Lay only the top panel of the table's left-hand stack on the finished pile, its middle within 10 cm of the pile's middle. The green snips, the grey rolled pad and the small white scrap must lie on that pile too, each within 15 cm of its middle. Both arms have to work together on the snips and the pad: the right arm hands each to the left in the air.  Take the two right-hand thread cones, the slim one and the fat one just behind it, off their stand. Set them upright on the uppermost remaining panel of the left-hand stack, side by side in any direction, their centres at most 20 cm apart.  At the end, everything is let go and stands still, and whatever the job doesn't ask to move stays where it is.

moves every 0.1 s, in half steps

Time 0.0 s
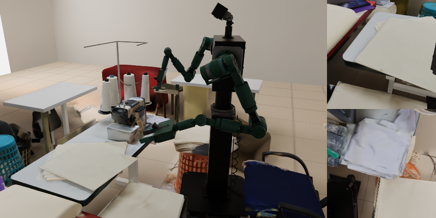C520 R486660813475597502515502599080e549639825 L473656582407536511511498599080e613638565

L498504502e498502500
L493510507506500501500e494504501
L485522512512500500500e486510502
L476536515516500500500e478516505
L468546520522498499500e471520506
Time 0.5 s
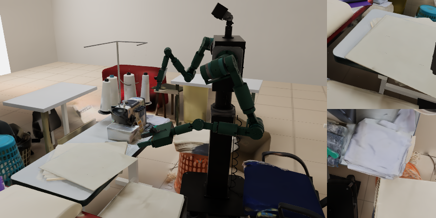C520 R486660813475597502515502599080e549639825 L469664585408535514510487599080e609640566

L463556523526496499500e465524509
L459564523530496498500e459526509
L454568522536496497500e453528510
L452572522540494497500e449528513
L450574521542492497500e444528515
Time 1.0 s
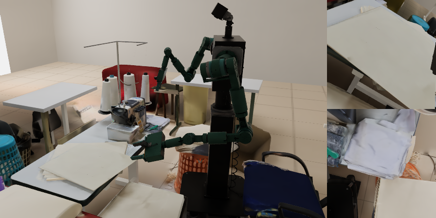C520 R486660813475597502515502599080e549639825 L459681590408534520504458591080e599646569

L450572519542492497500e442526516
L449570515546492496500e437524514
L451568512550490494500e435522512
L455564510550488494500e436518516
L457558508548488496500e438516518
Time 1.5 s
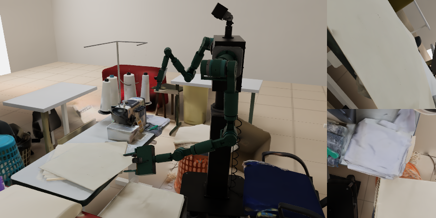C520 R486660813475597502515502599080e549639825 L446703595407529525491421560080e581653574

L461550507548488496500e438512516
L462542505546488494500e442510516
L468538504542488495500e445508515
L472530504538488497500e449504515
L476524501536490497500e455502512
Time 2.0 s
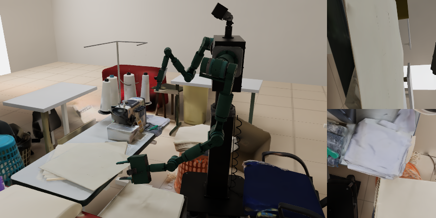C520 R486660813475597502515502599080e549639825 L437715596406524524481404522080e566655578

L480518503530492498500e461502511
L486512502524492499500e471500508
L490508501518494500500e480500505
L494502499510498501500e488500502
Le498500500
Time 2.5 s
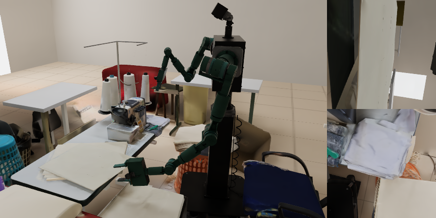C520 R486660813475597502515502599080e549639825 L434718596405521523479402503080e559655580

hold
hold
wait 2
L490500501
L478500505
L471500506
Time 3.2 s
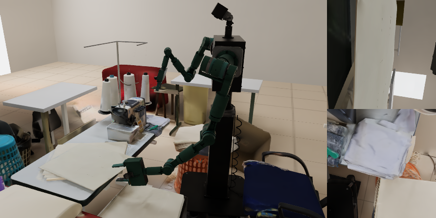C520 R486660813475597502515502599080e549639825 L432718597405521524479402504080e556655580

L482498502
L482498504
L476500505
L472498506
L480500505
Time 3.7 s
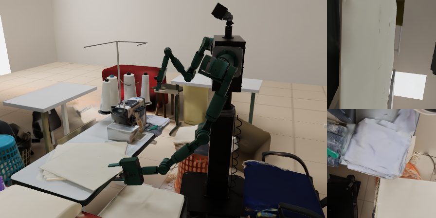C520 R486660813475597502515502599080e549639825 L427718598405521524479402504080e550655581

L482500504
L482498504
L482498504
L484500502
L486500502
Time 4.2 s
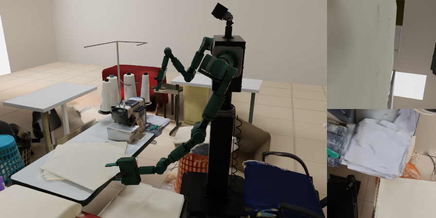C520 R486660813475597502515502599080e549639825 L422718599405521524479402504080e545654582

L492498501498500500460
L498498500498500500460
L500500500500500500460
L500500500500500500460
L500500500500500500460
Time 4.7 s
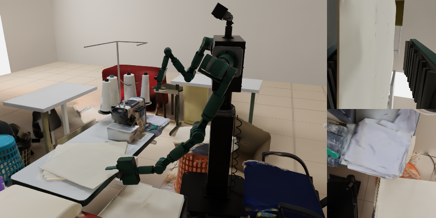C520 R486660813475597502515502599080e549639825 L421718599405521524480402504032e544653582

L500500500500500500462
L500500500500500500473
L500500500500500500485
L500500500500500500490
L500500500500500500490
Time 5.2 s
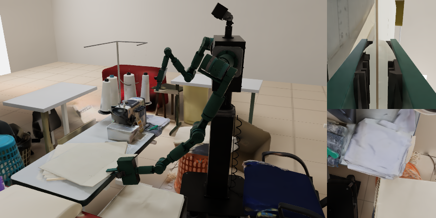C520 R486660813475597502515502599080e549639825 L421718599405521524480402504010e544653582

L500500500500500500490
L504488499
L508476499
L508482499
L510486499
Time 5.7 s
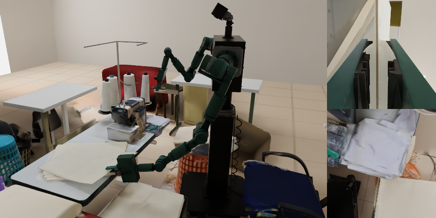C520 R486660813475597502515502599080e549639825 L421713599405520523480402504010e548654582

L510478497
L506486499
hold
hold
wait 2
L505502495e504500498
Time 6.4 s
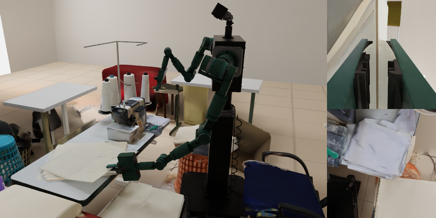C520 R486660813475597502515502599080e549639825 L422711599405520523480402504010e553655581

L520508481498498500490e517502488
L540516463496496501490e533502476
L560522448496496499490e550502463
L578526435494496499490e565498453
L595528427494496497490e575494444
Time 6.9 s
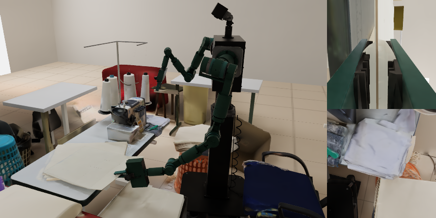C520 R486660813475597502515502599080e549639825 L437716587404522520479402508010e564654573

L609530423493494495490e585486439
L621530422491494495490e590478434
L633530422493494493490e592468432
L641528423494494489490e594460429
L648526426494492487490e592450432
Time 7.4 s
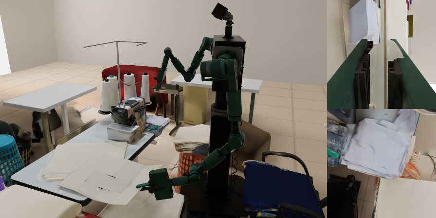C520 R486660813475597502515502599080e549639825 L466723569405528514474404512010e585649557

L650526430494492485490e586444434
L649524436495492480490e579440439
L646520441495490480490e570438447
L636518448495490480490e559440454
L623514454495492480490e549444459
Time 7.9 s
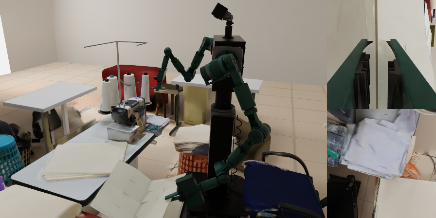C520 R486660813475597502515502599080e549639825 L507728552410544504456411514010e605633542

L604510462498494484490e538452467
L577506474498496488490e525464479
L545502486497496492490e515478488
L517500494e505490495
L504502498
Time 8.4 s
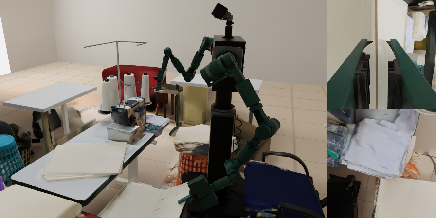C520 R486660813475597502515502599080e549639825 L521730547414551500449415514010e610626538

hold
hold
hold
L498510500
L494522503
L494520503
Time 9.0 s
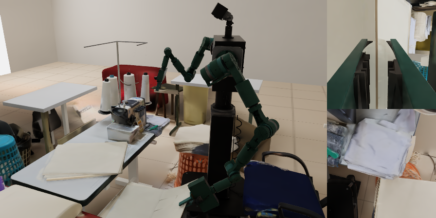C520 R486660813475597502515502599080e549639825 L521732547414552499449415515010e609628538

L492520503
L494524503
L494520503
L492522503
L492526503
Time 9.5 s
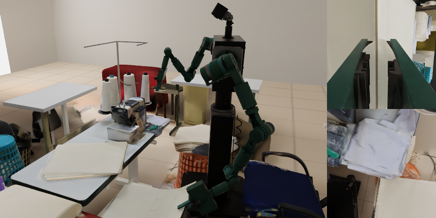C520 R486660813475597502515502599080e549639825 L520738547414552499449415514010e604632541

L493520505
L493520505
L492526503
L492522503
L492520503
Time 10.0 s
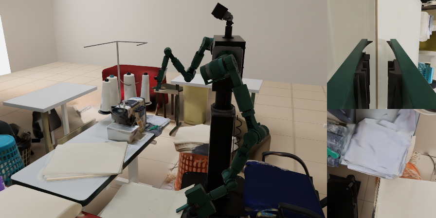C520 R486660813475597502515502599080e549639825 L518744548414552499449415514010e599637544

L494524503
L494518503
L496506502500502500538
L498500502500502500538
L500500500500500500531
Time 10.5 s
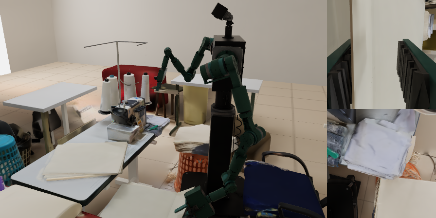C520 R486660813475597502515502599080e549639825 L517747549414552500449415515033e597639546

L500500500500500500520
L500500500500500500509
hold
hold
hold
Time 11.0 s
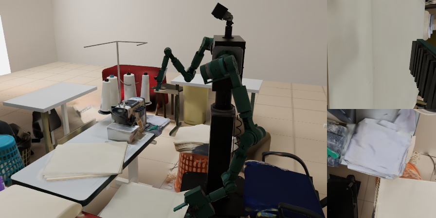C520 R486660813475597502515502599080e549639825 L517747549414552500449415515047e597639546

L510494501
L520488499
L514490500
L518490500
L522486501
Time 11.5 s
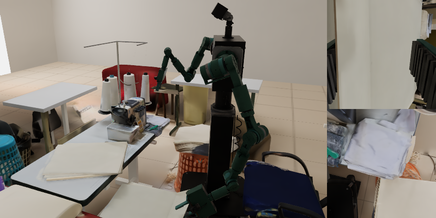C520 R486660813475597502515502599080e549639825 L520744549414551500449415514047e600637545

L518490498
L516488498
L520484499
L518490500
L512486500500500500495
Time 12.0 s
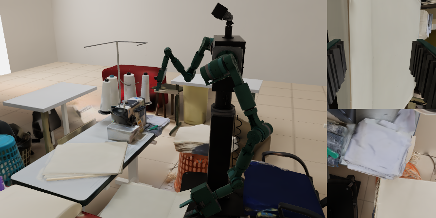C520 R486660813475597502515502599080e549639825 L525742549414551500449415514047e604634544

L510478501500500500495
L510476499500500500481
L510476499500500500483
L506484499500500500491
L502496500
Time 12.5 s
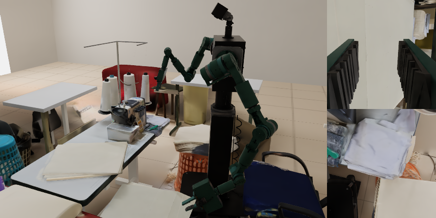C520 R486660813475597502515502599080e549639825 L526736549414551500450415514028e608630541

hold
hold
hold
hold
hold
R500500500500500500479
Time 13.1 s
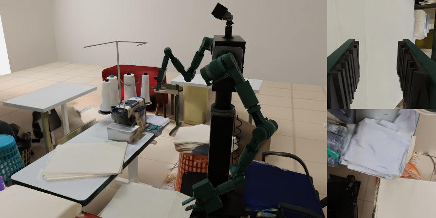C520 R486660813475597502515502599076e549639825 L526736549414551500450415514027e608630541

R500500500500500500479
R500500500500500500487
hold
hold
hold
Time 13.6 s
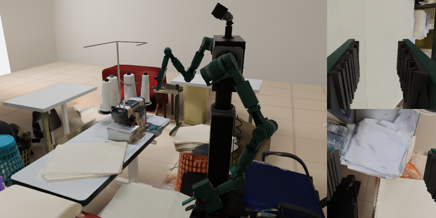C520 R486660813475597501515502599060e549639825 L526736549414551500450415514027e608630541

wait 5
R498504496500498500500e502502498
R490518485498488502500e509508493
R484538470496478502500e518516484
R480558454494470503500e527524476
R476572441495462505500e534528469
R477584430493456509500e542532464
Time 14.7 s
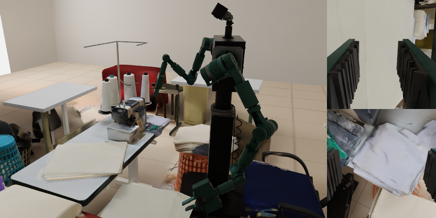C520 R480673802472595491488506599060e555644820 L526736549414551500450415514027e608630541

R480592422493454511500e549532459
R487600417493456511500e551532457
R495602414494458513500e555530457
R503598415494460515500e557526456
R512594418496464515500e557522458
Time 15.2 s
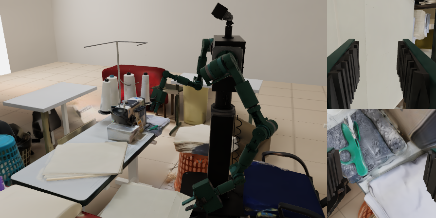C520 R478699781467591474449506586060e568651809 L526736549414551500450415514027e608630541

R517586425498468514500e553518461
R520574433498472514500e548514466
R519560445500480512500e541510473
R517544459499486508500e529506478
R509526477501492504500e517504488
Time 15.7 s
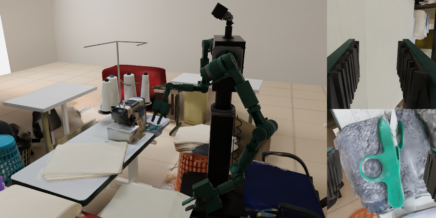C520 R482715767464587466432500573060e578654802 L526736549414551500450415514027e608630541

R505510491e507502495
hold
hold
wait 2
R496512499
R492522497
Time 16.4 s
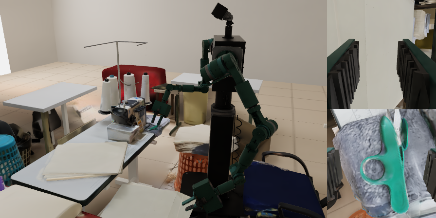C520 R482717766464587466432500573060e578654801 L526736549414551500450415514027e608630541

R493520495
R495518495
R496520497500502500500
R496520499
R498518498
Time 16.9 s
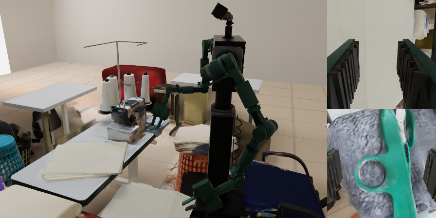C520 R481723765464587467432500574060e578654799 L526736549414551500450415514027e608630541

R500516500
R500512500
R500510500
R500510500
R500506500498500500495
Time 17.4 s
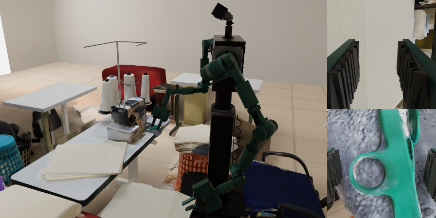C520 R481725765463587467432500574059e578654799 L526736549414551500450415514027e608630541

R500500500498500500495
R500500500500500500495
R500500500500500500495
R502500500500500500495
R500500500500500500495
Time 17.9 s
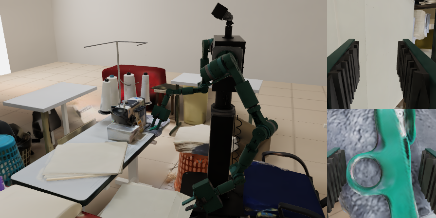C520 R480725765463587466432500574052e578654799 L526736549414551500450415514027e608630541

R500500500500500500495
R500500500500500500495
R500500500500500500495
R500500500500500500495
R500500500500500500495
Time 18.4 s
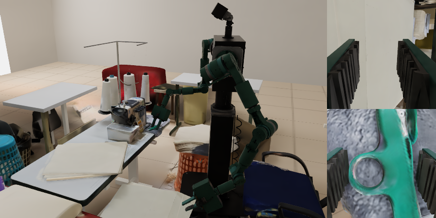C520 R480725765463587466432500574049e578654799 L526736549414551500450415514027e608630541

R500488500500500500509
R500476500
R500482500
R500482500
R500478500
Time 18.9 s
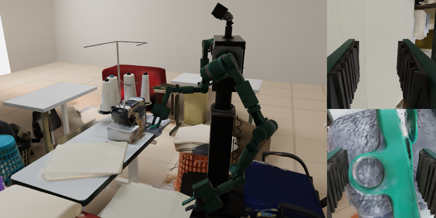C520 R481721764464587466432500573049e578654799 L526736549414551500450415514027e608630541

R500486500
hold
hold
hold
R509490448495490505500e506502487
R535458322475464513500e518502453
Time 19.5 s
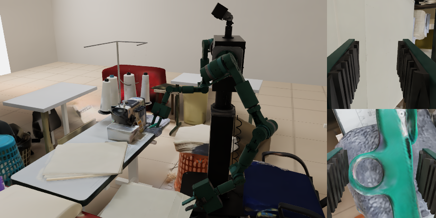C520 R481719762463586465431500572049e578654799 L526736549414551500450415514027e608630541

R573406194455440524500e528500420
R552428296468462516500e519500445
R565398298464464519500e521496441
R586352257453454528500e527492426
R577364302458464522500e522490437
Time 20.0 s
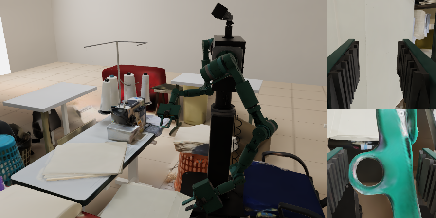C520 R501689692475554420405501531049e585654780 L526736549414551500450415514027e608630541

R529442428483488510500e509496477
R506488485
hold
hold
hold
L497500504e500500500
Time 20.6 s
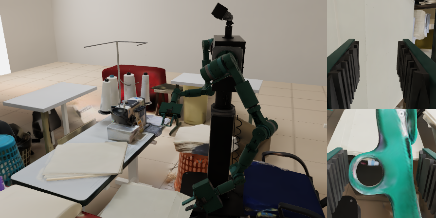C520 R503684687476550417404500528049e586653778 L526736549414551500450415514027e608630541

L485504524504504498500e496504501
L470506552508510497500e490508501
L456504578510514497500e484514504
L442502600514518496500e479518507
L433496622516522498500e473522508
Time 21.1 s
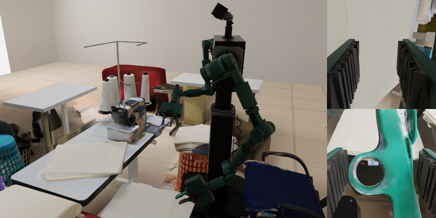C520 R503684687476550417404500528049e586653778 L519737564416554512448416513027e606632542

L429486640516528498500e467526510
L427474655516534498500e465526511
L430460662514536500500e461528511
L435444670512540502500e457528514
L445430670511544505500e455528514
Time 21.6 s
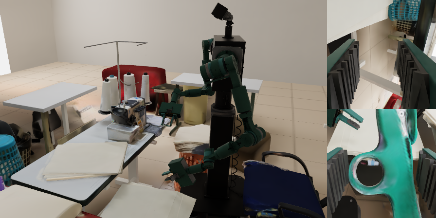C520 R503684687476550417404500528049e586653778 L500727610428550548453414518027e595640545

L455418665507546507500e451526514
L468410655505546509500e449526515
L480404644505546509500e449524515
L490402628500548512500e447522515
L500402611496546517500e449520515
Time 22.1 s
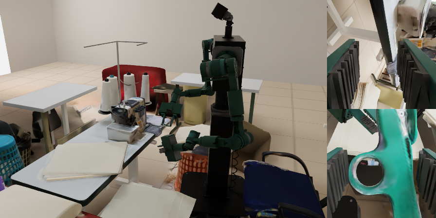C520 R503684687476550417404500528049e586653778 L494703648451543576472410533027e582646549

L508406594494542517500e451516514
L514414579492540517500e454514516
L518422562492538519500e456512516
L520430546492532517500e461510513
L518440534492528515500e465508511
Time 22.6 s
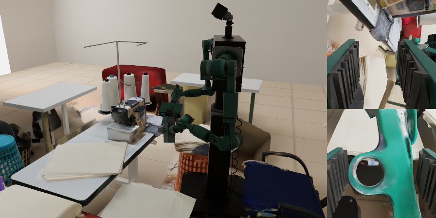C520 R503684687476550417404500528049e586653778 L499682666473543586500410544027e571649553

L515454524492524515500e469506510
L512464517494518513500e475504507
L509474511495512509500e482502504
L505484505497506504500e490502503
L502494502e496500502
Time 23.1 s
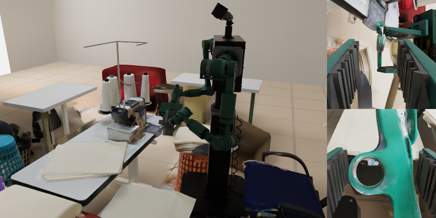C520 R503684687476550417404500528049e586653778 L501675669480545587513413548027e566650555

hold
hold
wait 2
L493512523e492506519
L484534565e483518559
L483536573e482518567
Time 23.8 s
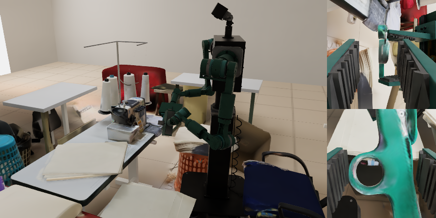C520 R503684687476550417404500528049e586653778 L500679677480545587513413548027e564652560

L493514539e490508536
L497500510
hold
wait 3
L500500500500500502495
L500500500500500502495
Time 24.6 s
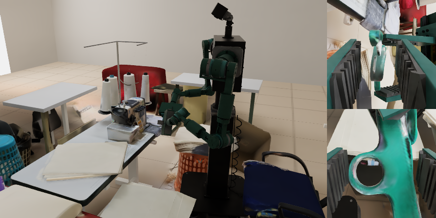C520 R503684687476550417404500528049e586653778 L499680680480545587514413548024e563653564

L500502500500500500495
L500500500500500500495
L500500500500500500495
L500500500500500500495
L500500500500500500495
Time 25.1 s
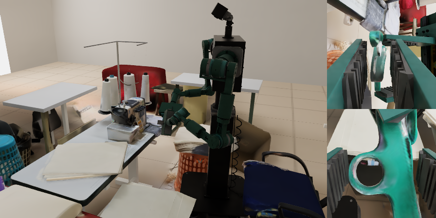C520 R503684687476550417404500528049e586653778 L499680680480545587514413548016e563653564

L502500500500500500495
L500500500500500500495
L500500500500500500495
L500500500500500500495
L500500500500500500495
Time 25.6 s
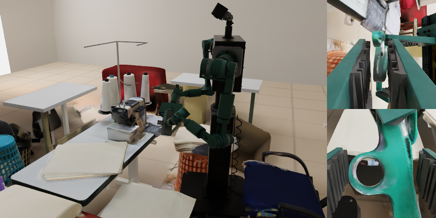C520 R503684687476550417404500528049e586653778 L499680680480545587514413548013e563653564

L500500500500500500508
hold
hold
hold
hold
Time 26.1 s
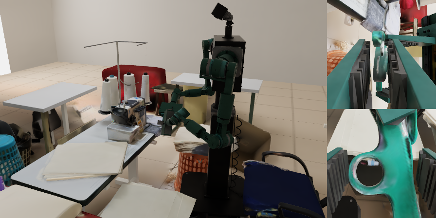C520 R503684687476550417404500528049e586653778 L499680680480545587514413548013e563653564

R498500500500500500531
R500500500500500498531
R500500500500500500523
R500500500500500500512
hold
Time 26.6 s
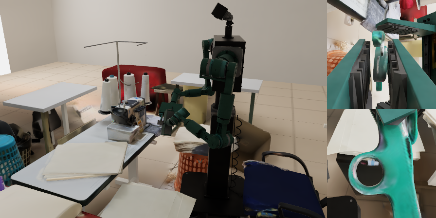C520 R503684687476550417404500528080e586653778 L499680680480545587514413548013e563653564

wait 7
L495504495e500500500
L483520480498496498500e504500499
L465540462497492494500e508500499
L452558440497488494500e514500498
L443572421497482492500e520500497
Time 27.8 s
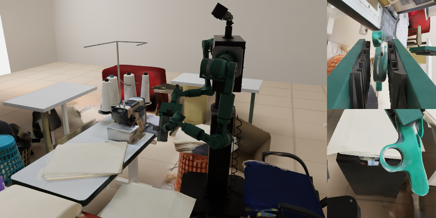C520 R503684687476550417404500528080e586653778 L490689670475547585509414550013e565653564

L443582402498478488500e522500497
L445588386500476488500e524500499
L453594373502472488500e528500500
L464594363504468487500e530500500
L478592358506464487500e533500502
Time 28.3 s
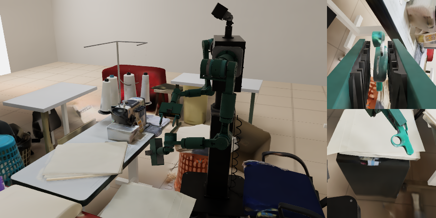C520 R503684687476550417404500528080e586653778 L477713637459549577488413548013e572653564

L491588354509460489500e533498502
L504584356509458491500e533498504
L516578361507458493500e531498504
L526568370505460493500e529498504
L531560383503460494500e527498505
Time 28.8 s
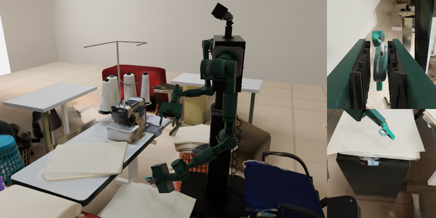C520 R503684687476550417404500528080e586653778 L479733604438548562468412536013e579652564

L533550399503464496500e523498505
L534542419502470498500e517498506
L527530440502478498500e513498504
L518516467502488498500e506500503
L506504487e504500501
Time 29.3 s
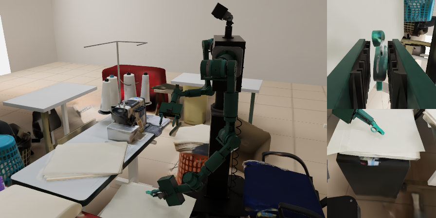C520 R503684687476550417404500528080e586653778 L486743584427550547458413526013e583652566

hold
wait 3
L500510500500500500506
L500520502
L498520500
L496518501
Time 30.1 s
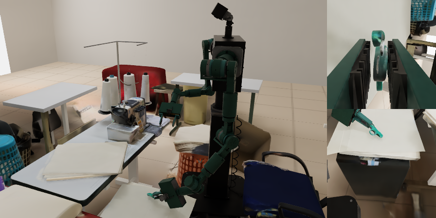C520 R503684687476550417404500528080e586653778 L488747584427550547457414526013e581652566

L496510501500500500531
L498502500500500500531
L500500500500500500523
L500500500500500500511
hold
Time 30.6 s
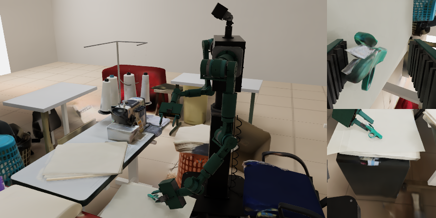C520 R503684687476550417404500528080e586653778 L488748584427550547457414526043e580653566

hold
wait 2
L509500493
L519498488
L522498485
L517500490
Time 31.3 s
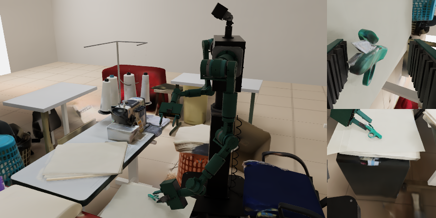C520 R503684687476550417404500528080e586653778 L490747583427550547457413526043e581652565

L513498492
L515496492
L517496490
L513496490
L511496493
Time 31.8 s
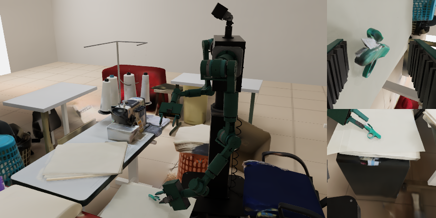C520 R503684687476550417404500528080e586653778 L493746580427550547458413526043e584652564

L511496493
L511496493
L509498495
L507498495
L507498495
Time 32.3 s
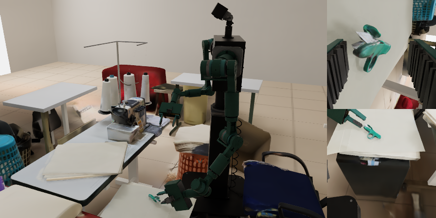C520 R503684687476550417404500528080e586653778 L496746579427550547458413526043e586651563

L506498497
L506488497500500500484
L507478495500500500484
L509482495500500500492
L506492497
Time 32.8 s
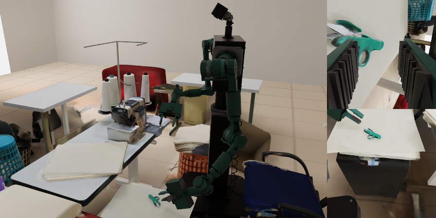C520 R503684687476550417404500528080e586653778 L497742578427549547458413526029e590650563

hold
hold
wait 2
R491504509500506498500e504500499
R472518532503518494500e510502501
R446536567507534489500e515502504
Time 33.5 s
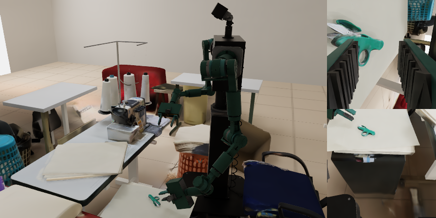C520 R499687692470552420407503537080e587653778 L497742578427549547458413526029e590649563

R427552604506548485500e523502505
R417564642508562481500e529502506
R420572678507572479500e533502508
R428572711510578483500e536502510
R446570739510582485500e537502509
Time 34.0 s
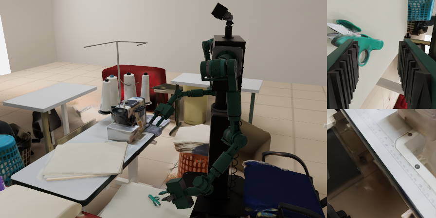C520 R479704737439564454449512585080e595654780 L497742578427549547458413526029e590649563

R468560754509582489500e540500511
R493546761509580495500e540500511
R513530754512574500500e540498511
R531516736513566504500e536498512
R541500706513556506500e532498510
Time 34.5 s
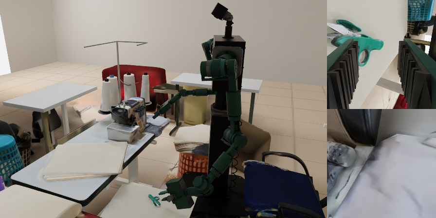C520 R480712802426567509516505599080e604654782 L497742578427549547458413526029e590649563

R544492670511544507500e525498509
R536490624509532505500e519498508
R523492572506518503500e511498505
R507496525504506501500e504500501
R501500504
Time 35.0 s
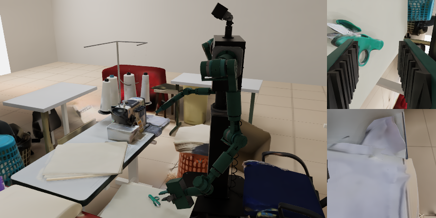C520 R486711825428563528535500594080e608653784 L497742578427549547458413526029e590649563

hold
hold
hold
R488506502e489504509
R455522508498496502500e464510531
R422536518499492504500e434514555
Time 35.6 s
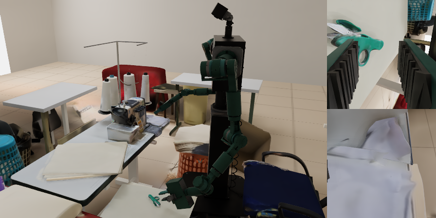C520 R480714826427563526534501594080e604654788 L497742578427549547458413526029e590649563

R405534532501494504500e418512565
R414526539502496504500e421506561
R442512532e447500541
R478504515e478500517
R494500503
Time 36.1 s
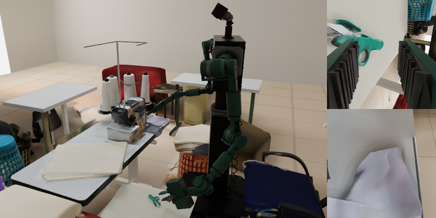C520 R466719833425561525531501595080e590656799 L497742578427549547458413526029e590649563

hold
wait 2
R496510501
R490518501
R488520504
R488516504
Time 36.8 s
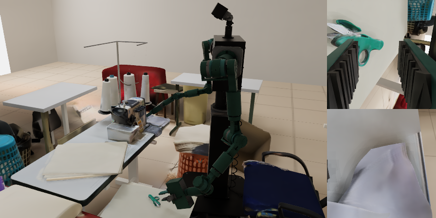C520 R465722832425561524531501595080e588655800 L497742578427549547458413526029e590649563

R492510501
R492510501
R492512503
R494508503
R498506500
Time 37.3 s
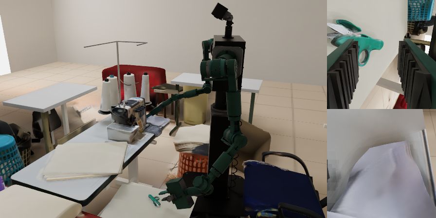C520 R463725833425561524531501595080e585655801 L497742578427549547458413526029e590649563

R500506500
R500504500502500500495
R500502500502500500495
R500500500500500500495
R500500500500500500495
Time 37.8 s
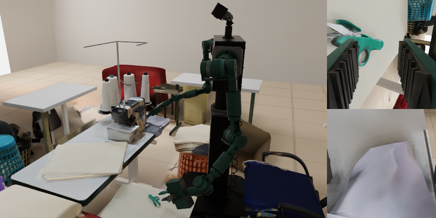C520 R462726833424561525531500595075e585655801 L497742578427549547458413526029e590649563

R500500500500500500495
R500500500500500500495
hold
hold
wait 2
R500500500500500500495
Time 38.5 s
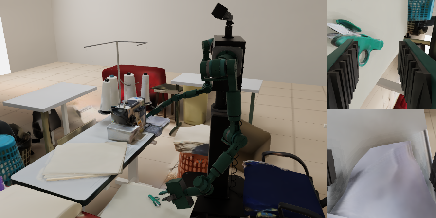C520 R462726833424561525531500595069e585655801 L497742578427549547458413526029e590649563

R500500500500500500495
R500500500500500500495
R500500500500500500495
R500500500500500500495
R498500500500500500495
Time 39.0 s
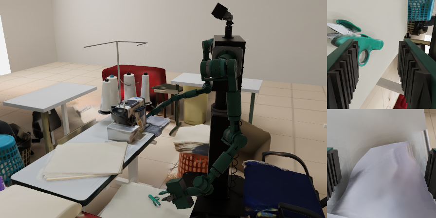C520 R462726833424561525531500595062e585655801 L497742578427549547458413526029e590649563

R500500500500500500495
R500500500500500500495
R500500500500500500495
R500500500500500500495
R500500500500500500495
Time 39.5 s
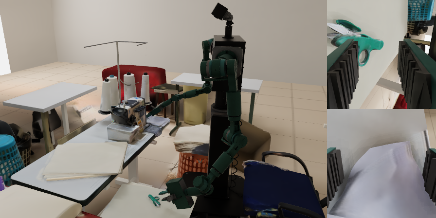C520 R462726833424560525531500595058e585655801 L497742578427549547458413526029e590649563

R506488499500500500509
R512478496
R512484496
R512484496
R514478498
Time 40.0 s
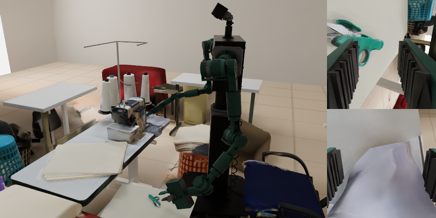C520 R464721832424561525531500595058e588655799 L497742578427549547458413526029e590649563

R510486499
R504498499
hold
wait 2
R511496494e513500494
R542484480e546500480
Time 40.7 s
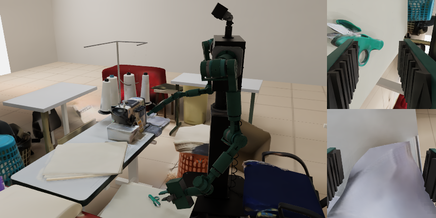C520 R467719831424560525531500595058e592655797 L497742578427549547458413526029e590649563

R575472468e580496465
R594464466e598490459
R589460474e590486462
R562472484e561488474
R528490494e525494489
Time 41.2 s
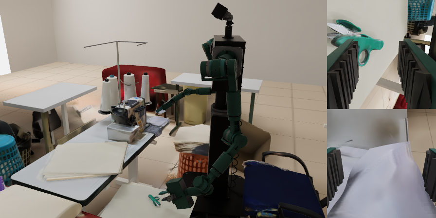C520 R486710825425561525531500595058e610653789 L497742578427549547458413526029e590649563

R506500499
hold
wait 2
R497502492500498500500e498500500
R490506469498492498500e496500499
R482510436494484497500e490502499
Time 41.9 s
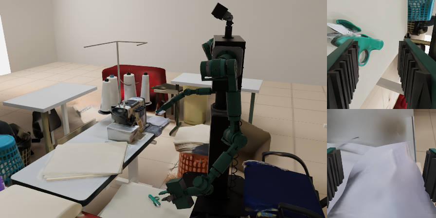C520 R485711820424562521527500596058e610653789 L497742578427549547458413526029e590649563

R473512403492474497500e486502498
R468510375492466497500e479504497
R469506351490460497500e475504497
R472500328488454498500e471504498
R478492313488448500500e469504498
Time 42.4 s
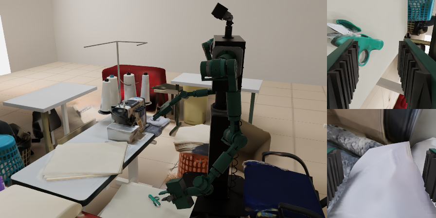C520 R478713782424564487491509599058e604654788 L497742578427549547458413526029e590649563

R489480302489442506500e467504498
R502470298487440508500e467502498
R516460298487440510500e466502498
R529450305488440516500e466502498
R541446319488440518500e467500498
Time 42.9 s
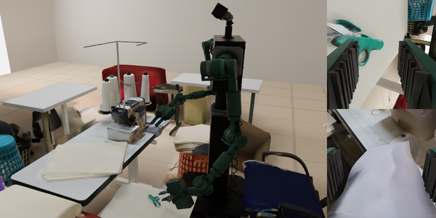C520 R481703729439554442438514577058e596655787 L497742578427549547458413526029e590649563

R551442336488442518500e466500498
R558440353488446520500e468500500
R562442373487452522500e472500502
R563446393488458520500e476498501
R558454416490466515500e478498501
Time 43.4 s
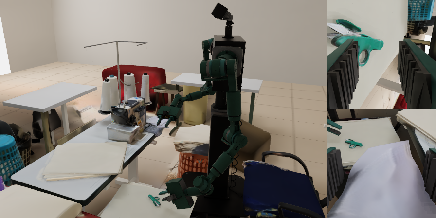C520 R497689695464537415409505541058e589655787 L497742578427549547458413526029e590649563

R546462438492472515500e482498500
R535474457493480511500e486498500
R519484475495488507500e492500501
R509494491e496500501
hold
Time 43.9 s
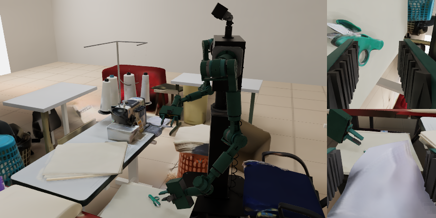C520 R503684687473531409404500529058e586654787 L497742578427549547458413526029e590649563

hold
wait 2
L495492521502504502500e499502504
L480466579509518507500e492506517
L469434653515538510500e486510532
L471402711520554514500e478514545
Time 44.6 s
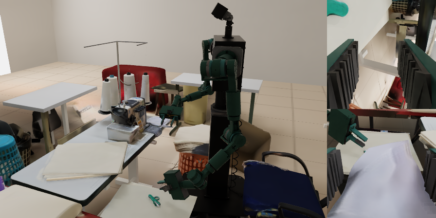C520 R503684687473531409404500529058e586654788 L494732599435542564467409526029e589651568

L485378740518564518500e473516558
L505362745514568518500e470514564
L524354729508568517500e468512567
L538358699502562516500e468508567
L541374660496552515500e470504562
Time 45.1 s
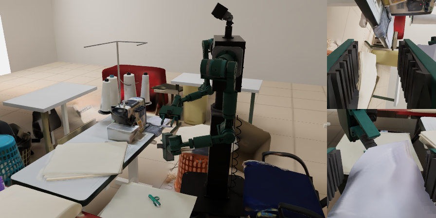C520 R503684687473531409404500529058e586654788 L499696657479529593496404529029e582653583

L535394618494540515500e475502554
L526420579494528513500e481500541
L516452544495514509500e489500526
L506482515499504504500e497500510
hold
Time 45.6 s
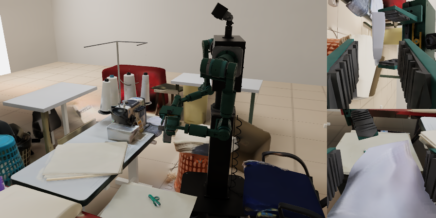C520 R503684687473531409404500529058e586654788 L503681673493531595509406531029e578653592

hold
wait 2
L495510527e492500515
L492530576e482496545
L493532588e480494551
L498514549e489496528
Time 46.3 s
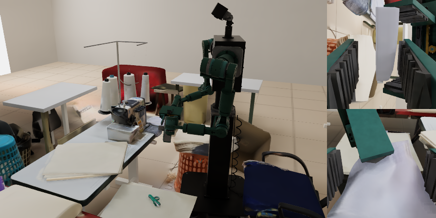C520 R503684687473531409404500529058e586654788 L503686685494531595509405531029e576653598

L499502510
hold
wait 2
L500500500500500500495
L500500500500500500495
L500500500500500500495
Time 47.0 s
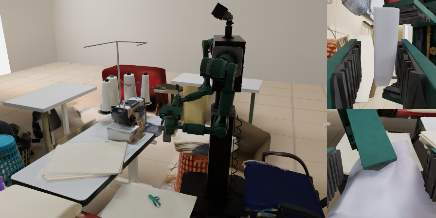C520 R503684687473531409404500529058e586654788 L503687686494531595509405531024e576653599

L500500500500500500495
L500500500500500500495
L500500500500500500495
L500500500500500500495
L500500500500500500495
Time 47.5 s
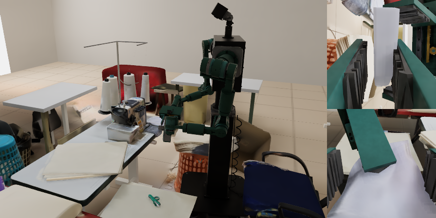C520 R503684687473531409404500529058e586654788 L503687686494531595509405531016e576653599

L500500500500500500495
L500500500500500500495
L500500500500500500495
L500500500500500500495
L500500500500500500495
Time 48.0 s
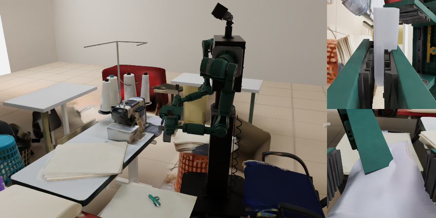C520 R503684687473531409404500529058e586654788 L503687686493531595509406531007e576653599

L500500500500500498495
L500500500500500498495
L500500500500500500495
L500500500500500500508
hold
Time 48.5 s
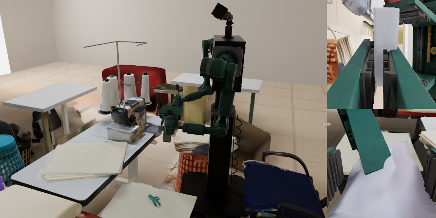C520 R503684687473531409404500529058e586654788 L503687686494531595509406532006e576653599

hold
hold
R500500500500500500522
R500500500500500500522
R500500500500500498514
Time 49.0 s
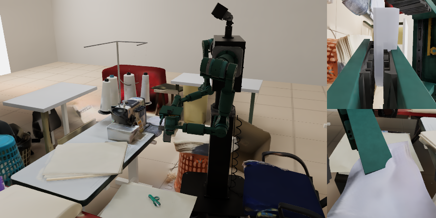C520 R503684687473531409404500529077e586654788 L503687686494531595509405532006e576653599

hold
hold
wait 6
L486516482498494496500e499502492
L446562426496474488500e498506470
L401620345493448479500e500510439
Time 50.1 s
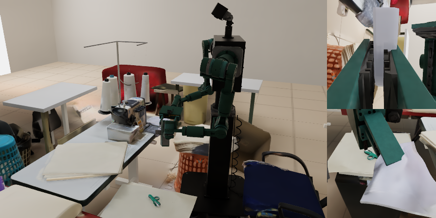C520 R503684687473531409404500528080e586654788 L494695675482533593499406533007e575653594

L374662256488424473500e501510415
L424602334492452483500e501504445
L433606291490444483500e502502439
L419644168483412478500e503498413
L454598256486440484500e504498437
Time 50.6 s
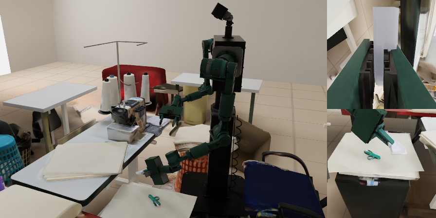C520 R503684687473531409404500528080e586654788 L471727615441548565462413531007e575655577

L481572260486444488500e501494443
L493582182482424486500e501490429
L504550280487450492500e502492449
L514526347491466495500e500494466
L515522363493468495500e498494472
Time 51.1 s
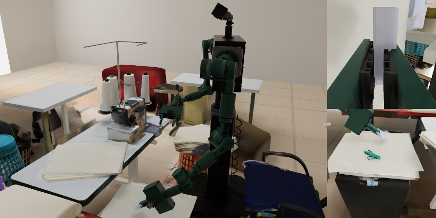C520 R503684687473531409404500528080e586654788 L470742560424559528443419517007e575653564

L508510422496482497500e500496482
L505504489
hold
hold
hold
L500508500
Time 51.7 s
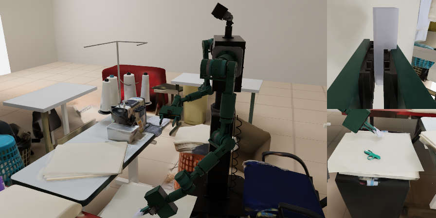C520 R503684687473531409404500528080e586654788 L473745548424562520440421515007e576653562

L500518500
L498520500
L498520500
L498512500500500502537
L498502500500500502537
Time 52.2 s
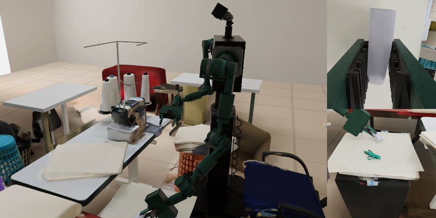C520 R503684687473531409404500528080e586654788 L473749549424562520440421515021e572653562

L500500500500500500528
L500500500500500500517
L500500500500500500506
hold
hold
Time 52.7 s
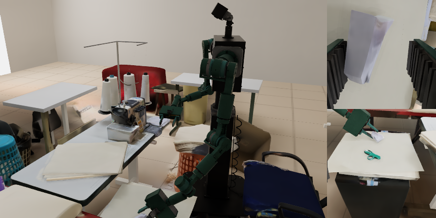C520 R503684687473531409404500528080e586654788 L473749549424561520440421515043e572653562

hold
L512498496
L523498493
L524498495
L518500496
L516498496
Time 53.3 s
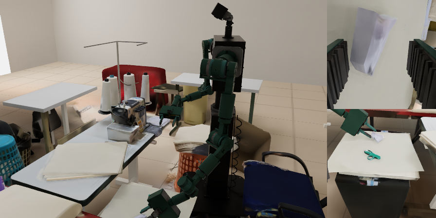C520 R503684687473531409404500528080e586654788 L476748548423561520441421514043e574653562

L518496496
L518496496
L516496496
L516496498
L514498498
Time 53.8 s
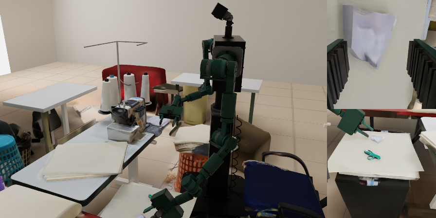C520 R503684687473531409404500528080e586654788 L480747547423561520441421515043e578652562

L512498498
L510498499
L510498499
L510498497
L506500497
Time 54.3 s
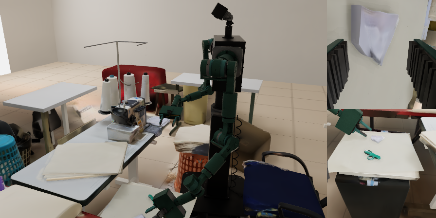C520 R503684687473531409404500528080e586654788 L483747546423561520441421515043e581652562

L506490499
L510478499
L510480499
L506492499
hold
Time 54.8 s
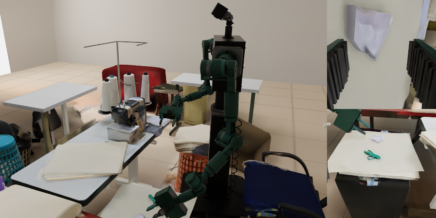C520 R503684687473531409404500528080e586654788 L484743546423561520441421514043e585651562

hold
hold
R500500500500500500460
R500500500500500500460
R498500500500502500460
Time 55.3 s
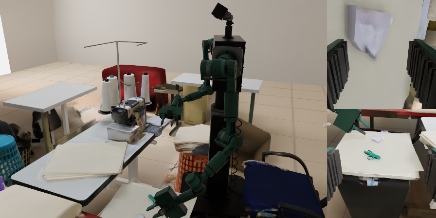C520 R503684687473531409404500528054e586654788 L484743546423561520441421514043e585651562

R500500500500500500471
R500500500500500500482
R498500500500500500493
hold
hold
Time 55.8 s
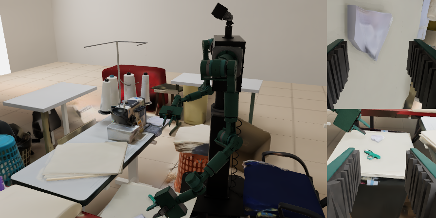C520 R503684687473531409404500528032e586654789 L484743546423561520441421514043e585651562

hold
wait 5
R496512517504502501500e502500512
R480548565513506504500e498502547
R459588632523512505500e491500590
R441612695533516508500e486492625
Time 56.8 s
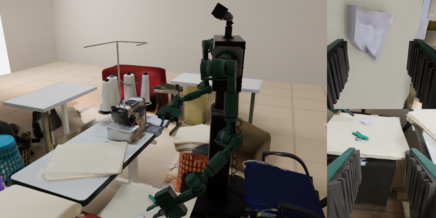C520 R499693700468538413405495532031e585655797 L484743546423561520441421514043e585651562

R428614741542518513500e482478645
R422596768544518514500e479464652
R420568772544518514500e478450644
R426536752542516515500e480444626
R441512701534512514500e484450597
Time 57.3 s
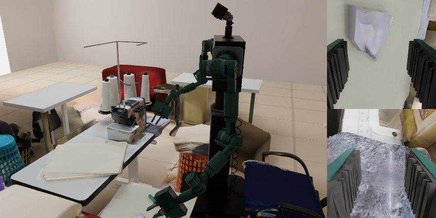C520 R477715771448563442415467540031e579644834 L484743546423561520441421514043e585651562

R464500624519508508500e491466558
R488500546506502503500e497486521
R499500508
hold
hold
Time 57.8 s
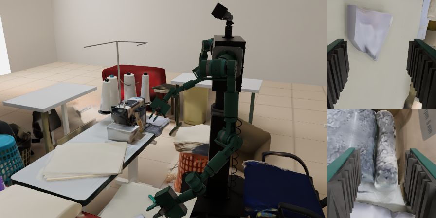C520 R474714782445564446417462540031e578640841 L484743546423561520441421514043e585651562

hold
R496504499499502494500
R492508499497502490500
R490508499494500489500
R490508499494502489500
R488506500494502489500
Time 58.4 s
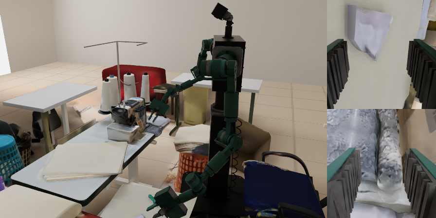C520 R473717782451567445414471542031e573640840 L484743546423561520441421514043e585651562

R490508499494500489500
R490508497494500489500
R490508497494502489500
R488506500494502489500
R488506500494500489500
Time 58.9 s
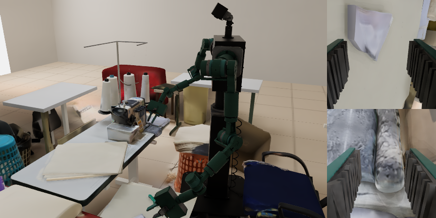C520 R470719782457569442412482544031e566639838 L484743546423561520441421514043e585651562

R490512497497500492500
R489516495497502494500
R491520495
R493518495
R497514494
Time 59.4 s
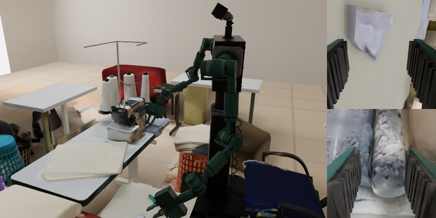C520 R468724781460570441412487545031e561640833 L484743546423561520441421514043e585651562

R498510496
R500506500500500500495
R500502500500500500495
R500500500500500500495
R500500500500500500495
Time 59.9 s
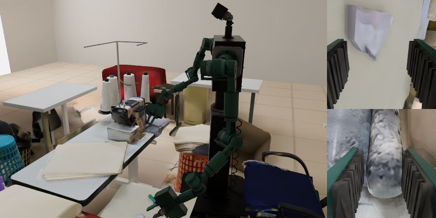C520 R468724781460570441412487545027e560640832 L484743546423561520441421514043e585651562

R500500500500500500495
R500500500500500500495
R500500500500500500495
R500500500500498500495
R500500500500500500495
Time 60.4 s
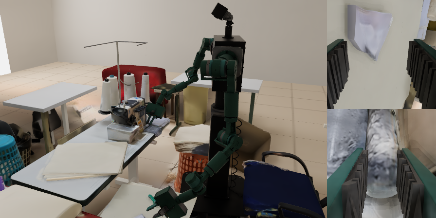C520 R467724781459570441412487545020e560640832 L484743546423561520441421514043e585651562

R500500500500500500495
R502500500500500500495
R500500500500500500495
R504490501500500500508
R508476501
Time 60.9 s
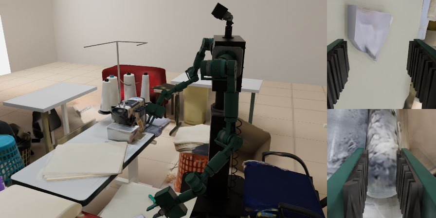C520 R468723781460570441412487545020e562640833 L484743546423561520441421514043e585651562

R511474505
R506484503
R512488500505500507500
R520486499506500513500
R526488501506500513500
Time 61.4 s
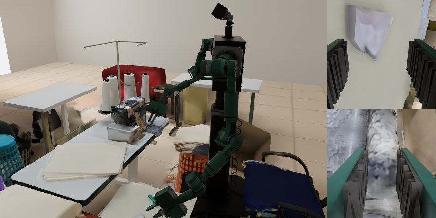C520 R472718780456569442412481544020e569639838 L484743546423561520441421514043e585651562

R522488499506500511500
R522488499507500511500
R524488499508500513500
R526486499506500515500
R518492500505500509500
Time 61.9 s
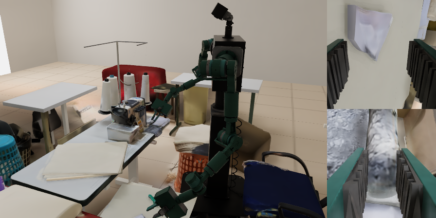C520 R477715780448566446415469544020e578639842 L484743546423561520441421514043e585651562

R516494500505500507500
R516488500506500511500
R512494500503500508500
R504500501
hold
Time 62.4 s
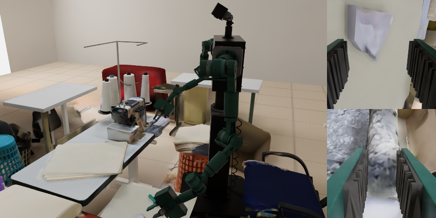C520 R481714780445565448417463542020e583639844 L484743546423561520441421514043e585651562

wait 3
R499500494498500498500e498500498
R501498480496500497500e493502495
R501494460493498495500e487504492
R504494441491496493500e480506486
R504490423489496491500e474506483
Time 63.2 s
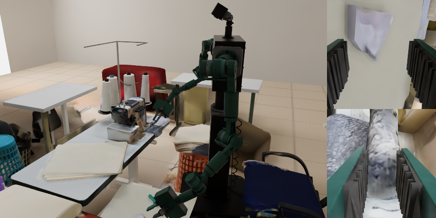C520 R480713773447564445416467543020e581640842 L484743546423561520441421514043e585651562

R506486408487496490500e467506478
R507480396486494488500e460506475
R512476388486494488500e456506471
R515470381488492487500e450504468
R520466376488490485500e445502467
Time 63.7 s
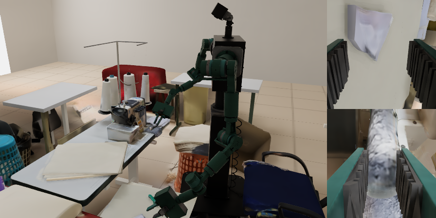C520 R484707743459563434410485542020e568641835 L484743546423561520441421514043e585651562

R523462378490490485500e441498463
R527460380492490487500e439494464
R530460385494490489500e437490462
R533460393496490488500e437486462
R532460401499490490500e434482460
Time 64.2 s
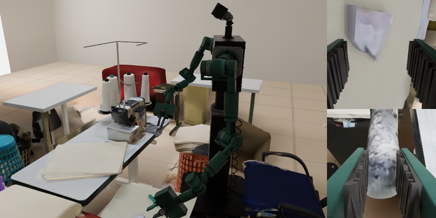C520 R492698713473563427406500535020e552639825 L484743546423561520441421514043e585651562

R533462411501490492500e437478462
R532464423503492494500e439474464
R530468434503494496500e441470465
R525472444506494499500e443468465
R522474453506494501500e447468466
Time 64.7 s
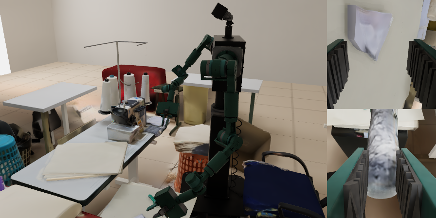C520 R500690695481567428405504530019e537632816 L484743546423561520441421514043e585651562

R517478461506496501500e452468470
R512482470506498503500e458468471
R509484477506498503500e464470474
R508486481504498503500e469474480
R504490487504500503500e476478483
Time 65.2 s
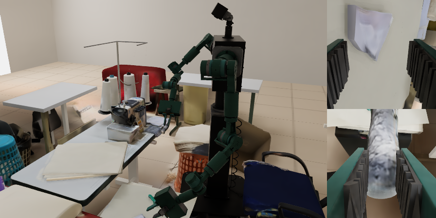C520 R503686688480570432404501529019e527625810 L484743546423561520441421514043e585651562

R503492492e484484488
R501496496e491490493
Re496496499
hold
hold
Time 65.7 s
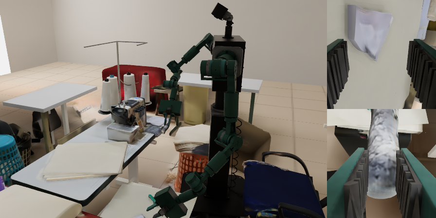C520 R504685688480571432404500529019e525623808 L484743546423561520441421514043e585651562

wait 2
L490494519500506502500e496502501
L461474572497528508500e485504506
L429446638492554519500e469510512
L413416703488576530500e454512518
L421388748483596541500e443514524
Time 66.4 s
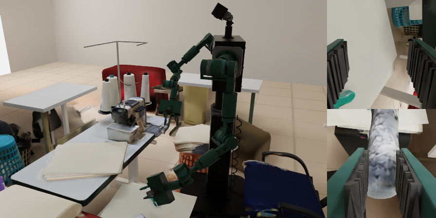C520 R504685688480571432404500529019e525623808 L471730579430551550468415543043e577653565

L451370773478610549500e429514527
L489360774473616558500e423510532
L529362756470620564500e418508535
L563374722469620569500e414502537
L585392675469616573500e414498539
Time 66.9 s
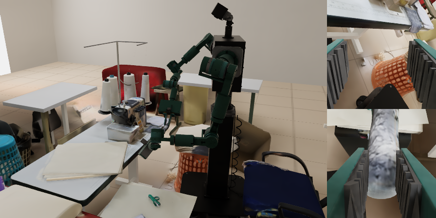C520 R504685688480571432404500529019e525623808 L477695644485546588570442542043e557654573

L591412625469608571500e420492539
L581432582470596566500e426490536
L567450550471582560500e435488531
L550464526476566549500e447488527
L532474510483550537500e460488521
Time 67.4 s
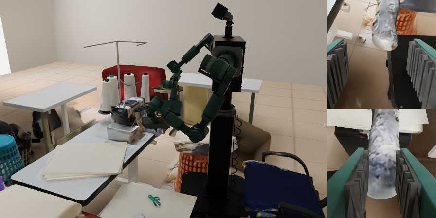C520 R504685688480571432404500529019e525623808 L495681661518567572598491484043e542652581

L516486502488528520500e475492511
L506494501495510507500e490498503
hold
hold
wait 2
L503516526e508502513
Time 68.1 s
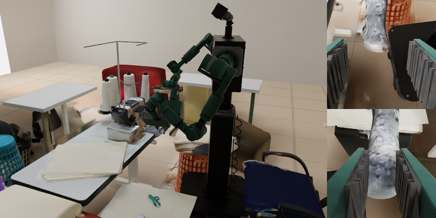C520 R504685688480571432404500529019e525623808 L497680662521572566596499472043e538651583

L514546575e520504542
L521550586e523504550
L514524545e513502525
L503504508
hold
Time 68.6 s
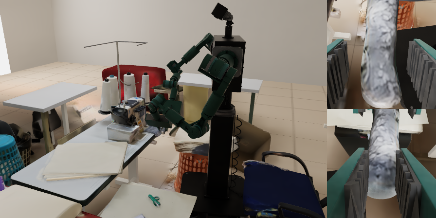C520 R504685688480571432404500529019e525623808 L499686674520572566596499472043e541651590

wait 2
L500500500500500500495
L500500500500500500495
L500500500500500500495
L500500500500500500495
L500500500500500500495
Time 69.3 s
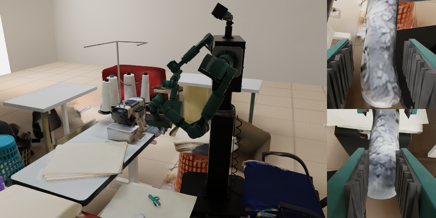C520 R504685688480571432404500529019e525623808 L499686674520572566596499472035e541651590

L500500500500500500495
L500500500500500500495
L500500500500500500495
L500500500500500500495
L500500500500500500495
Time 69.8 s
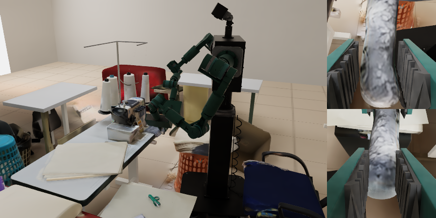C520 R504685688480571432404500529019e525623808 L499686674520572566596499472027e541651590

L500500500500500500495
L500500500500500500495
L500500500500500500495
L500500500500500500495
L500500500500500500495
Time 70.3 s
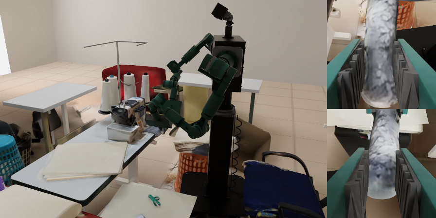C520 R504685688480571432404500529019e525623808 L499686674520572566596499472020e541651590

L500500500500500500495
L500500500500500500495
L500500500500500500495
L500500500500500500508
hold
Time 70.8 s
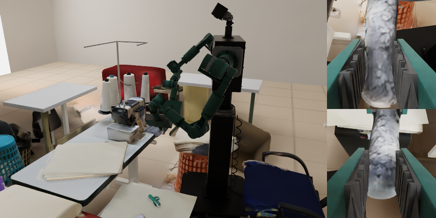C520 R504685688480571432404500529019e525623808 L499686674521572566596499471020e541651590

hold
hold
R500500498500500500540
R500500500500500500540
R500500500500500500540
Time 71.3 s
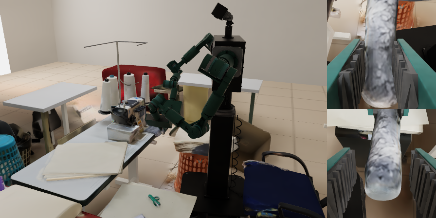C520 R504685687480571432404501529044e525623808 L499686674521572566596499471020e541651590

R500500500500500500540
R500500500500500500530
R500500500500500500518
R500500500500500500507
hold
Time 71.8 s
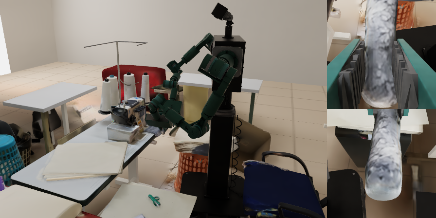C520 R504685687480571432404501529080e525623808 L499686674521572566596499471020e541652589

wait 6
L496506497504496499500e507502495
L480526482507484495500e520506481
L458554457513470488500e534510465
L440582425516456486500e550512453
L429606384514442486500e565512441
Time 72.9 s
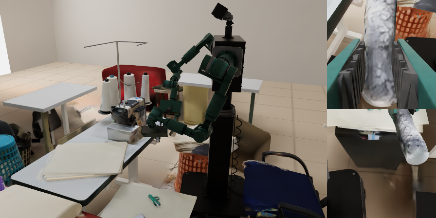C520 R504685687480571432404501529080e525623808 L488699663506564577600494497020e549654582

L426628336511430489500e576508434
L434646287503422492500e582504431
L457652245493420493500e582496431
L488644217483422496500e578490433
L519624213477428497500e573486442
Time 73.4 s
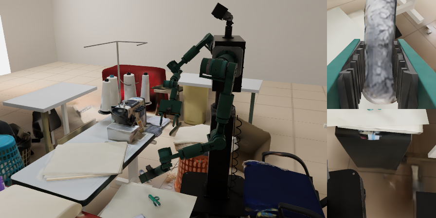C520 R504685687480571432404501529080e525623808 L476736601458567561578491563020e568654565

L543598238477438497500e560484452
L548568294479454497500e544486464
L536538376486474498500e525490479
L516514454494490499500e511496493
L503502492
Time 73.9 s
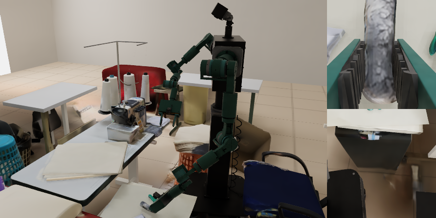C520 R504685687480571432404501529080e525623808 L485750564445575538556499583020e578651558

hold
hold
hold
L502510500500500500506
L500518500
L498520500
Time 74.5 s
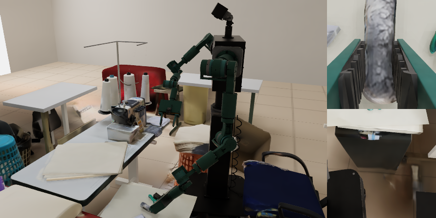C520 R504685687480571432404501529080e525623808 L486751564445575538556499583020e577651558

L498520500
L500512500500500500530
L500502500500500500530
L500500498500500500522
L500500500500500500511
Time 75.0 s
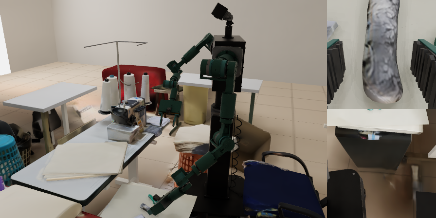C520 R504685687480571432404501529080e525623808 L485754564445574538556499583049e575652558

hold
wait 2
L502490498
L505478495
L507474495
L509476495
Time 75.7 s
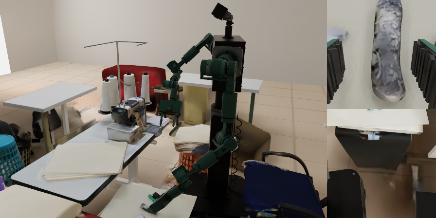C520 R504685687480571432404501529080e525623808 L485749563444574538556500583049e578651558

L508476497500500500530
L510476497500500500530
L509474495500502500521
L506482497500502500510
L502494498
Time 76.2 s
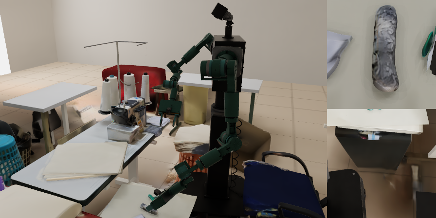C520 R504685687480571432404501529080e525623808 L486744562444574538556500583079e583650557

hold
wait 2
Re498496500
R502500504500498500500e495492507
R507500509498494502500e492486513
R510500515496494501500e489478522
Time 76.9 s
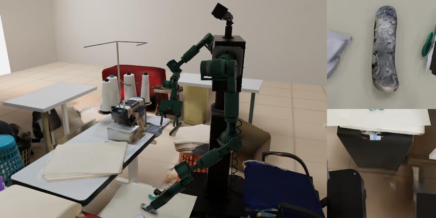C520 R505685688481570431404501527080e524620810 L486744562444574538556500583079e583650557

R511502523494494501500e485472528
R512502529494494501500e482464535
R513502539494494499500e481458539
R512500549492494499500e482450545
R508500561492496497500e482444549
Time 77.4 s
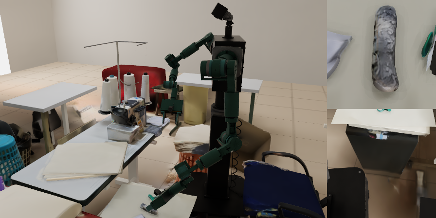C520 R509685698486565425402503521080e520610820 L486744562444574538556500583079e583650557

R503498572493498495500e485438552
R497496583493502495500e489434554
R490490592491508495500e493430557
R481484603491512495500e498426559
R474478612490514497500e504422560
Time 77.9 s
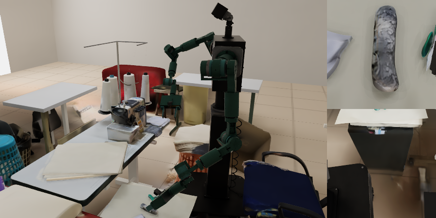C520 R508683721485559421404510525080e518592835 L486744562444574538556500583079e583650557

R465470621490520497500e510420559
R454462631490528497500e516418558
R447454638488530500500e524420557
R444446644488534504500e530422557
R443438651489536507500e535426554
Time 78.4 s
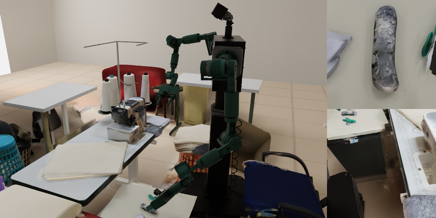C520 R495671756464550421414514548080e523572849 L486744562444574538556500583079e583650557

R442432657489540509500e541430551
R446426660489540511500e545434549
R452422661490540515500e548440544
R462418662490540517500e550446542
R472418659492540519500e551452538
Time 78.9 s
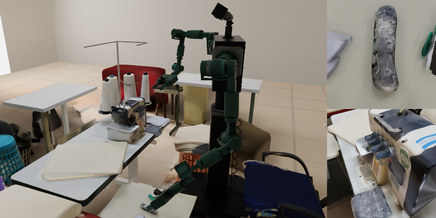C520 R483651798432536436435510575080e535556861 L486744562444574538556500583079e583650557

R482418654495538521500e551458534
R493420646495536521500e550464530
R503426635496534519500e548470526
R509432620498530518500e543474523
R513438603498524516500e539480519
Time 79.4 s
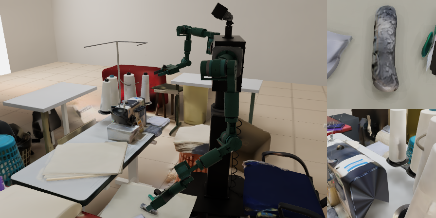C520 R483632833411520459459503591080e547548868 L486744562444574538556500583079e583650557

R517448587500520514500e534484516
R517458568500516512500e528490513
R512470549499512510500e519494510
R508484527501508506500e511498505
R503494510e504498501
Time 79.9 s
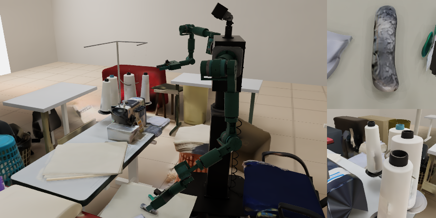C520 R486624846406513470470501595080e552546871 L486744562444574538556500583079e583650557

hold
hold
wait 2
R486508502e490504497
R452528500502496500500e468522488
R413552497504496499500e445544479
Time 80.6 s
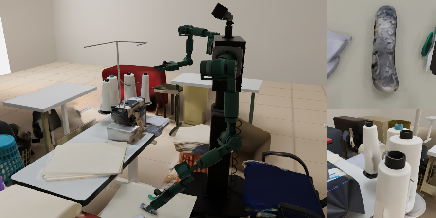C520 R479627847406512469469499595080e549549869 L486744562444574538556500583079e583650557

R392570492e434564470
R394578488e438578470
R414572487496502499500e452574474
R449550493e471552482
R481524496e489522493
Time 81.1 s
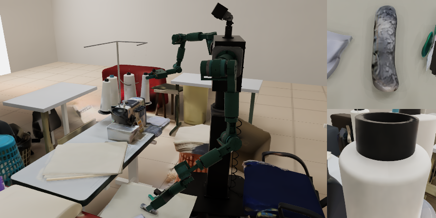C520 R457642844406513469469500595080e536564863 L486744562444574538556500583079e583650557

R498506498
hold
hold
hold
R500500500500500500493
R500500500500500500493
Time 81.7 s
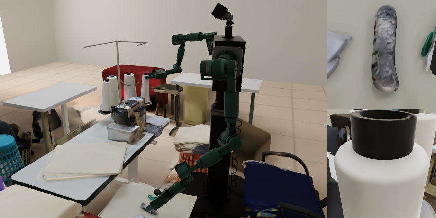C520 R457643845406512470469500595076e536565863 L486744562444574538556500583079e583650557

R500500500500500500486
R500500500500500500486
R500500500500500500486
R500500500500500500486
R500500500500500500489
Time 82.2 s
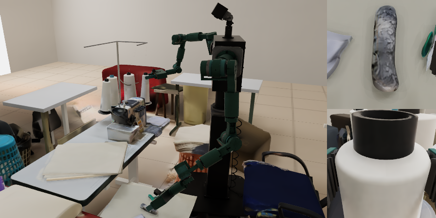C520 R457643845406512470469500595057e536565863 L486744562444574538556500583079e583650557

R500500500500500500492
R500500500500500500493
R500500500500500500493
R500488500
R500476500
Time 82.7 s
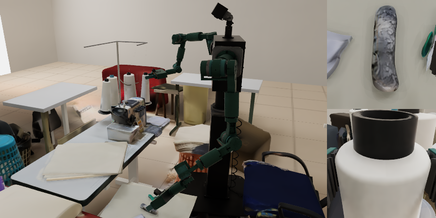C520 R458642845406513470469500595057e537564864 L486744562444574538556500583079e583650557

R498478500
R498478500
R500476500
R500482500
R498492500
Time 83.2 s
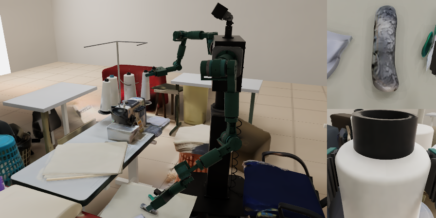C520 R458637845406514470469501595057e539559865 L486744562444574538556500583079e583650557

hold
hold
hold
hold
hold
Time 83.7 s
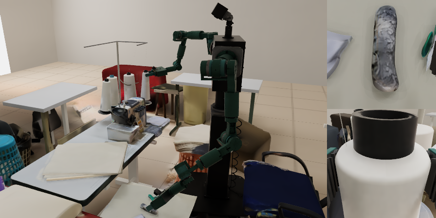C520 R458637845406514470469501595057e539558865 L486744562444574538556500583079e583650557

R502488500
R506478497
R506472497
R506472499
R504472499
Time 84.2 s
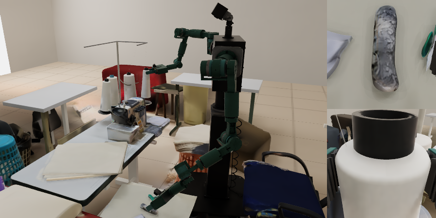C520 R459632844406514470469501595057e542553866 L486744562444574538556500583079e583650557

R504472498
R506470497
R506470499
R506470497
R506470497
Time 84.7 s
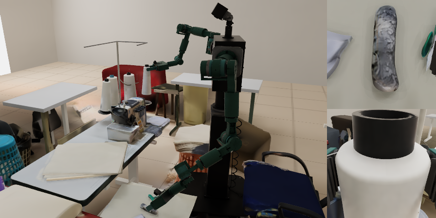C520 R460625844406514470469501595057e547547868 L486744562444574538556500583079e583650557

R504470498
R502480500
R504480499
R506476497
R506470497
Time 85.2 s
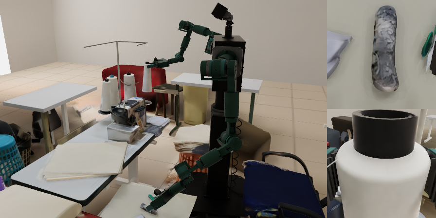C520 R462618843406514470469501595057e552541869 L486744562444574538556500583079e583650557

R504470498
R504470498
R506470497
R506472497
R504472498
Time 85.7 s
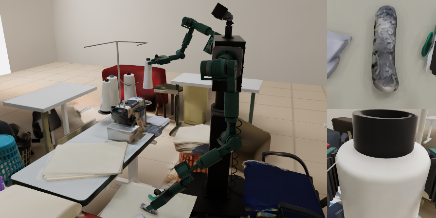C520 R464612843406514470470500595057e557536869 L486744562444574538556500583079e583650557

R504470498
R504468498
R504478498
R502492498
R500498500
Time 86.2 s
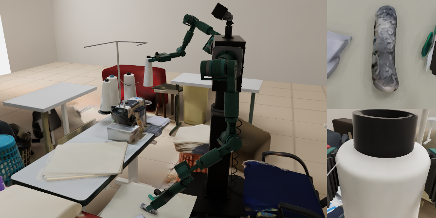C520 R465607842406513470470500595057e559531869 L486744562444574538556500583079e583650557

hold
hold
hold
hold
hold
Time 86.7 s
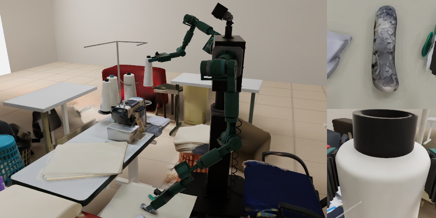C520 R465607842406513470470500595057e560531869 L486744562444574538556500583079e583650557

hold
hold
hold
hold
hold
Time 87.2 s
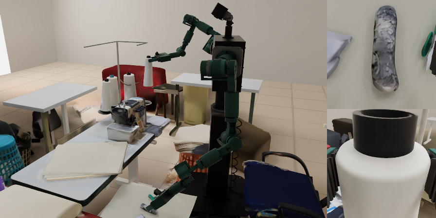C520 R465607842406513470470500595057e559531869 L486744562444574538556500583079e583650557

hold
hold
hold
hold
hold
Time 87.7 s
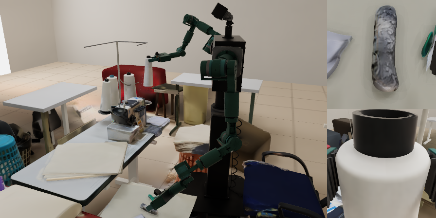C520 R465607842406513470470500595057e559531869 L486744562444574538556500583079e583650557

hold
hold
hold
hold
hold
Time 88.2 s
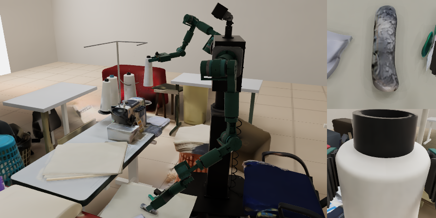C520 R465607842406513470470500595057e559531869 L486744562444574538556500583079e583650557

hold
hold
hold
hold
hold
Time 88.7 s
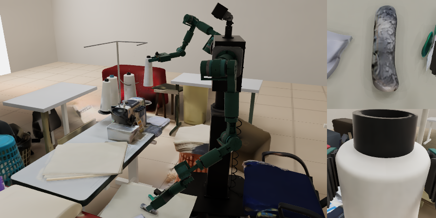C520 R465607842406513470470500595057e559531869 L486744562444574538556500583079e583650557

hold
hold
hold
hold
hold
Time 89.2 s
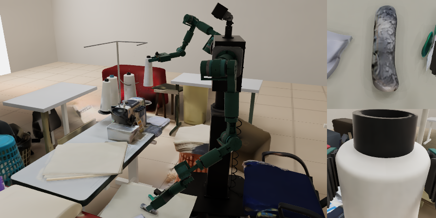C520 R465607842406513470470500595057e558531868 L486744562444574538556500583079e583650557

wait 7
R490496487e493498495
R467484446504492501490e471492482
R439472387506480503490e441486461
R423466328509470505490e416484442
R424468274509462505490e399486422
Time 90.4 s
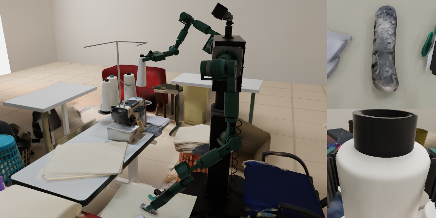C520 R453601820410512459458496591057e549528861 L486744562444574538556500583079e583650557

R443476227506456503490e389492403
R474486193502452500490e387502388
R513496178499450496490e394514379
R552502185497450494490e407524377
R580500211493454493490e424530383
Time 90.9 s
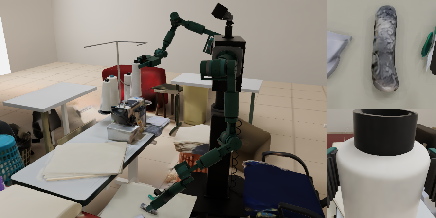C520 R452598735438514422421495562057e520531831 L486744562444574538556500583079e583650557

R594500260493460493490e442532397
R586498324495470493490e461526420
R555500396497482494490e480516452
R521500461500494498490e491508481
R503500494
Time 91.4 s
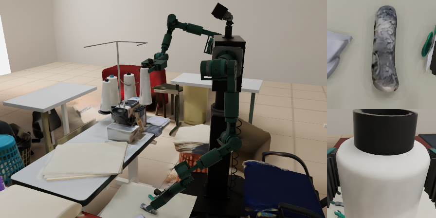C520 R468598703455514412411501546057e512536815 L486744562444574538556500583079e583650557

hold
hold
hold
hold
L490494519502502500500e497502506
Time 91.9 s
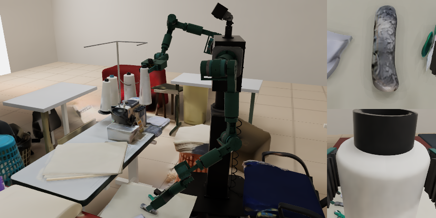C520 R467598703455514412411501546057e512536815 L486743563445574538556499583079e582650558

L465474575510508503500e486510520
L434442646519516508500e471516540
L412404711526524511500e457522560
L406364754528532513500e443522576
L413322777528536515500e431520588
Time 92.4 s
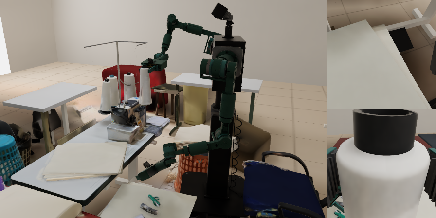C520 R467598703455514412411501546057e512536815 L468719611450560563572488568079e573654570

L453386663515522510500e459510554
L466366662514522512500e455506560
L470294722518530516500e435502587
L478346656514520512500e452500563
L497348631512518513500e455494560
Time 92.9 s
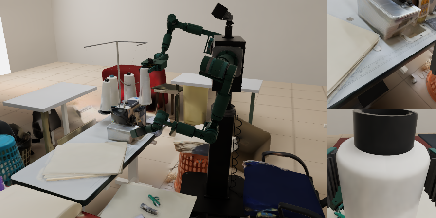C520 R467598703455514412411501546057e512536815 L461679656460545580586489550079e559655588

L518284667514522516500e440486584
L532242673519522524500e434478595
L547276627515518520500e444474584
L550316590512514517500e452474569
L544364559510508513500e468478550
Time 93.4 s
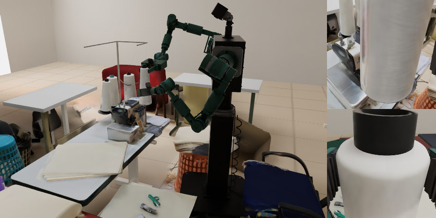C520 R467598703455514412411501546057e512536815 L471625690468528590594497534079e546650607

L526420533505504509500e482486531
L510470513e493494511
L502494502
hold
hold
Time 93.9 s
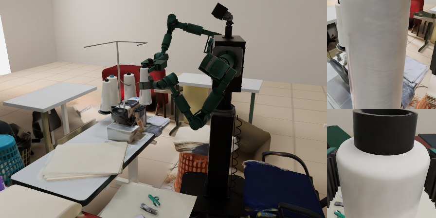C520 R467598703455514412411501546057e512536815 L473618693468526591594500533079e544648610

hold
hold
hold
hold
hold
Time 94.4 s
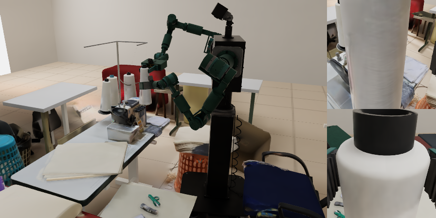C520 R467598703455514412411501546057e512536815 L473618693468526591594500533079e544648610

hold
hold
hold
hold
hold
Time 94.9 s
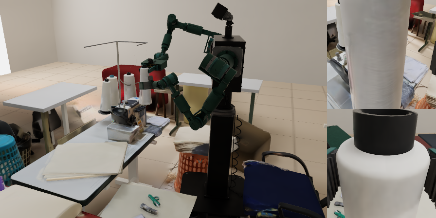C520 R467598703455514412411501546057e512536815 L473618693468526591594500533079e544648610

hold
hold
hold
hold
hold
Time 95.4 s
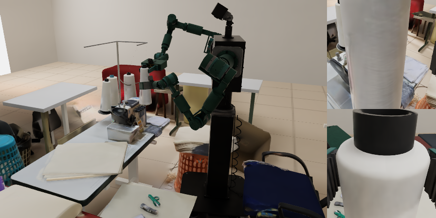C520 R467598703455514412411501546057e512536815 L473618693468526591594500533079e544648610

hold
hold
hold
hold
hold
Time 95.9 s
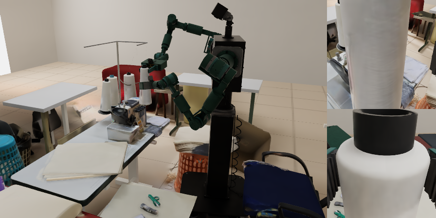C520 R467598703455514412411501546057e512536815 L473618693468526591594500533079e544648610

hold
hold
hold
hold
hold
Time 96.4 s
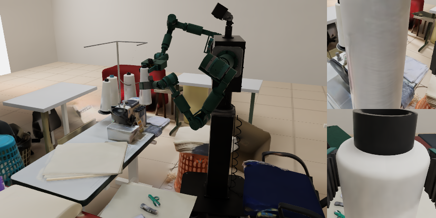C520 R467598703455514412411501546057e512536815 L473618693468526591594500533079e544648610

hold
hold
hold
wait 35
L490500517e495494511
L473500558e484484532
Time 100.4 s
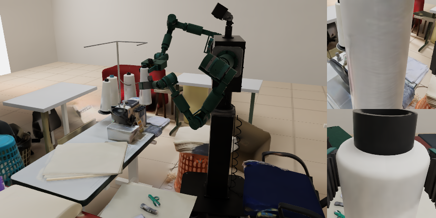C520 R467598703455514412411501546057e512536815 L472618694468526591594499533079e544648611

L463498587e476474547
L473496574e481478541
L490496534e492490517
L499498506
hold
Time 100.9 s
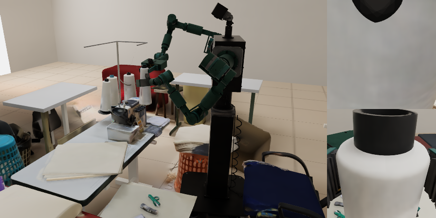C520 R467598703455514412411501546057e512536815 L467618707468526591594499533079e540644618

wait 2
L500500500500500500493
L500500500500500500493
L500500500500500500486
L500500500500500500486
L500500500500500500486
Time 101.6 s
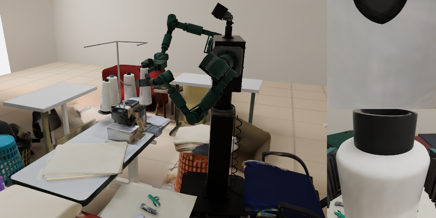C520 R467598703455514412411501546057e512536815 L467618707468526591594500533067e540644618

L500500500500500500487
L500500500500500500493
L500500500500500500493
L500500500500500500493
hold
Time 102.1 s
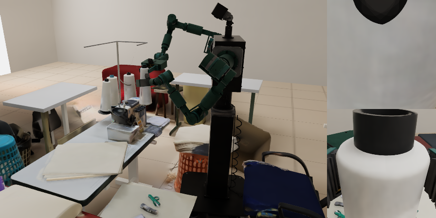C520 R467598703455514412411501546057e512536815 L467618707468526591594500533067e540644618

hold
hold
R502500500500500500524
R500500500500500500524
R500500500500500500517
R502500500500500500505
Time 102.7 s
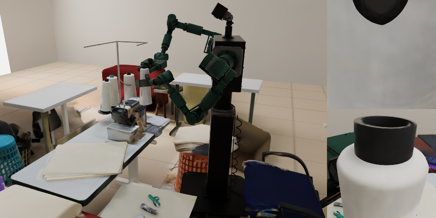C520 R467597703455513412411501546080e512535816 L467619707468527591594499533067e540644618

hold
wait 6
R509488521e511488521
R528462559e536464558
R533456566e543458565
R515476536e524478533
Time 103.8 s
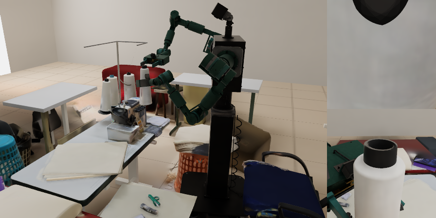C520 R471590712454512412411500546080e518530824 L467619707468527591594499533067e540644618

R501492510
hold
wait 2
L492508499e500500498
L468528490500498500490e499504490
L438554476502494500490e495508480
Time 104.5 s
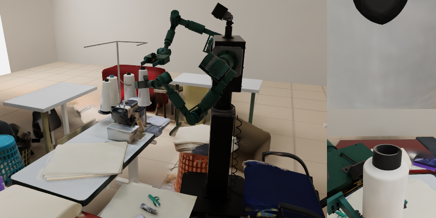C520 R472590713454512412411500546080e518529825 L463622706467526591594500534067e540644616

L412582457502490502490e496512470
L393604437504484501490e495514464
L382620416504478499490e495514460
L378632395504472498490e493514459
L383638374504468498490e495514458
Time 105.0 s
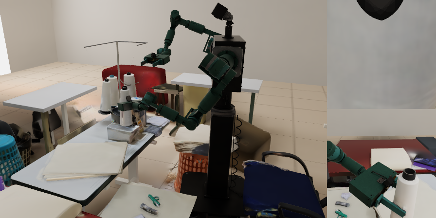C520 R472590713454512412411500546080e518529825 L433652685450523584586500551067e538648607

L395638362502464498490e497512460
L416632362498464498490e497510462
L437614375498468496490e498508468
L459588400498474496490e497506476
L478554440498484496490e498502486
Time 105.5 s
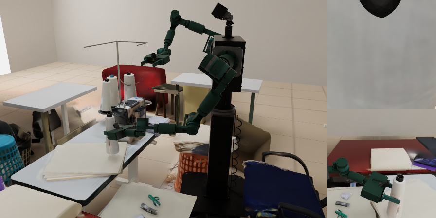C520 R472590713454512412411500546080e518529825 L416682654430526566569499573067e538650599

L491520477e497500494
L498502496
hold
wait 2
L500508500
L500516500
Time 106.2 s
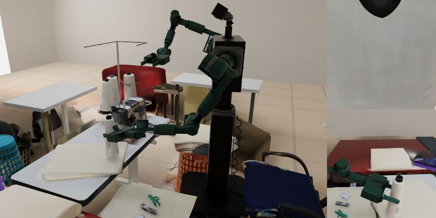C520 R472590713454512412411500546080e518529825 L416685653429527566568499574067e538650599

L500518500
L500518500
L500516500
L500514500
L500510500e494500487
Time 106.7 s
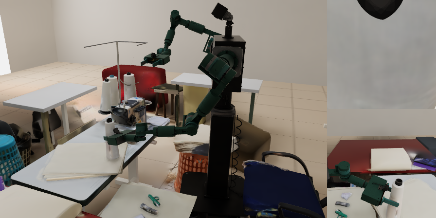C520 R472590713454512412411500546080e518529825 L416689653429527565568499574067e537650598

L500510500e494500485
L500512498
L500512500
L500506500500500500514
L500500500500500500513
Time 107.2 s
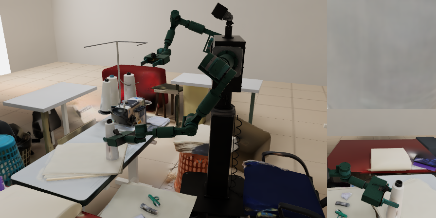C520 R472590713454512412411500546080e518529825 L415691653429527565568499574071e536650596

L500500500500500500508
hold
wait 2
L504500498
L505498495
L507498493
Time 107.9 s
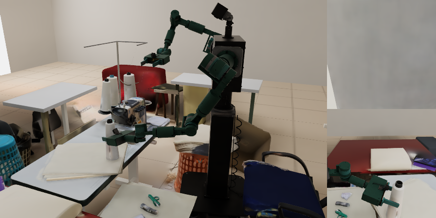C520 R472590713454512412411500546080e518529825 L415689653429526565567499574079e536650596

L507498495
L507500495
L505500495
L503500496
L505500495e504502485
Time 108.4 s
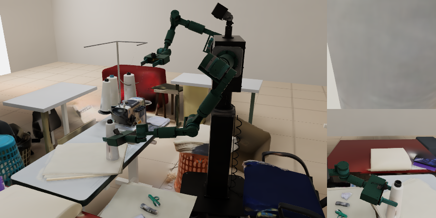C520 R472590713454512412411500546080e518529825 L416689651429526565567499574079e538651595

L507498495e506504483
L507500491
L507500493
L507500495
L504500498
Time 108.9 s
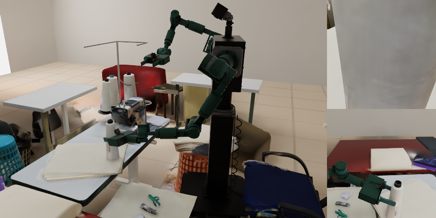C520 R472590713454512412411500546080e518529825 L418688650429526565567499574079e540652592

hold
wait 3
L513498488e513504492
L536492465e541512477
L554488449e562516468
L549490457e553512473
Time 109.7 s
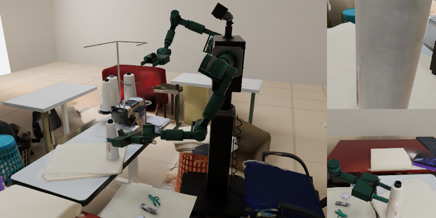C520 R472590713454512412411500546080e518529825 L425686642429526565567499574079e547654589

L524496483e525504487
L506500497
hold
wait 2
R459512540496514497500e498516516
R363550657487548492500e503550558
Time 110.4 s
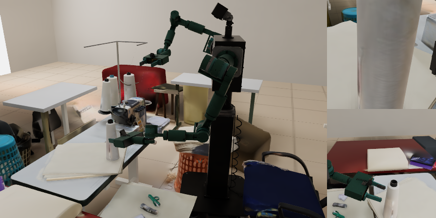C520 R464592721447511416416503554080e519532828 L427686641429526565567499574079e550654587

R286606824482590488500e517584603
R365580737491562493500e515556571
R405602809499570496500e530558577
R435568730500552500500e523542555
R470600831508568499500e541552571
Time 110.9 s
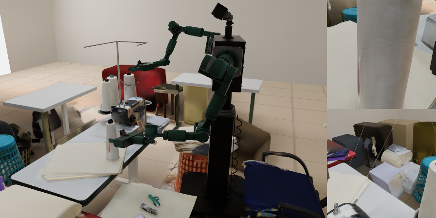C520 R433615794408510463464509593080e524547848 L427686641429526565567499574079e550654587

R487556728506546503500e528534547
R526566763514548500500e541532553
R532538730515542506500e536528546
R527528634508526501500e524516527
R505504520
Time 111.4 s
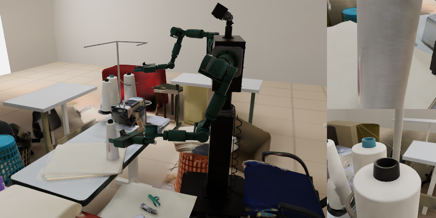C520 R437627844401510496496501600080e532554858 L427686641429526565567499574079e550654587

hold
hold
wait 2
R488504502502500500494
R478508503502500500494
R474510501
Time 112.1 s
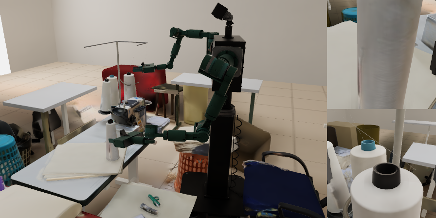C520 R433627844400509496496500600076e530555857 L427686641429526565567499574079e550654587

R484506500
R484506500500498498492
R478508501498500498492
R474510501
R484508500
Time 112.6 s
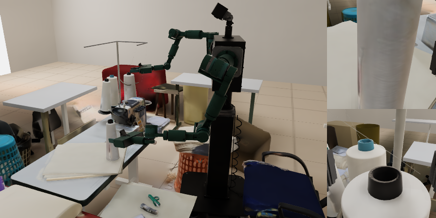C520 R428628844401509496496500600069e528557854 L427686641429526565567499574079e550654587

R484508500500500500493
R476508501500500500493
R472510502
R482508500
R486510500500500500494
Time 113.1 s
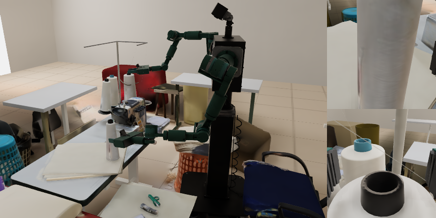C520 R423630845401509496496500600063e525559852 L427686641429526565567499574079e550654587

R482514500500500500494
R488510500
R494512499
R494516499
R496510499500500500460
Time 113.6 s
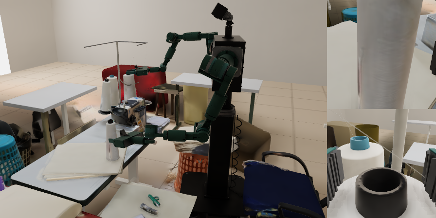C520 R419633845400508496496500600053e523563850 L427686641429526565567499574079e550654587

R498502500500500500460
R500502500500500500460
R502504500500500500463
R502502500500500500468
R500500500500500500468
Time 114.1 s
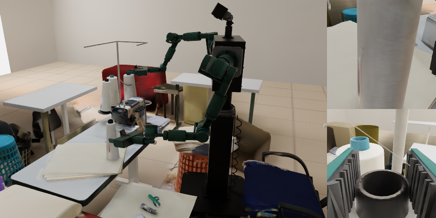C520 R419633845400508496496500600033e523563850 L427686641429526565567499574079e550654587

R500502500500500500468
R500490500
R500476500
R500470500
R500470500
R498468500
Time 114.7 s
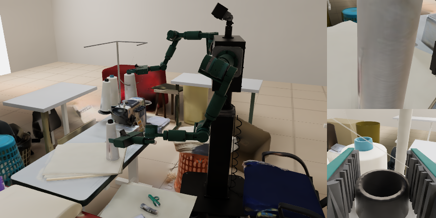C520 R421631844401511495495500600033e524559851 L427686641429526565567499574079e550654587

R498466502
R498464500
R498474500
R498488500
R498494502
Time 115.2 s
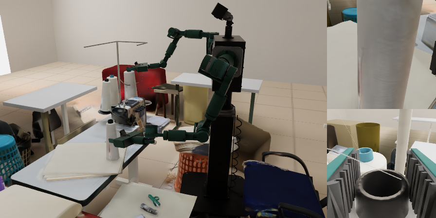C520 R420626844401511495495501600033e526555852 L427686641429526565567499574079e550654587

R500494502
R500494500
R498496500
hold
hold
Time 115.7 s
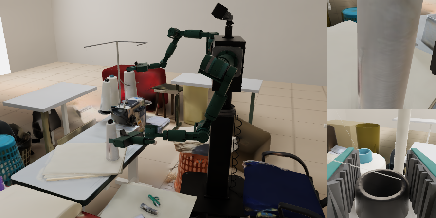C520 R420625844401511496496500600033e526555852 L427686641429526565567499574079e550654587

hold
hold
hold
hold
hold
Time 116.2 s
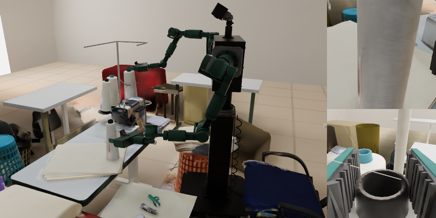C520 R420625844401511496496500600033e526555852 L427686641429526565567499574079e550654587

hold
hold
hold
hold
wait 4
R507496521e505496505
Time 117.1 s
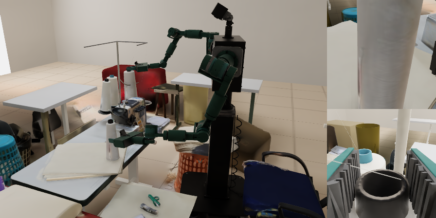C520 R421625845401511495495501600033e526555853 L427686641429526565567499574079e550654587

R521492570500502502490e514492512
R538484624e521488521
R555478648e528484527
R563474641e530484528
R557476614500498498490e525488523
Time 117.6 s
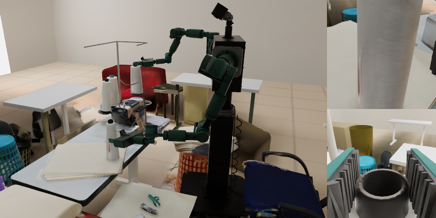C520 R431621874401510497497500600033e531552858 L427686641429526565567499574079e550654587

R539484570e516492514
R515494526e507496505
R502500504
hold
hold
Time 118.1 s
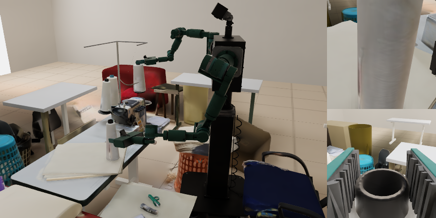C520 R436619883401511496496500600033e534551859 L427686641429526565567499574079e550654587

hold
hold
hold
hold
hold
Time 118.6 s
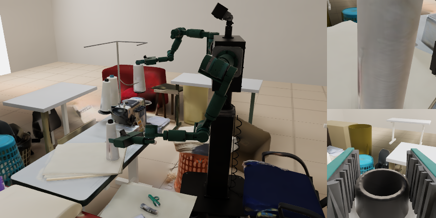C520 R436619883401511496496500600033e534551860 L427686641429526565567499574079e550654587

hold
R504500498e502496502
R517502492502498498490e508486503
R536502479505496495490e517474508
R552502467505494493490e526464511
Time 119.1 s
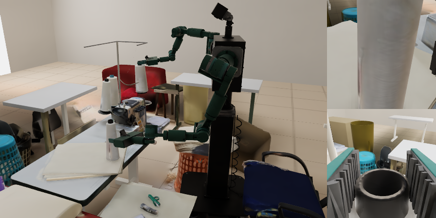C520 R441620879401513494494498600033e536547861 L427686641429526565567499574079e550654587

R567500455503492494490e532458514
R579498443505490493490e541456517
R588492430505488495490e549456518
R594486417500486498490e553458519
R595480405498486500490e557462519
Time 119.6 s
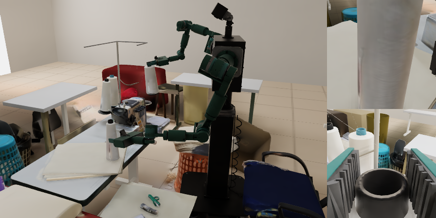C520 R464619860403518484483496598033e547537865 L427686641429526565567499574079e550654587

R594472397498486502490e559466519
R589462396494486503490e559472519
R582456401493486505490e555478517
R571456410493488507490e548486514
R561458424493490509490e540494513
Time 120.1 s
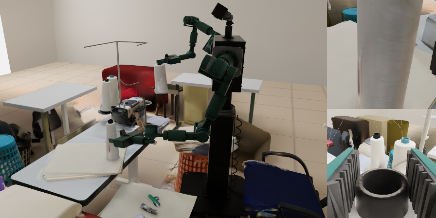C520 R484610837405515472472500596033e560531869 L427686641429526565567499574079e550654587

R545466442495492507490e530496510
R526478464497496504490e517496504
R508490487e506498501
hold
hold
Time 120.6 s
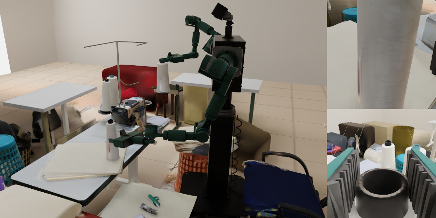C520 R491605829406510469469501595033e564531870 L427686641429526565567499574079e550654587

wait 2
R499500492500496500490e496498497
R493500477500492498490e489498495
R488502455498486498490e483500492
R483502430496478499490e472504489
R480506410498470496490e464504487
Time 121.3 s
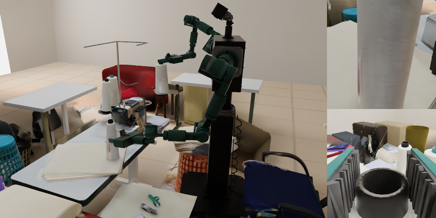C520 R488605820409511459459502591033e561531869 L427686641429526565567499574079e550654587

R480508394498466496490e457506481
R482510379498462496490e449512480
R487514367498458496490e445516477
R492516360499456496490e440520473
R496518357501456496490e438524470
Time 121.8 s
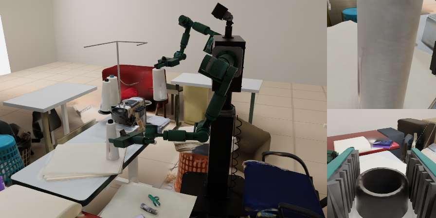C520 R484609783433513427427506568033e546535862 L427686641429526565567499574079e550654587

R499522355502458498490e435532466
R502522357502460500490e435540464
R502522361502464500490e437542462
R499518365502468500490e440546459
R497516371502472502490e444552459
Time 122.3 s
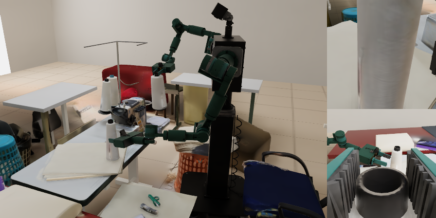C520 R484614747461514409408505540033e530546853 L427686641429526565567499574079e550654587

R492512378502476504490e448554460
R487510387501482504490e452558460
R483504397499486504490e458558459
R478498408499490504490e465556462
R473496419497496504490e471554465
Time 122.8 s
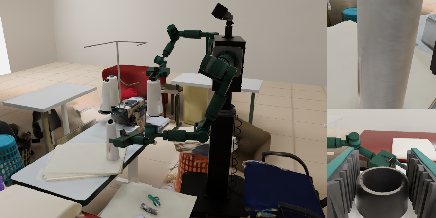C520 R480615722473514405404501527033e519559844 L427686641429526565567499574079e550654587

R473494431e476548467
R472492443496500501490e482540472
R476492457496502502490e487534477
R482494470e492526485
R490498483e495514491
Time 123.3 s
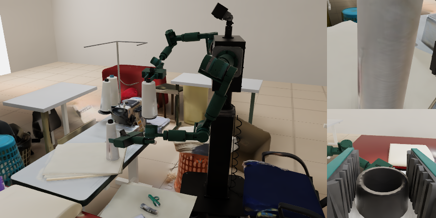C520 R472614709472511405404500528033e515569837 L427686641429526565567499574079e550654587

R497498492e498506496
hold
hold
hold
hold
R494502497498502500490e498506496
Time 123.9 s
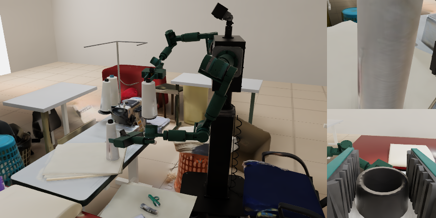C520 R472614708472510405404500529033e514570836 L427686641429526565567499574079e550654587

R476508489498504500490e492514485
R457516477498508500490e486522470
R439524466498512502490e480532452
R426532457496516502490e476542437
R415538450494518503490e476552424
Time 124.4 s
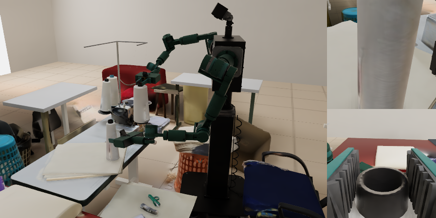C520 R457620700461507408408499539033e510578825 L427686641429526565567499574079e550654587

R410544447494522501490e481558414
R410550445496526501490e486562407
R410554447496528499490e493566402
R417558452496528499490e503568399
R428562459496530499490e511566398
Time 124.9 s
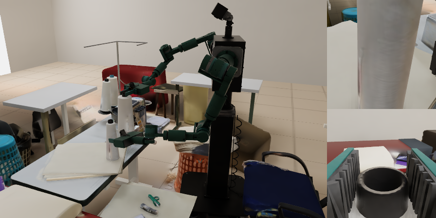C520 R432634688439504421421499561033e509594801 L427686641429526565567499574079e550654587

R439566466498530498490e519560401
R450566474499530496490e524554406
R463564483501528494490e528546418
R476558489501524494490e529538430
R485550494501520494490e527530442
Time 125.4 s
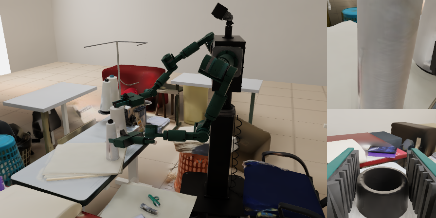C520 R420650685421507439439500579033e515606779 L427686641429526565567499574079e550654587

R492538497501514496490e521520457
R498522498502508498490e513512476
R500508498e505504491
hold
hold
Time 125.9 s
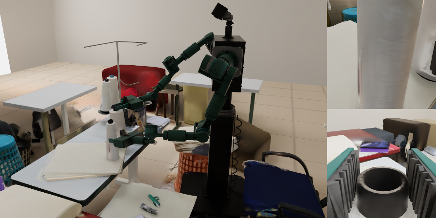C520 R419654685418509444444500583033e517609774 L427686641429526565567499574079e550654587

hold
hold
R500506500
R500514500
R502518498
R502518498
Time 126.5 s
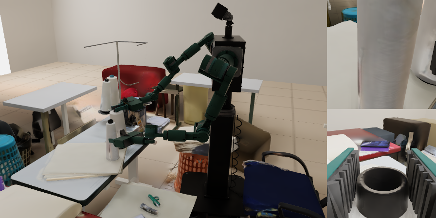C520 R419657685418509444443500582033e518609771 L427686641429526565567499574079e550654587

R502518498
R502516498
R502508498
R502510498
R502514500
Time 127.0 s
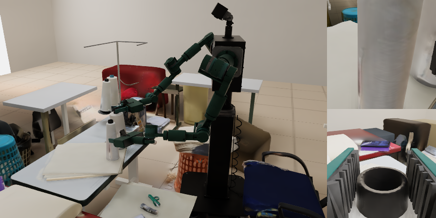C520 R419659684418508444443500582033e520610767 L427686641429526565567499574079e550654587

R502514498
R500508500500500500540
R502504500500500500540
R502504500502500498540
R500502500502500500531
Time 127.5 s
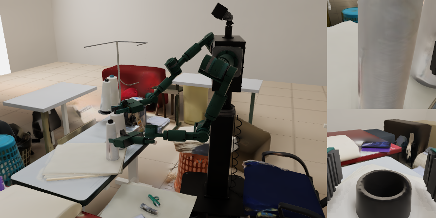C520 R419659683418508443443500582066e521610764 L427686641429526565567499574079e550654587

R498504502500500500520
R500504500500500500508
hold
hold
hold
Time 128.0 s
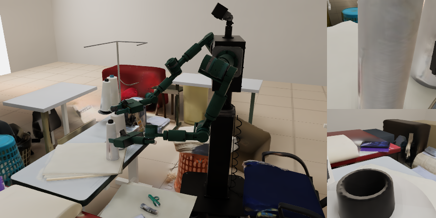C520 R419659684418507444443500582080e521610764 L427686641429526565567499574079e550654587

R504498503
R507496505
R503496510
R503496508
R505496505
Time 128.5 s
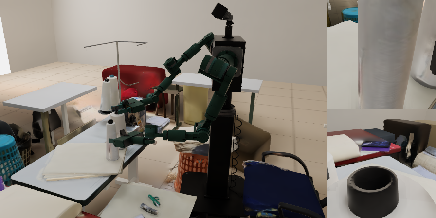C520 R421659685418508443443500582080e520611769 L427686641429526565567499574079e550654587

R505498505
R503498506
R502498504
R502498504
R502498504
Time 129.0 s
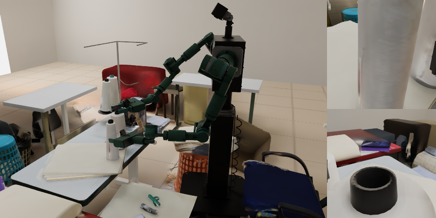C520 R422658685418508443443500582080e519611773 L427686641429526565567499574079e550654587

R502498504
R502498504
R502500504e502510516
R502500504e502510516
R503500506
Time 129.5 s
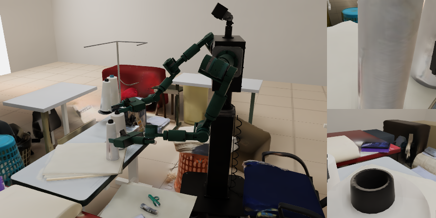C520 R423657686418507443443500582080e519613776 L427686641429526565567499574079e550654587

R502498504
R502498504
R502500504
R502500504
hold
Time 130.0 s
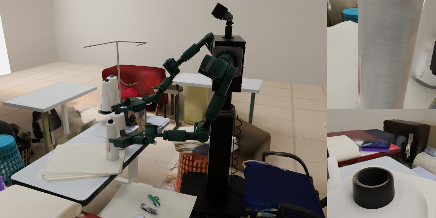C520 R423657687418508443443500582080e519613778 L427686641429526565567499574079e550654587

hold
hold
hold
R504500501e499502508
R515494508e500508528
R528488517e501514552
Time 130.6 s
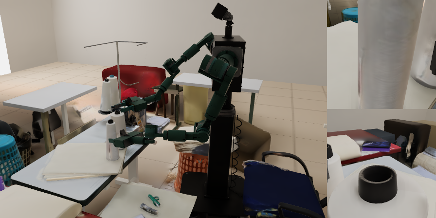C520 R426656687418508443443500582080e519615782 L427686641429526565567499574079e550654587

R534482528e503518568
R535478534e505518572
R530478532e506514562
R519486524e505508542
R507494511e502502518
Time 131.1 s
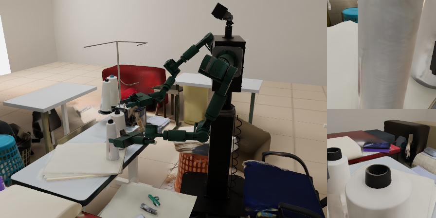C520 R434651693418508443443500582080e520618796 L427686641429526565567499574079e550654587

hold
hold
hold
hold
hold
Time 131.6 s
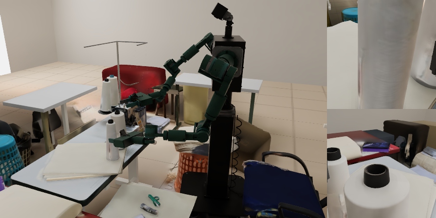C520 R434651694418508443443501582080e520618796 L427686641429526565567499574079e550654587

hold
hold
hold
hold
hold
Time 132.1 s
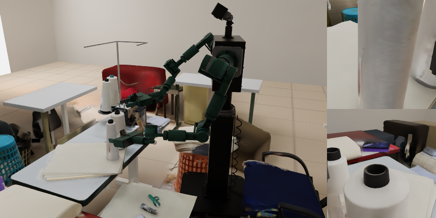C520 R433651694418508443443500582080e520618796 L427686641429526565567499574079e550654587

hold
hold
hold
hold
hold
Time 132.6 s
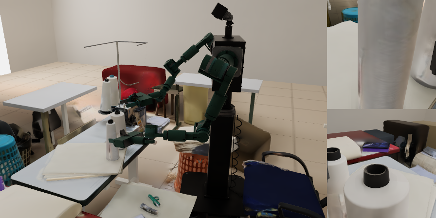C520 R433651694418508443443500582080e520618796 L427686641429526565567499574079e550654587

done
